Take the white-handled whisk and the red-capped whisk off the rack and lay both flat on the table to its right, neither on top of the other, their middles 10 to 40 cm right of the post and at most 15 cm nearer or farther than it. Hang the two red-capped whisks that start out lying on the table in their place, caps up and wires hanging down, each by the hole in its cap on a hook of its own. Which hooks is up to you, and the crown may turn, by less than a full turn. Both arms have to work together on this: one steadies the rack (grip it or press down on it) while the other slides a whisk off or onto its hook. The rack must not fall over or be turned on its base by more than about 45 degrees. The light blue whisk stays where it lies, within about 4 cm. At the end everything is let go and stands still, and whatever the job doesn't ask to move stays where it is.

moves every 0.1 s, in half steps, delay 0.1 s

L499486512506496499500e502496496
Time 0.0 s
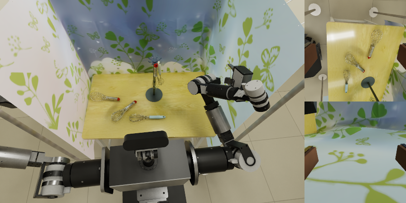C560 R593684405491544589496410544074e553695390 L348685365500596527488473596074e301666301

L489448539523486493500e506486487
L474394569542474487500e511474473
L448336586558462483500e519462460
L414282579573454482500e524458448
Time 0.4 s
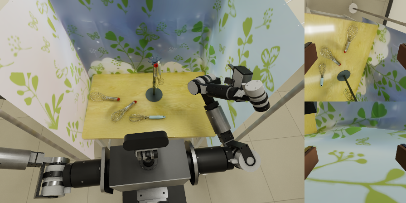C560 R593684405491544589496410544074e553695390 L342662380501583556467448579074e304662296

L376240548582448483500e527458439
L341212498587444482500e528460431
L318210434586444484500e529464427
L309232377582446487500e529470425
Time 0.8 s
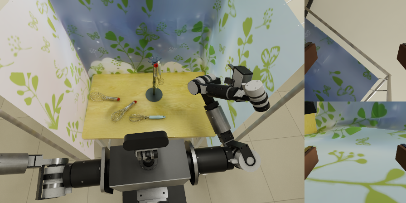C560 R593684405491544589496410544074e553695390 L308601381476532591438422511074e310653283

L318272336572448490500e526476429
L343326325559456493500e525482441
L383382347545466495500e516492453
L435440406525480497500e511494473
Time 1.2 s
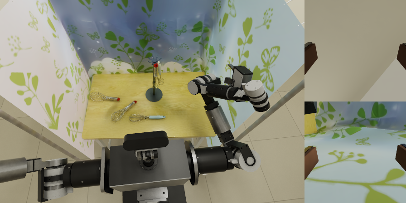C560 R593684405491544589496410544074e553695390 L273560346445492583440434455074e315649271

L478482465508494497500e505496491
L496500496
hold
hold
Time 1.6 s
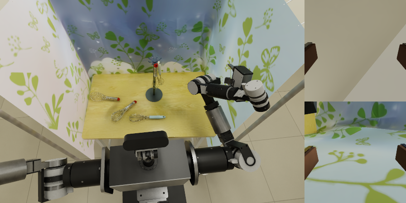C560 R593684405491544589496410544074e553695390 L270558342443490582441436451074e317647268

hold
L514486504499496506500e508492501
L555448514500484520500e532472504
L619404534504472537500e562450507
L692374561505466557500e591432513
L771368590507466575500e616424524
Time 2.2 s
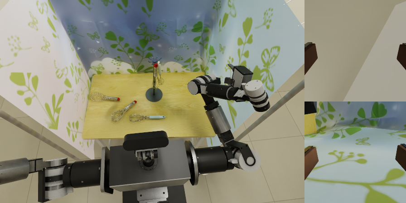C560 R593684405491544589496410544074e553695390 L296538349434469569471426439074e328639270

L844394627507474591500e635426534
L712452583502490555500e582460522
L734496600497494558500e587466528
L692498579498496548500e568474522
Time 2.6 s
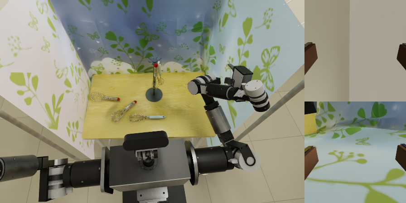C560 R593684405491544589496410544074e553695390 L357523371454434559522427435074e350628275

L743546611493502560500e587476532
L695538587496502550500e568482524
L723592611487506557500e583484534
L679574585491506545500e565488526
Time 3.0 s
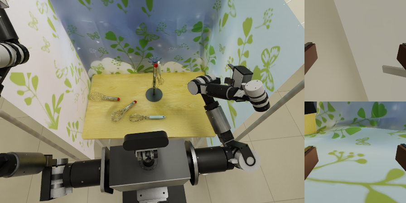C560 R593684405491544589496410544074e553695390 L405535393486425564548438438074e367623281

L688622599484506548500e577492533
L752694632476514570500e604494542
L702698612475512559500e590500539
L608626561484504532500e552502524
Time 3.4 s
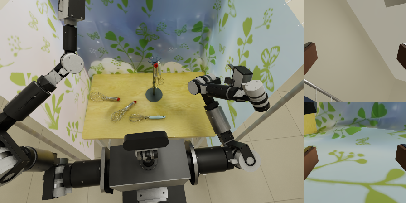C560 R593684405491544589496410544074e553695390 L448569416521437575566453442074e383622288

L536546520495500511500e519502510
L506506503
hold
hold
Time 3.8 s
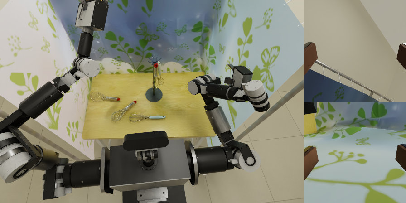C560 R593684405491544589496410544074e553695390 L453575419524440576569455443074e389622292

hold
L501512512e499500510
L507542545495498507500e502504534
L514588586490498519500e505508561
L520634621487496527500e512516590
L529684644480496534500e515528613
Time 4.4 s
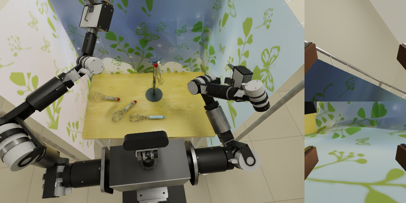C560 R593684405491544589496410544074e553695390 L456593436530448580575461447074e390625304

L536734653475500541500e517542631
L543774646475504545500e520558641
L549814629472508547500e523576646
L526692568481506526500e514548584
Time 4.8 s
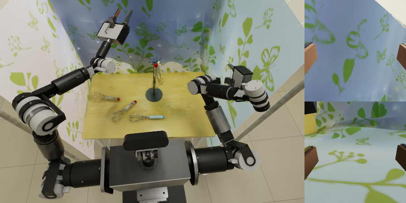C560 R593684405491544589496410544074e553695390 L465651467546477586584481450074e394635330

L529704548481510528500e515556578
L551820548473518545500e524594620
L529710524481510526500e515564574
L528706499481514524500e514568566
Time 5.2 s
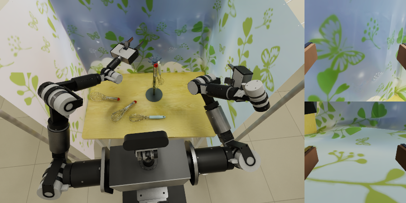C560 R593684405491544589496410544074e553695390 L472698475555501584583491445074e398651351

L547814475473526541500e523608593
L529700477481516524500e516570556
L525684461482516520500e515570548
L535758426476526529500e523602561
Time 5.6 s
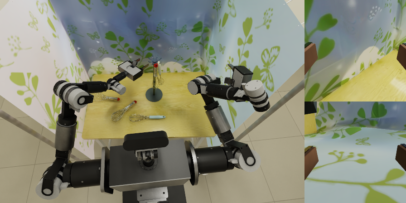C560 R593684405491544589496410544074e553695390 L480749469564527572575500433074e402668364

L533758405475528527500e524608557
L527704409479524522500e519590541
L519644426486518514500e515568526
L509580455491510507500e509538513
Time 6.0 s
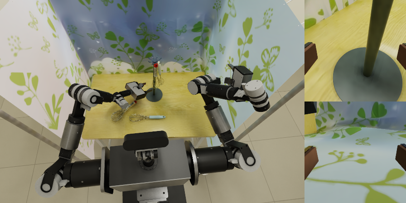C560 R593684405491544589496410544074e553695390 L486794450569549554561501421074e405685373

L502528484e504514504
L500504498
hold
hold
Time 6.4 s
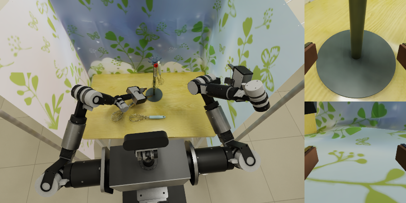C560 R593684405491544589496410544074e553695390 L486798448569550552560500420074e406689374

hold
L509508507500500500489
L517514512500500500489
L528522519500500500473e488542517
L537528527502500500476e485556522
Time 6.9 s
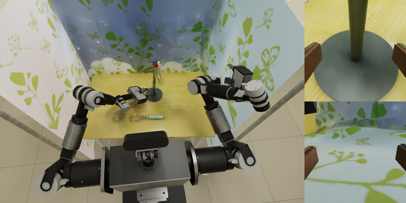C560 R593684405491544589496410544074e553695390 L490801450569551552560501420049e407693376

L533524524500500498489
L526520517500500498495
L520516514
L517514512e491530509
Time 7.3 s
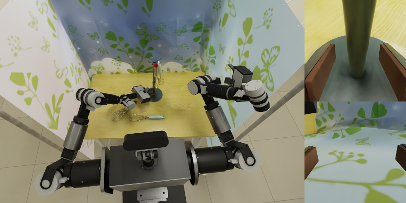C560 R593684405491544589496410544074e553695390 L496806455569549552560501420040e406701378

L509508507500500500460e487520509
L502500502498500500460
L500500500498500500482
L500500500500500500482
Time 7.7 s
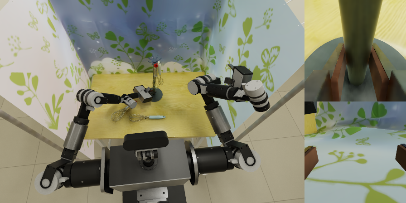C560 R593684405491544589496410544074e552696390 L497807456569550552560500420018e405704379

L500500500500500500482
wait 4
R497512510486502496500e488514499
R488536531460508483500e465544492
R481552544443512471500e449564486
R480542532455508475500e459552485
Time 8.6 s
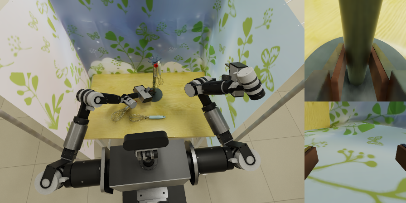C560 R591690411502566575489425566074e548701389 L497807456569550552560500420018e405704379

R488518513481502490500e483522492
R498504502
hold
hold
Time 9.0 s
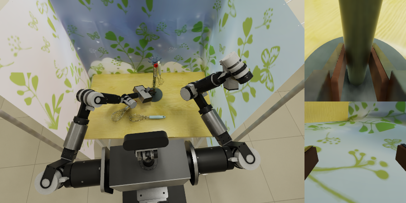C560 R589693412506572569487432572074e544706387 L497807456569550552560500420018e405704379

hold
R500502504e500500500
R499504510494498503500e500496498
R498508520483494506500e502486498
R497512530479490510500e504480496
R492516535475488511500e504476496
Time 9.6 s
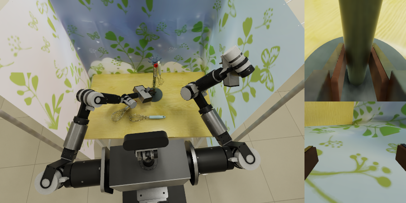C560 R589695417500579561486439578074e545703387 L497807456569550552560500420018e405704379

R485520543469484510500e507472495
R476524548464478512500e507468495
R466528546464474512500e509466493
R456530547464472512500e511466493
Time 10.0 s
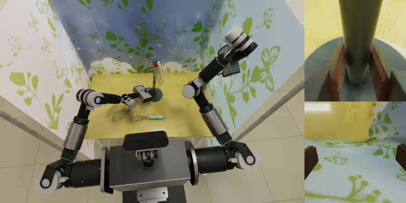C560 R584700427485591537477460589074e546697386 L497807456569550552560500420018e405704379

R443532544464466512500e513464493
R431532538466462512500e513464493
R422528531469460510500e515466494
R415522520473458511500e515468494
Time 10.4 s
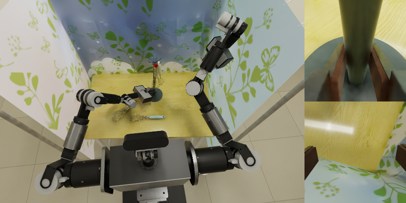C560 R569707435471595506454481587074e549690384 L497807456569550552560500420018e405704379

R410516512477458509500e515470494
R409510501481458508500e513472493
R412504494487460509500e511476495
R419498488489464509500e511480495
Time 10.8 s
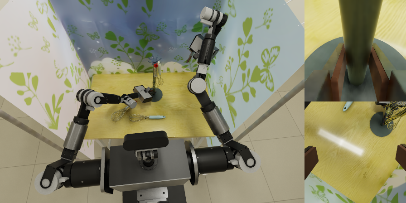C560 R549710436466592481430489570074e552684383 L497807456569550552560500420018e405704379

R429494484491468507500e510482497
R442492483495474507500e506486497
R457494485497482506500e504490496
R477496491498490502500e502494498
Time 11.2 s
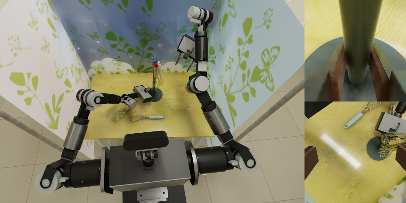C560 R536709433466589470418488555074e554681383 L497807456569550552560500420018e405704379

R492498497e502498500
hold
hold
hold
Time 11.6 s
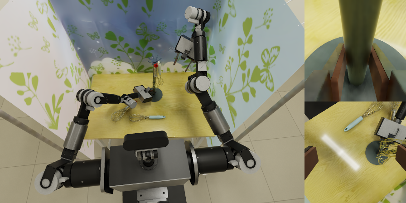C560 R535709433467589469417488554074e554679382 L497807456569550552560500420018e405704379

hold
R498498504502502504500e500498498
R492492515502508514500e502490496
R485484528503518527500e509480495
R479476538502528536500e509474491
R477472546499534546500e514468487
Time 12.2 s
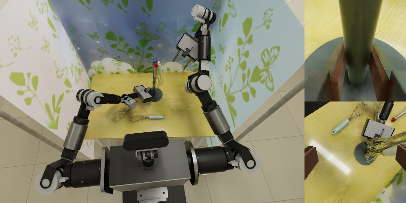C560 R532705439447582477429472564074e556676381 L497807456569550552560500420018e405704379

R476474552494538550500e516462486
R476480552486542551500e518460484
R476492548478546550500e516460482
R477508540473544545500e514460480
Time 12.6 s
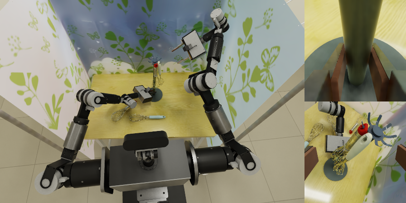C560 R527702451415553495469459586074e559668378 L497807456569550552560500420018e405704379

R477524527467540540500e516462482
R475538511464536534500e514464480
R470550497463532526500e511468479
R470554484464524518500e508474483
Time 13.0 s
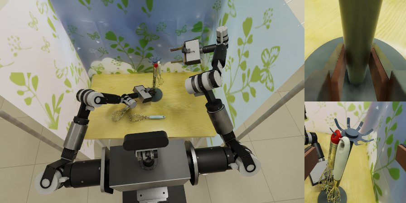C560 R521710455405530511505481598074e562661374 L497807456569550552560500420018e405704379

R473552477468518512500e508478487
R479540475477512507500e505484489
R488522484485506504500e503490494
R495508493494502501500e502496498
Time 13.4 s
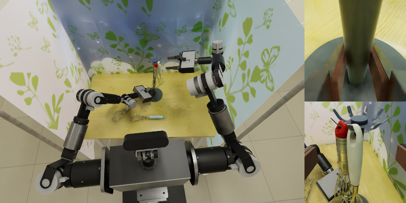C560 R516719451405526515516500599074e563657372 L497807456569550552560500420018e405704379

hold
hold
hold
hold
R496510504501494506491
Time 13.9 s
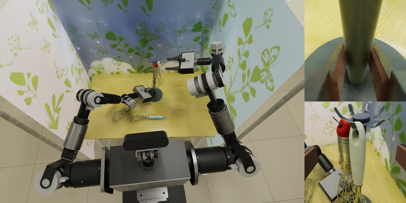C560 R516719450405526515516500599074e566658374 L497807456569550552560500420018e405704379

R491522507501486510491
R486544513500476518476e577550582
R480558516501466526478e594588606
R476546513499474522481
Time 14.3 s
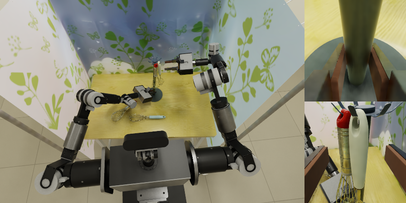C560 R512727452401512497497500600048e574667385 L497807456569550552560500420018e405704379

R473540509498482514487
R472524501499490506495
R472514499500496502500e511514511
R470506497e513504508
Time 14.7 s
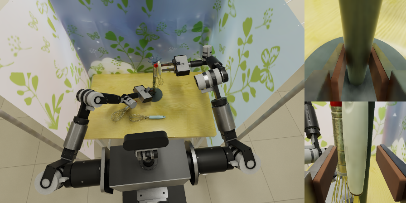C560 R506733453401506489489500599036e579679394 L497807456569550552560500420018e405704379

R470502497
R484502498500500500465
R496500500500500500465
R500500500500500500477
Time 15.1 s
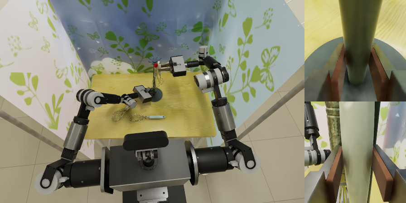C560 R503733453401506488488500599024e580679395 L497807456569550552560500420018e405704379

R500500500500500500477
R500500500500500500477
R502498498
R502494498498500498490
R506496497495500489490e513478491
R511498495492500483490e514470487
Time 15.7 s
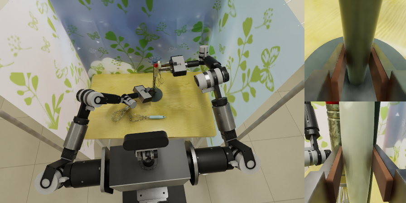C560 R504733453401510488488503599024e580677394 L497807456569550552560500420018e405704379

R511494493492500483490
R511496493492500483490
R511498493490500483490
R511496495490500483490e506474487
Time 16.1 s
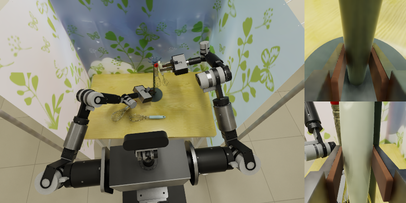C560 R506733451403522487490512599024e580671390 L497807456569550552560500420018e405704379

R511496495492500483490e510474485
R511492493492500483490
R511494493492500483490
R511496495492500483490
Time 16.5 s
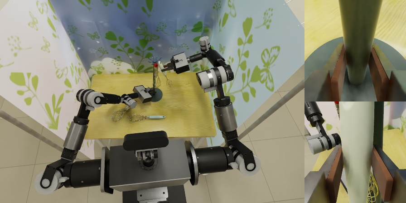C560 R509732450407534485492520598024e579667387 L497807456569550552560500420018e405704379

R511494495492500481490e503480488
R511492495492500481490e507480489
R509490495492500483490
R509494495492502483490
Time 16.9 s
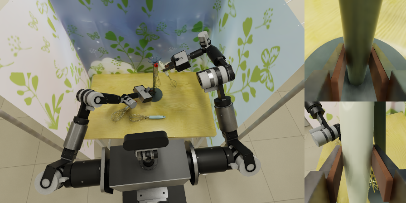C560 R511731449413546483495528596024e579664385 L497807456569550552560500420018e405704379

R511494495492502483490
R509492495492500485490e506492497
R509490495493500487490e516490498
R509486493495500489490
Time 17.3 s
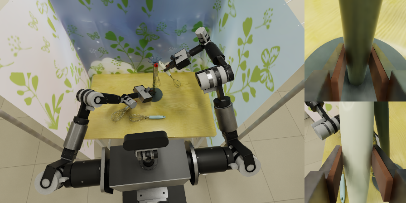C560 R513729448419555480500534594024e578662383 L497807456569550552560500420018e405704379

R515482492497500494490
R517478492
R515480494
R515482494e529482493
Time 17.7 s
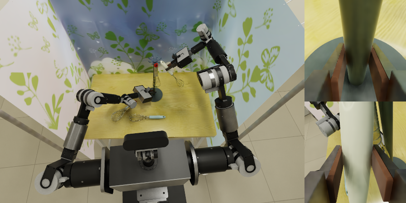C560 R516725446420557479501535594024e579659381 L497807456569550552560500420018e405704379

R508488497e527488497
R500494498
hold
hold
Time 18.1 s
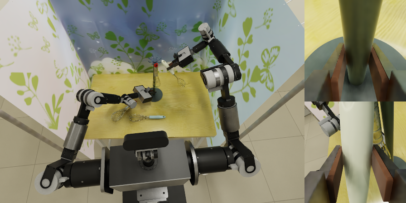C560 R517724445420557479501535594024e582657380 L497807456569550552560500420018e405704379

R515502494
R529504489
R537520496501502492490
R540538503502504484490
R540572519503506472490e486506502
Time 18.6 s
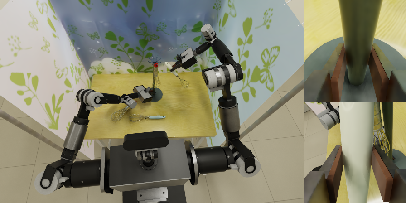C560 R525728444424562481504535594024e582657380 L497807456569550552560500420018e405704379

R538602535505510460490e467522510
R536610538505510458490
R538614539505510456490
R540616539503512456490
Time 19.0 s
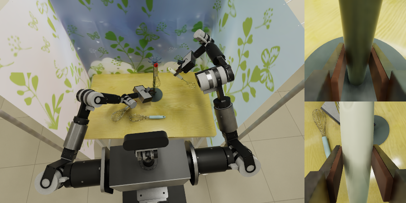C560 R534752453446584489522526594024e573663382 L497807456569550552560500420018e405704379

R540614539503510456490e452554518
R538614539505510456490e455558521
R536612536505510458490
R538614535503510460490
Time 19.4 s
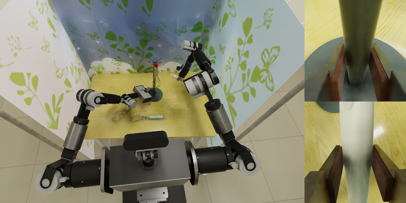C560 R543777462477597496537512592024e562676386 L497807456569550552560500420018e405704379

R534614534503510460490
R525600525502506470490
R515588512500504484490
R509578507501502490490e508542519
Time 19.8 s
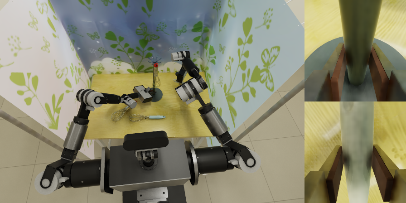C560 R549799468499600499544501590024e555692391 L497807456569550552560500420018e405704379

R505574505501500494490
R502560500
R500550498
R500534498e520510514
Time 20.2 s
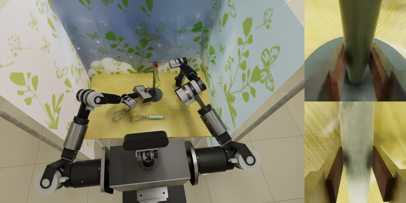C560 R549812469502600499544500590024e557699394 L497807456569550552560500420018e405704379

R502522498e526498515
R500508500500500500518
R500502500500502500518
R500500500500500500510
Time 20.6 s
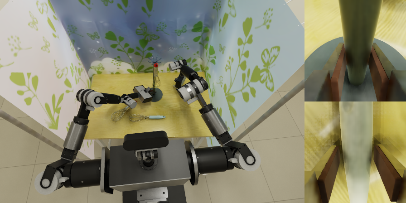C560 R550815469502600499545500590042e559700395 L497807456569550552560500420018e405704379

hold
hold
hold
R500488500
R500474500
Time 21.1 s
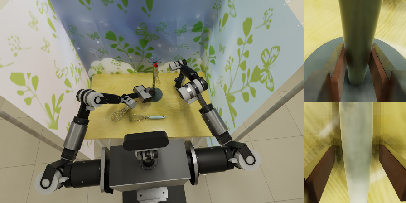C560 R550814469502600499544500590042e560699395 L497807456569550552560500420018e405704379

R500448500
R500430500e527446497
R500444502e534454502
R498462502
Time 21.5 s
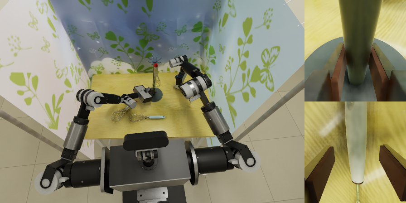C560 R550802469502600499544500590042e562692394 L497807456569550552560500420018e405704379

R500482500
R500496500
hold
hold
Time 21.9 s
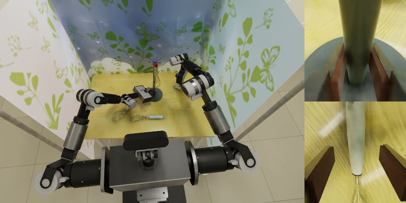C560 R550800469502600499544500590042e563689394 L497807456569550552560500420018e405704379

R498498498e500500500
R493496489498500504500e500494498
R488494479493498507500e500490496
R486490468491496511500e501482494
R479486459492494515500e501472488
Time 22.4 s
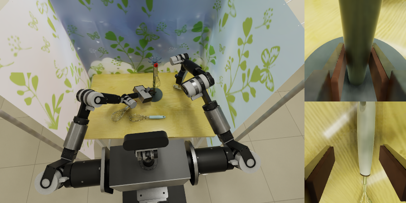C560 R547799464496600495542506590042e563687393 L497807456569550552560500420018e405704379

R473480455492494519500e502466486
R468474448489494523500e502466484
R462468445489492525500e502462482
R456460445493494527500e505458478
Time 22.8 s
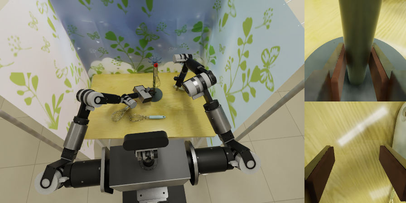C560 R539794453480597486535520592042e564679389 L497807456569550552560500420018e405704379

R452452446494496532500e503452474
R450444448496496534500e503454474
R447438454500496536500e503452470
R446430461504498539500e506452468
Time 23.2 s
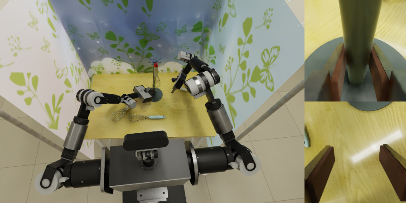C560 R528782441455588482524531592042e565670384 L497807456569550552560500420018e405704379

R447424470507502539500e506452464
R450416478511504540500e504452462
R453412486516506538500e505452460
R458410495518510536500e505454460
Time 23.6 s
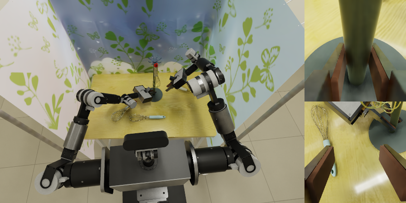C560 R516764436430571491517529594042e566660376 L497807456569550552560500420018e405704379

R466408502520512535500e505458460
R475408509523512531500e505460460
R482410514523514529500e504464462
R490414517523516527500e504468462
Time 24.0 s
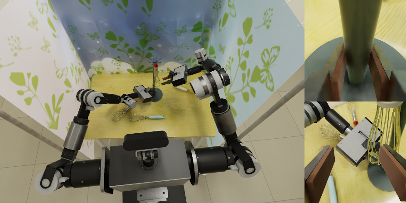C560 R509743438414550509520518596042e567651368 L497807456569550552560500420018e405704379

R498418520522516523500e504470464
R504424521522516519500e506474466
R508434519520516516500e503476470
R510446515517514512500e503482476
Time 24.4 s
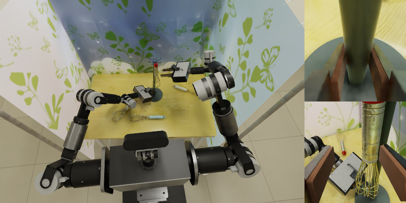C560 R510727442410533527530506595042e568646361 L497807456569550552560500420018e405704379

R511456513513512510500e502486480
R509468509509508507500e502490486
R505484505506504503500e501494492
R502494502e500498496
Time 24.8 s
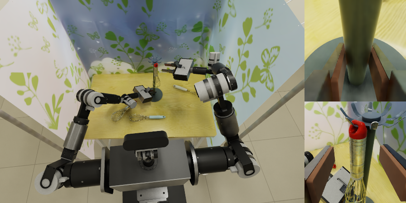C560 R511720444410526535536500593042e568643358 L497807456569550552560500420018e405704379

hold
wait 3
R494506501501500506500
R490512503503500512500
R481524508504500521493e563518562
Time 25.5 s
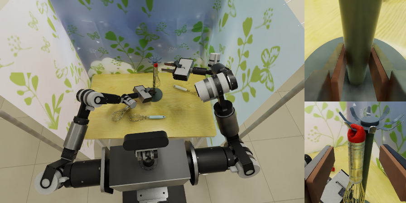C560 R510720445409521535536500593042e572645362 L497807456569550552560500420018e405704379

R470532513505500527493e583534586
R473522511502500520500
R475516509499500510500
R475510509e529516528
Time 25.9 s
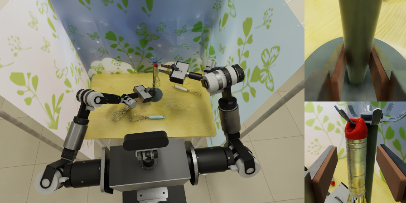C560 R504725448407507536536503593036e581650373 L497807456569550552560500420018e405704379

R473510511500500502500e537512527
R477502511
R477504507
R488502503500500500464e513506510
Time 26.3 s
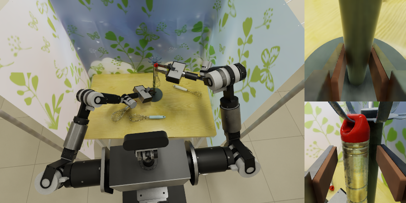C560 R499726450407506536536504593036e584653377 L497807456569550552560500420018e405704379

R498502500500500500464e519502506
R500498500500500502476
R498500500500500500476
R500502500500500500476
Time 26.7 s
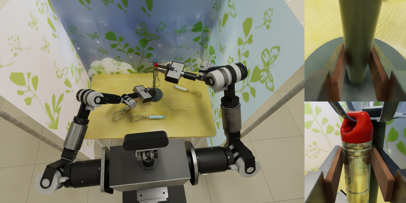C560 R498726450407506536536504593025e585653377 L497807456569550552560500420018e405704379

R500498498498500500490
R500494496496500498490
R503494494487500494490
R503498492479500491490e528476483
R503496490479500491490e532478484
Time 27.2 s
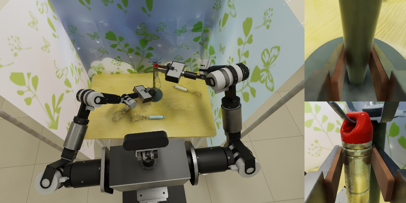C560 R499726449408514535537512592025e586650374 L497807456569550552560500420018e405704379

R503492488477498493490
R501494490477498493490
R501494492479500491490
R503496492479500491490e505482478
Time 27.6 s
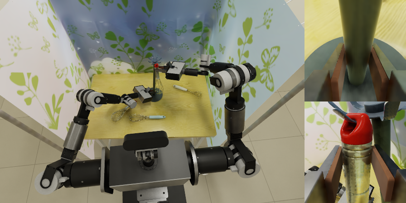C560 R500726446408526531538527589025e588645370 L497807456569550552560500420018e405704379

R503494492479500491490e508484483
R503492490477500491490
R501494490477500491490
R501494492479500491490
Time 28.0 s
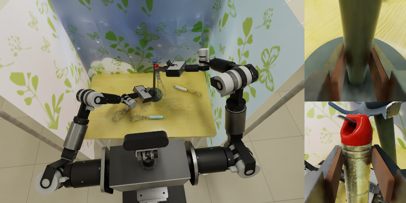C560 R500725444411537525540540583025e587642365 L497807456569550552560500420018e405704379

R503494492479498491490e497494490
R505492493483498492490e509494493
R503488490487500494490
R504482486492500497490
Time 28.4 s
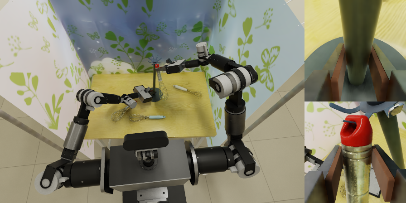C560 R501723442413545519542549577025e586640362 L497807456570550552560500420018e405704379

R506478483
R506478485e532484486
R506480487e537486490
R503486490
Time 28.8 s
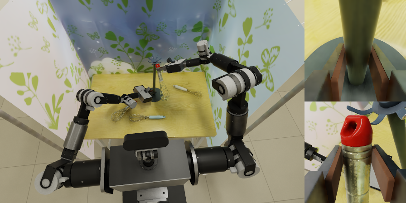C560 R503718439413546518542549576025e588638359 L497807456570550552560500420018e405704379

hold
hold
hold
R506502487
R513504473
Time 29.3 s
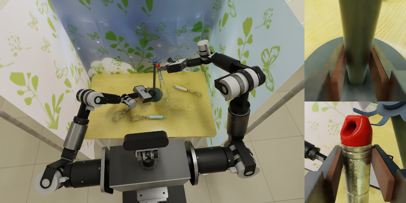C560 R503718437413546518542549576025e589636357 L497807456570550552560500420018e405704379

R521522474501498490490
R527540479500496482490
R532576498498490468490e463512510
R539610515495486453490e438528527
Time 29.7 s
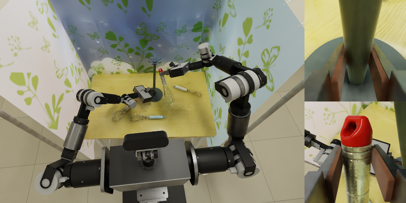C560 R509728434420559514546543578025e584637356 L497807456570550552560500420018e405704379

R540620519496488449490
R542620519496488449490
R544622517496486449490e423556537
R544622519496486449490e431562540
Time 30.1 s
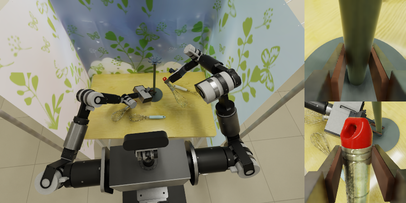C560 R520755438449586505551526582025e568647363 L497807456570550552560500420018e405704379

R542622517496486449490
R542622517496486449490
R539622515496486451490e492570566
R537620514495486453490e500578572
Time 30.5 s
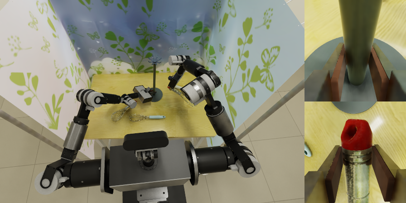C560 R529781442486599499549507587025e557662373 L497807456570550552560500420018e405704379

R523606507496490467490
R513590506496494481490
R510578503497496488490
R504576500499498492490
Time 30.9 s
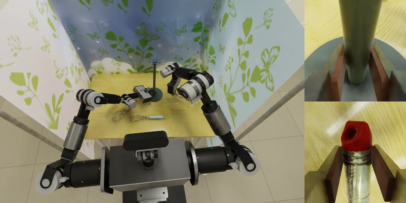C560 R534802444505600497545500589025e556676384 L497807456570550552560500420018e405704379

R502564498
R500552498
R500534498
R500522498
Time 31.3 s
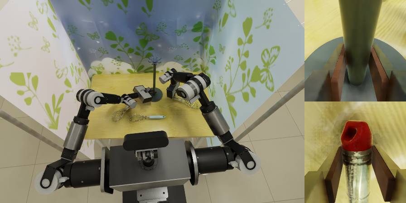C560 R534813444507600497545500589025e555683388 L497807456570550552560500420018e405704379

R500512500500500500517
R500504500500500500517
R502500500500500500509
hold
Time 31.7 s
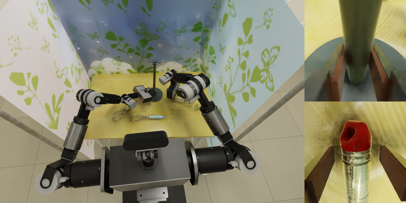C560 R534814444507600497545500589043e555684388 L497807456570550552560500420018e405704379

hold
hold
R500486500
R500472500
R500450500
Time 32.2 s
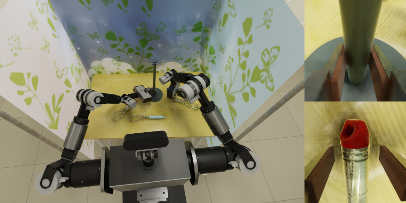C560 R534811444507600497545500589043e556682387 L497807456570550552560500420018e405704379

R500430500
R498444502
R498464502
R500482500
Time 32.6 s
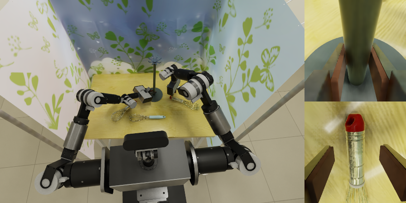C560 R534800444507600497545500589043e557676385 L497807456570550552560500420018e405704379

R500496500
hold
hold
L500500500500500500523
L500500500500500500523
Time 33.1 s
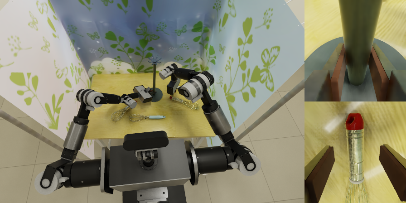C560 R534799444507600497545500589043e557675384 L497807456570550552560500420029e405704379

L500500500500500500511
hold
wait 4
L493494495
L485486488
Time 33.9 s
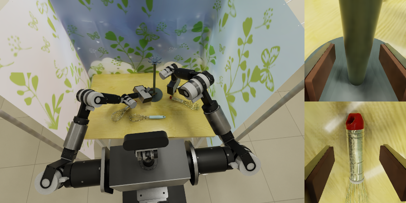C560 R534799444507600497545500589043e557675384 L496807455569550552560500420040e404702379

L472474479
L461464471
L470472478e456468499
L481480488e460486501
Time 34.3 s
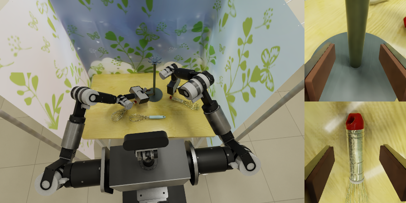C560 R534799444507600497545500589043e557675384 L490800450569550552560500420040e400696378

L491490495
hold
hold
hold
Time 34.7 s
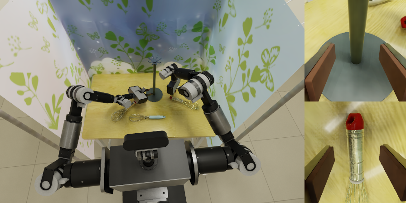C560 R534799444507600497545500589043e557675384 L489799450569550552560500420040e396695378

L498498504e500500500
L492494515504498500500e502500500
L486488531508498499500e502502500
L481482544512498497500e502504500
L476478554514496498500e502506500
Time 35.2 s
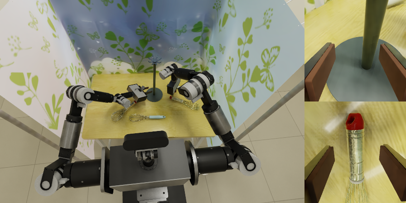C560 R534799444507600497545500589043e557675384 L486796456569546556561504421040e396695378

L473472559516496498500e502506500
L470464565519498496500e504506500
L468458565521502496500e504506500
L471454559520506498500e504506500
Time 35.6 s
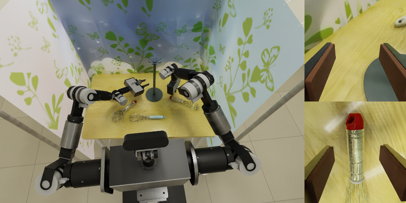C560 R534799444507600497545500589043e557675384 L479788471570535563562514423040e397696379

L474450551520508498500e504506500
L479450542520512498500e506508501
L482454530518516500500e508510501
L488460517516520504500e508508499
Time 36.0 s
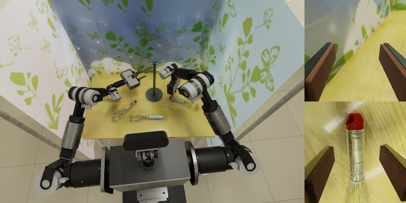C560 R534799444507600497545500589043e557675384 L475776480576524560555525420040e398698379

L492470503513526508500e508510499
L495482487509528511500e508510499
L495498475502530514500e508508499
L490510465496532520500e510510499
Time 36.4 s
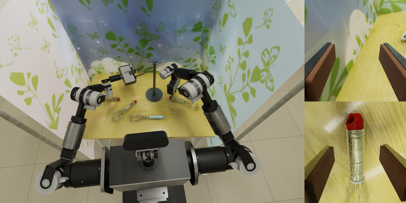C560 R534799444507600497545500589043e557675384 L474771477586527543534534412040e400699378

L481528455491530525500e510508499
L472540450489530529500e510508499
L460552445484528534500e512510499
L448560446481522540500e512508497
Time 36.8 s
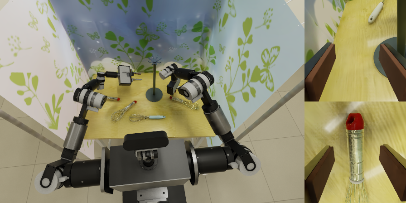C560 R534799444507600497545500589043e557675384 L467780466585549519505529404040e402701378

L436560448479518544500e512506497
L423558451477514544500e510510499
L413556454479510546500e510510499
L406548459480506548500e512508497
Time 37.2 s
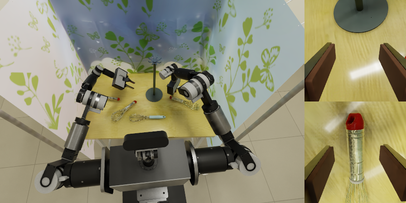C560 R534799444507600497545500589043e557675384 L451793454563577499486510401040e404703378

L403536465481502546500e510510499
L403528468483500544500e508510499
L410520475485498541500e508508499
L420512481488494537500e506508499
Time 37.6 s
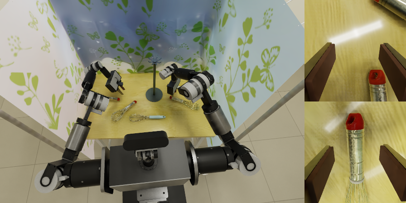C560 R534799444507600497545500589043e557675384 L429799447534593486486491401040e407704377

L431506486492494531500e508504499
L445500490493496523500e506504499
L461500493496496518500e502504500
L478502497499498510500e502500498
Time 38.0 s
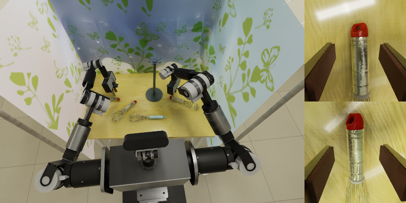C560 R534799444507600497545500589043e557675384 L417800444516597482492483402040e408705377

L492498497e500500500
hold
hold
hold
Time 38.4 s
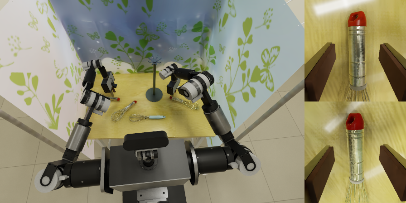C560 R534799444507600497545500589043e557675384 L416800444514597482493483402040e408705377

hold
R498500500500498502500e502502502
R495504493498496504500e504502502
R491508487493496507500e504504504
R486512482490494513500e505504505
R482514478490492517500e507502505
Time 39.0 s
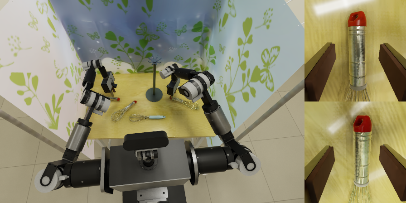C560 R532801441501600492541507591042e558675385 L416800444514597482493483402040e408705377

R477514475489492521500e509502507
R473514475491492523500e511502507
R467512476493490527500e511504507
R464508480495490530500e513506510
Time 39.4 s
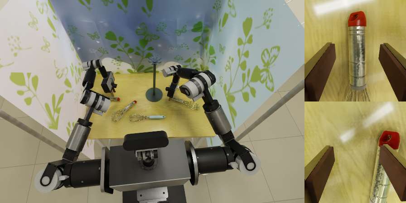C560 R525803436483597485532520593042e560676386 L416800444514597482493483402040e408705377

R462506483496492532500e515506510
R459502489498492532500e515508512
R458498497502494532500e515508512
R461496506506496533500e515508510
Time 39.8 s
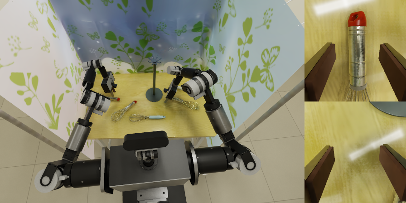C560 R516804433461590482520527594042e563677389 L416800444514597482493483402040e408705377

R464492514510498533500e515508510
R467488520512500532500e515508510
R473488527515502528500e515508510
R476488533515502526500e513508510
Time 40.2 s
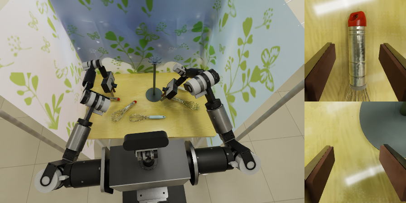C560 R508801438440579491513522597042e567679391 L416800444514597482493483402040e408705377

R482486536518504522500e513508510
R487486539518506518500e513504508
R494488538516506516500e511506507
R498490538517506512500e509506507
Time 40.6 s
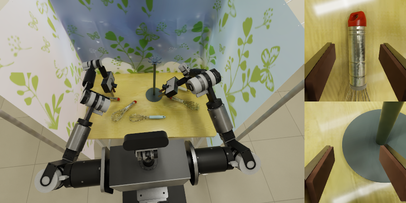C560 R505798446428569503514510598042e569680392 L416800444514597482493483402040e408705377

R500492534513506510500e507504505
R501494526511506507500e507504505
R502496518510504503500e506502503
R503498510e502502502
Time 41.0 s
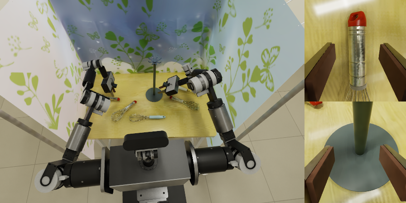C560 R505797452425565512517502598042e571681393 L416800444514597482493483402040e408705377

R502500504e502502502
hold
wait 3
R490508503 L502512498
R481514506500500502500 L504524496500498500500
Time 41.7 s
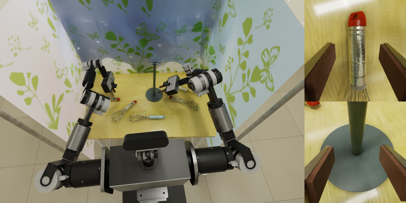C560 R504797453425565512518502598042e571682394 L416800444514597482493483402040e409706377

R469524506e516526518 L507538491
R459534507502502500500e516534522 L509548489498496500500
R463528504 L509546489e489506505
R471522503 L507540491e483500506
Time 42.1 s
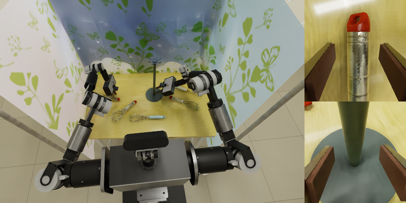C560 R497803455424564514518501598042e572688397 L418810442514597482495483402040e409708377

R477520503500498500495 L507526495500500500495
R482518502500498500495e516522514 L502520496500500500495
R490510501500500500460e523512513 L502510496500500500463
R496498500500500502462 L500502498500500500464e492494501
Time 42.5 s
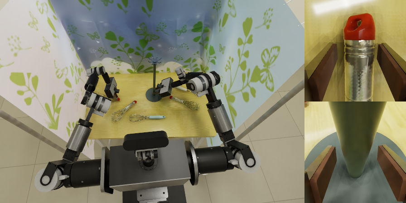C560 R493806455424564513518501598018e572692398 L418814441514597482495483402026e408708378

R500500500500500500483 L500500500500500500475e490494503
R500500500500500500483 L500500500500500500475
R500500500500500500483 L500500500500498500475
hold
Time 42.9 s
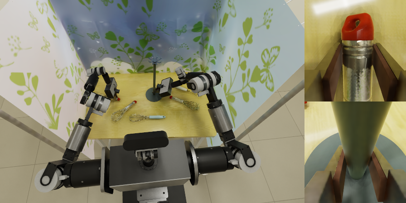C560 R493806455424564513518501598018e573692399 L418814441514597482495483402026e407707378

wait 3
L500486500
L500470502
L498444504
Re521502509 L498424504e481448494
Re525502509 L500438504e476456495
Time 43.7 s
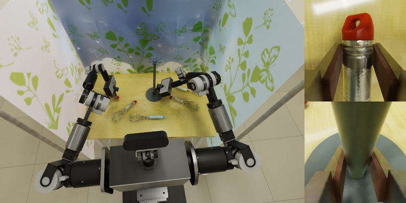C560 R493806455424564513518501598018e573692399 L418803441514597482495482402026e406702377

L500456504
L500480502
L500496502
hold
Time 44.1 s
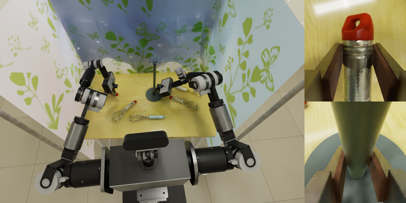C560 R493806455424564513518501598018e575692400 L418798442515597482495483402026e404697376

hold
hold
hold
hold
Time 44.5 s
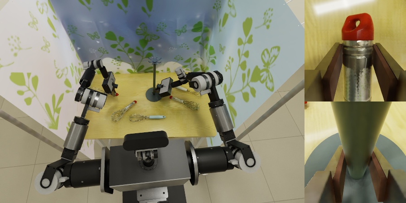C560 R493806455424564513518501598018e576692400 L418798442515597482495483402026e404698377

hold
L507498505502500498490e498502500
L525490523505502493490e496508504
L551480544510502485490e493518507
L574470559516500480490e493520507
L593454569519500474490e491524507
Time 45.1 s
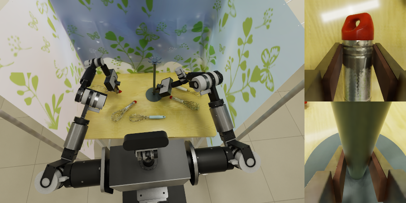C560 R493806455424564513518501598018e576692400 L429793451525596490493492401026e403701378

L604436573522500466490e487532511
L610420571525502463490e485532510
L613400566525504461490e482544512
L610386555523502458490e483550510
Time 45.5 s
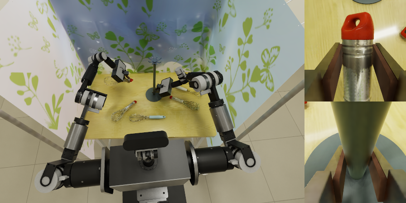C560 R493806455424564513518501598018e576692400 L454775467551586507492512401026e400708380

L600372542523504456490e483550508
L588360526523506456490e485556508
L571362512521504458490e487552505
L559360499519506458490e490544503
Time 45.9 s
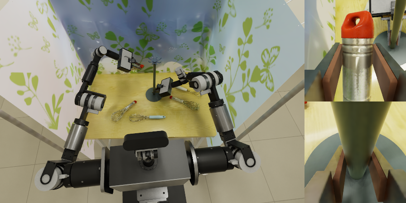C560 R493806455424564513518501598018e576692400 L474743473577561518497532405025e396718381

L540376489518506466490e490534501
L526388483516506470490e488532501
L516412480511506475490e488526501
L508436481508504483490e492522501
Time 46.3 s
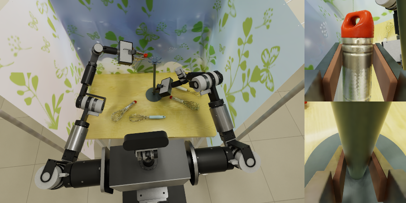C560 R493806455424564513518501598018e576692400 L481719470590539520502542409025e394725382

L503466488505502491490e494516499
L500488496e498506500
hold
hold
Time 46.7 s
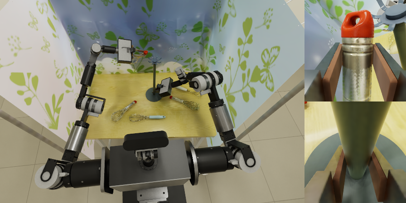C560 R493806455424564513518501598018e576692400 L481714468592534520503544410025e393728382

hold
hold
L501508492498502500490
L502516484
L506518487498502500490
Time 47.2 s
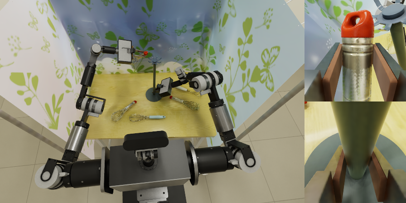C560 R493806455424564513518501598018e576692400 L481716466592534519502544410025e393729382

L507520489498504500490
L507516491
L509512493
L509510495
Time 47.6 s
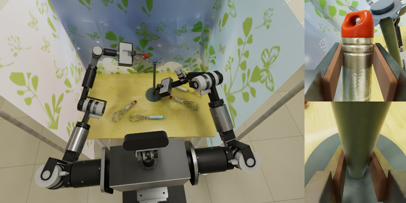C560 R493806455424564513518501598018e576692400 L483719464592534517501543410025e393734381

L509512495
L511512495498500498490
L513512495497500494490
L513514495495500489490
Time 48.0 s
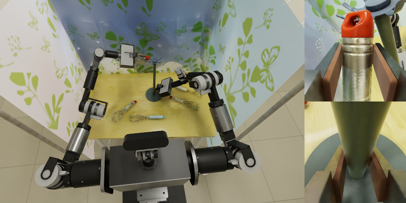C560 R493806455424564513518501598018e576692400 L485722463593533517502542409025e394738381

L511514493493500487490e493530495
L509510495492500483490e491532495
L506512497490500481490
L506506497488502479490
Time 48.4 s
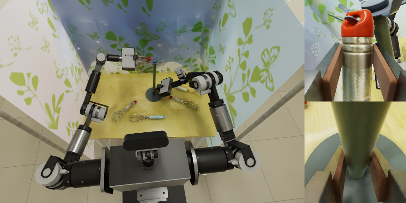C560 R493806455424564513518501598018e576692400 L487724462597521515507535407025e394745379

L506506497488502479490
L509506495488500479490
L509504495489500477490
L508504497489500477490
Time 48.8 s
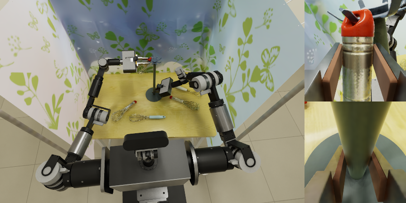C560 R493806455424564513518501598018e576692400 L489724461599505513511525404025e397754377

L509506495488500479490
L509504495490502479490
L509504495491502477490e508530487
L509504495490500481490e506530487
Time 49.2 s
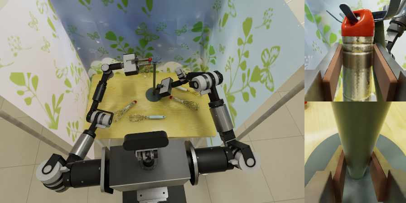C560 R493806455424564513518501598018e576692400 L491724460598488513514515402025e400761374

L506506497492500485490
L504500498495500491490
L502502498
L500500500
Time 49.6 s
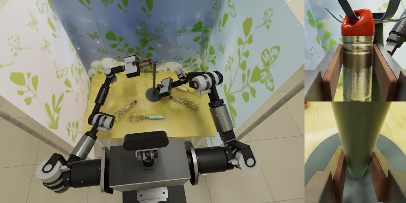C560 R493806455424564513518501598018e576692400 L492725460597482514515510402025e401764372

hold
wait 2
L500500500500500500514
L500500500500500500511
hold
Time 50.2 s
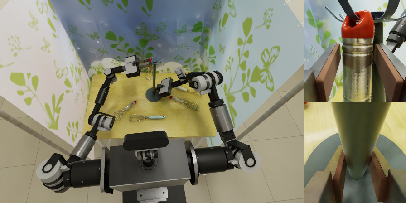C560 R493806455424564513518501598018e576692400 L492725460597482514515510402038e401765372

hold
hold
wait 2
L486502498
L474504497
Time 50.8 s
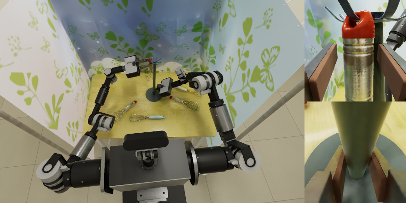C560 R493806455424564513518501598018e576692400 L491725460597482513515510402037e400766372

L456510495
L443512491
L452512494
L466510498
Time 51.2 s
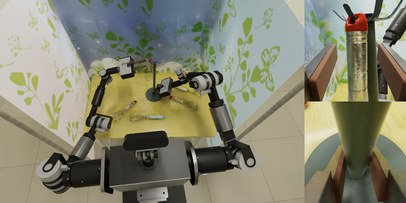C560 R493806455424564513518501598018e576692400 L481727458597482513515510402037e395769371

L484504498e480502500
Le486498502
hold
hold
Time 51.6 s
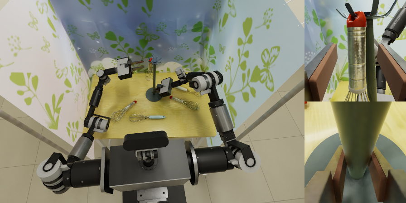C560 R493806455424564513518501598018e576692400 L479727458598482513515510402037e392769371

hold
L497484512502498498500e501488506
L485440541509490491500e506464519
L472384569518482486500e511434529
L466340583524476483500e516404538
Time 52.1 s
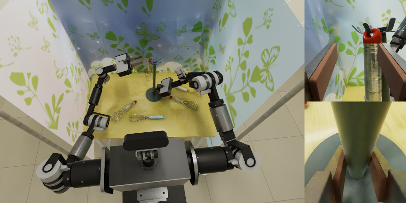C560 R493806455424564513518501598018e576692400 L475715467595475520524516404037e394761374

L470310583527472479500e522386537
L482292570525474477500e527370531
L500294548522476480500e528362521
L521308525522480484500e529364511
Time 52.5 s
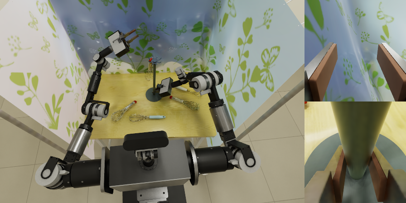C560 R493806455424564513518501598018e576692400 L470672484584456533547527416037e399735380

L540334505520486488500e530372502
L550362488513490493500e527390493
L547398479508494497500e521422490
L532446486506498499500e513454495
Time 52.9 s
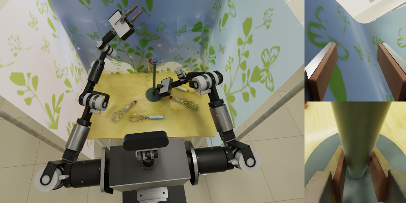C560 R493806455424564513518501598018e576692400 L480642483577447535556533424037e404714380

L513480493e502482500
L502492496
hold
hold
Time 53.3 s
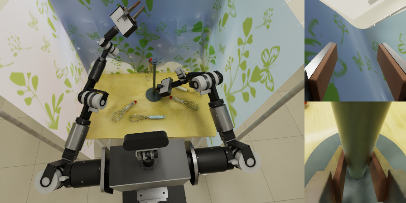C560 R493806455424564513518501598018e576692400 L481639482577446534556533424037e405708380

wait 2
L500492504500498500500e500492498
L501470512500490502500e499466494
L504442521498482502500e501438488
L509426523496476504500e499406478
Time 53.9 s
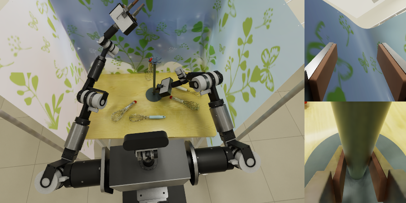C560 R493806455424564513518501598018e576692400 L481633485575447541562532428036e406700377

L510416521495472507500e496380465
L514422516494468515500e485356452
L514428504491464521500e471354442
L518432480487464525500e486342416
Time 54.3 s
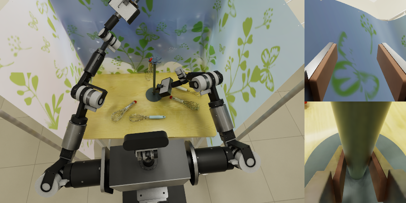C560 R493806455424564513518501598018e576692400 L483619491566458563575535444036e407677367

L511458461486466531500e503360402
L499490456486466537500e506380396
L492508445484470536500e508400396
L485518442486476535500e509418402
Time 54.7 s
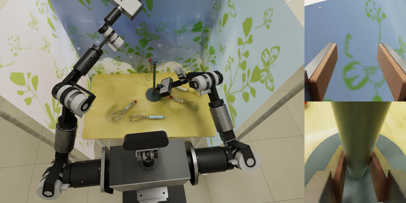C560 R493806455424564513518501598018e576692400 L483617483554484582577549459036e407650347

L480524445488480531500e502438416
L481522454491484523500e504456434
L487512470494492515500e503474458
L495502487e502492486
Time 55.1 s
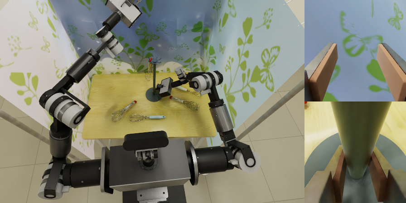C560 R493806455424564513518501598018e576692400 L479622474546501589571561463036e408639333

L500498496
hold
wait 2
L492552519490496501500e505508509
L473700557461488506500e505526541
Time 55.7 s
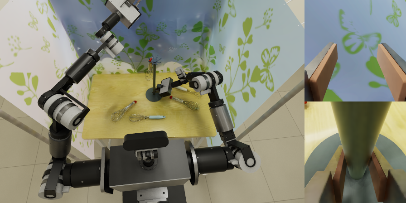C560 R493806455424564513518501598018e576692400 L478626475545503589571560462036e408640334

L453878571428482514500e501554579
L470752537452490511500e500538552
L463806492440492513500e499550560
L467752488448492510500e498540548
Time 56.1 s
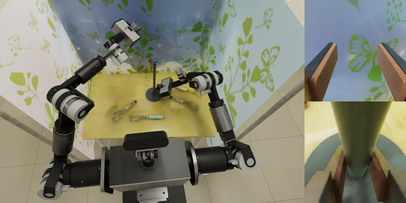C560 R493806455424564513518501598018e576692400 L468696483532549581571544445036e409648345

L460824431432492516500e503562563
L465756436446494514500e501546546
L460792377436496517500e501564557
L466722395448498514500e501548542
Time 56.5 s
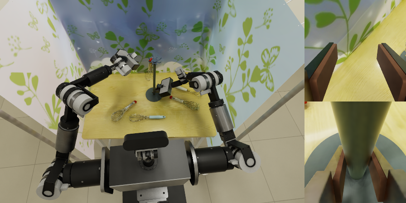C560 R493806455424564513518501598018e576692400 L459757465521583551570524433036e409659356

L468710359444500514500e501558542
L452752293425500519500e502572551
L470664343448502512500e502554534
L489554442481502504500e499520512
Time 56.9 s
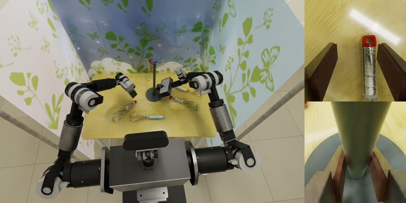C560 R493806455424564513518501598018e576692400 L452799432511599512568501427036e409671365

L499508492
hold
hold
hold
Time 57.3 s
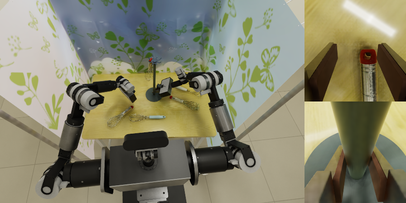C560 R493806455424564513518501598018e576692400 L452800430511599510568500426036e409673366

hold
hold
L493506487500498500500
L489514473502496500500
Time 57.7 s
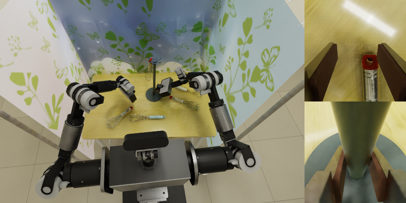C560 R493806455424564513518501598018e576692400 L452801429511599510568500427036e409672366

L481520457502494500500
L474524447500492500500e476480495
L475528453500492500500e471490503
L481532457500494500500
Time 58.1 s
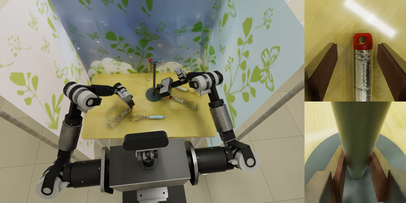C560 R493806455424564513518501598018e576692400 L447806419511599512572500431036e408669364

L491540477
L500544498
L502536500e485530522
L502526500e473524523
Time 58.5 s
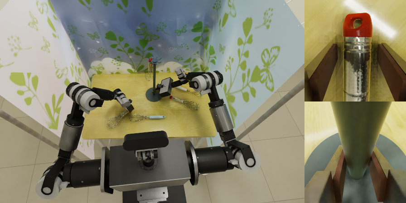C560 R493806455424564513518501598018e576692400 L446814417510599513573501432036e409672365

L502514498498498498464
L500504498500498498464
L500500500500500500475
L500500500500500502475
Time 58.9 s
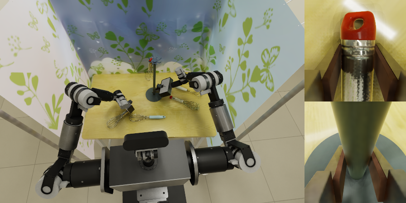C560 R493806455424564513518501598018e576692400 L446816417511599512573500432026e406674368

L502500500500500500475
L500484500
L498470500
L498444500
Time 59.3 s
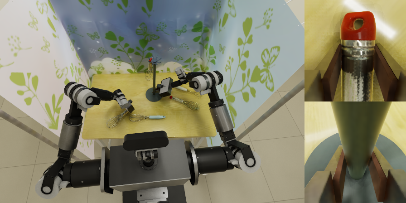C560 R493806455424564513518501598018e576692400 L446813417511599512573500432026e404672367

L500424498e447460486
L500438500e446472494
L502458502
L500480500
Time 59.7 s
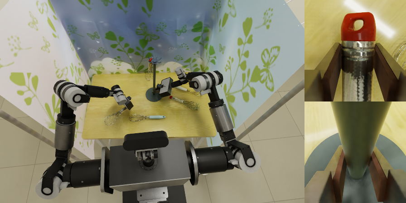C560 R493806455424564513518501598018e576692400 L446800416511599512573500432026e397666365

L500494500
hold
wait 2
L502498502e500500500
L503492506504500502490e502498498
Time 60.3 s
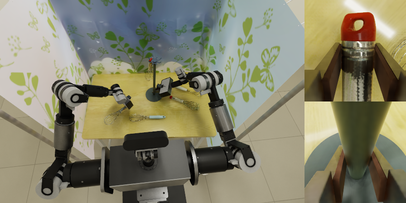C560 R493806455424564513518501598018e576692400 L446799417511599512573500432026e396665364

L507482511507498505490e505494495
L510472517509496507490e507492493
L513462524513496510490e509490491
L519450530519494510490e509488489
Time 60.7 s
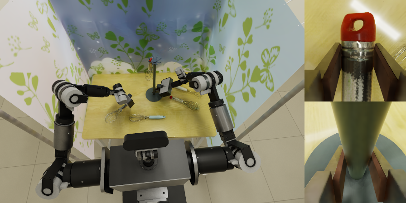C560 R493806455424564513518501598018e576692400 L448793420505598520575510434026e397663363

L524440537523492509490e510486487
L527430541527492507490e512484487
L535418546532490504490e512484485
L543408549536488502490e514484484
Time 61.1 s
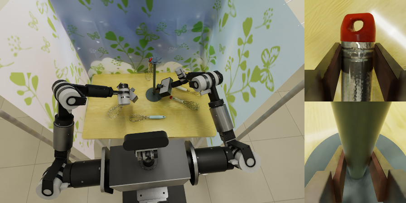C560 R493806455424564513518501598018e576692400 L454778429497592540578527444026e400660360

L547398548538488498490e516484484
L553386546541488493490e512482483
L560380539544490489490e512484483
L561378531542490485490e514484484
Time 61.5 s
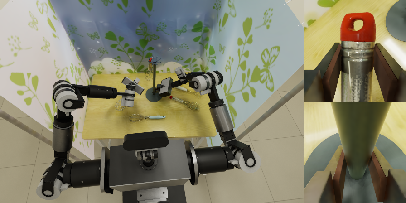C560 R493806455424564513518501598018e576692400 L466753440496574567584539462026e403656356

L562378523541492481490e512484483
L561380515539494480490e512486485
L556390505535496480490e512488487
L548404500531498479490e508490487
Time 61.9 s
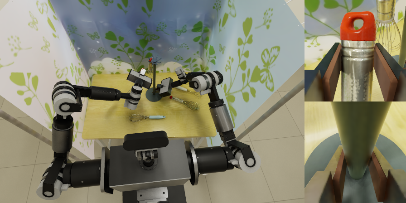C560 R493806455424564513518501598018e576692400 L479727443501551586592534478026e405654353

L539420496522498482490e507492491
L529442495516500488490e505494493
L516466498511500491490e502496496
L504488498e502500498
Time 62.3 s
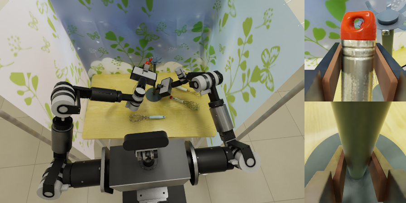C560 R493806455424564513518501598018e576692400 L485714443506539592595527483026e406652351

hold
hold
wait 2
L508506501498500498490
L516514502498502496490
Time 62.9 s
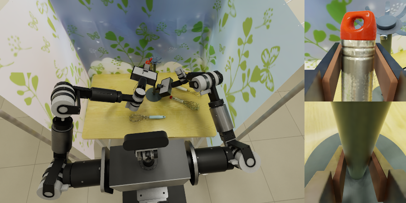C560 R493806455424564513518501598018e576692400 L486714443506539592595526483026e408652351

L520520502498504496490e524494485
L520522502498502496490e531492479
L511514505
L507514507
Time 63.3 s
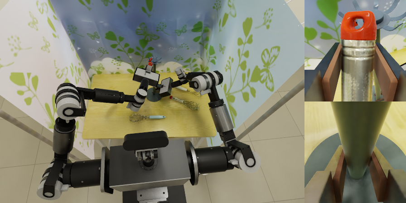C560 R493806455424564513518501598018e576692400 L490718443509539592595523481026e411652350

L503512508
L503512508e511498493
L505512509e513498493
L503510508
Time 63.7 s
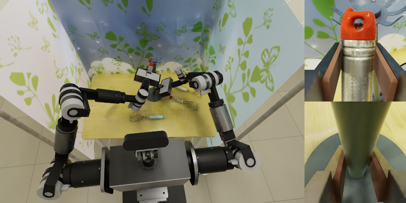C560 R493806455424564513518501598018e576692400 L491721445509539592595523481026e414654350

L503514510
L505518513
L505516511506502497490
L503512508513502493490
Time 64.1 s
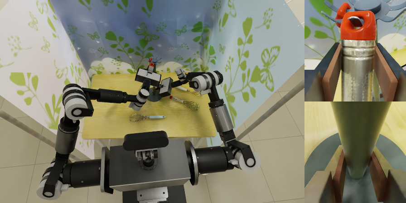C560 R493806455424564513518501598018e576692400 L492723447510537592596522481026e416656352

L503508506517500492490
L503506506521500490490
L503508508521500490490
L505508509519500490490
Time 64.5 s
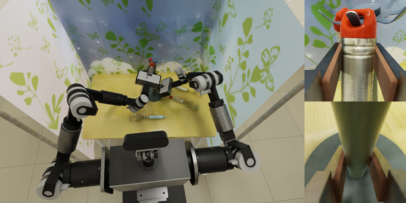C560 R493806455424564513518501598018e576692400 L492724449512521597597518485026e416662356

L505508507520502488490
L503508506521502488490
L503508506517500492490
L503508506515500492490
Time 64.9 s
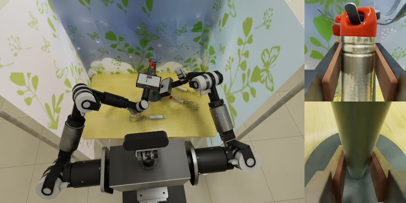C560 R493806455424564513518501598018e576692400 L493725451513504599598513486026e416673364

L502504504509500495490
L500506502
hold
hold
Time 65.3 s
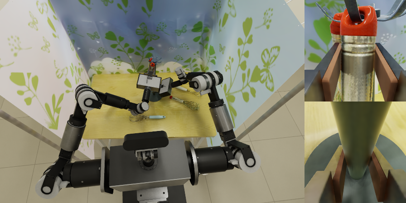C560 R493806455424564513518501598018e576692400 L494725451514500599599511487026e415678367

L500500500500500500514
L500500500500500500511
hold
hold
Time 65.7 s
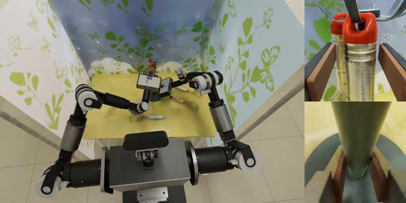C560 R493806455424564513518501598018e576692400 L494725451514500599599511487038e415678367

hold
hold
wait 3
R500500500500500500523 L497500488
R500500500500500500523 L497500475
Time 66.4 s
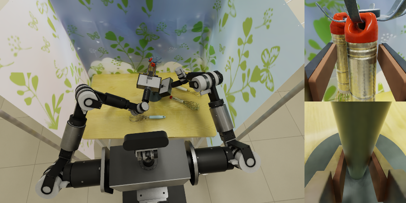C560 R493806455424564513518501598029e576692400 L493726450514500599598511487037e415678367

R500500500498502500512 L496500463
Re517502506 L493500453e490498503
R512488497e532490506 L493498441500500500511e490498503
R525474495 L492500433498500500511
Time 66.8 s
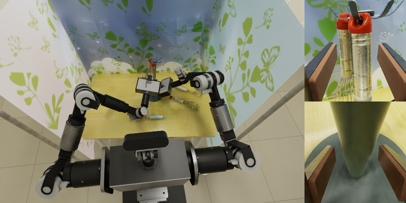C560 R494806455424564513518502598040e579690400 L492725440513500599599511487044e414676367

R530452498502500500507 L494500449498502500507
R532436498502500500507 L496500467
R524442499500500500506 L498500484
R516452500500500500505
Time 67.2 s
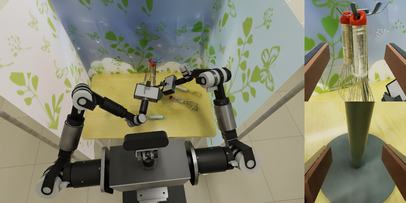C560 R500794454424564513518501598050e583682398 L491725432514501599598511486050e414675366

R508474501
R502494502
R500502500
hold
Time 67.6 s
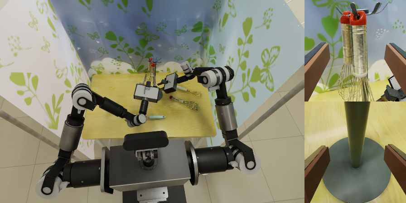C560 R501791454424564513518501598052e584678396 L491725431514501599598511486050e414675366

hold
hold
hold
hold
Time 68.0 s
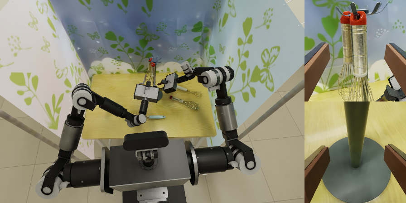C560 R501791454424564513518501598052e584679396 L491725431514501599598511486050e414675366

hold
hold
hold
hold
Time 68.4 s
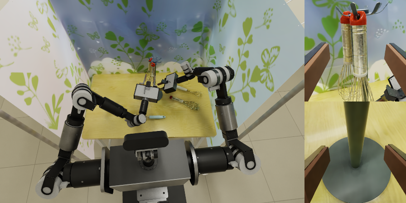C560 R501791454424564513518501598052e584679396 L491725431514501599598511486051e414675366

hold
hold
hold
hold
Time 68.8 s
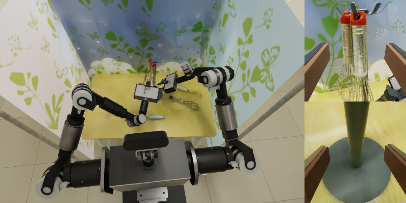C560 R501791454424564513518501598052e584679396 L491725431514501599598511486051e414675366

done
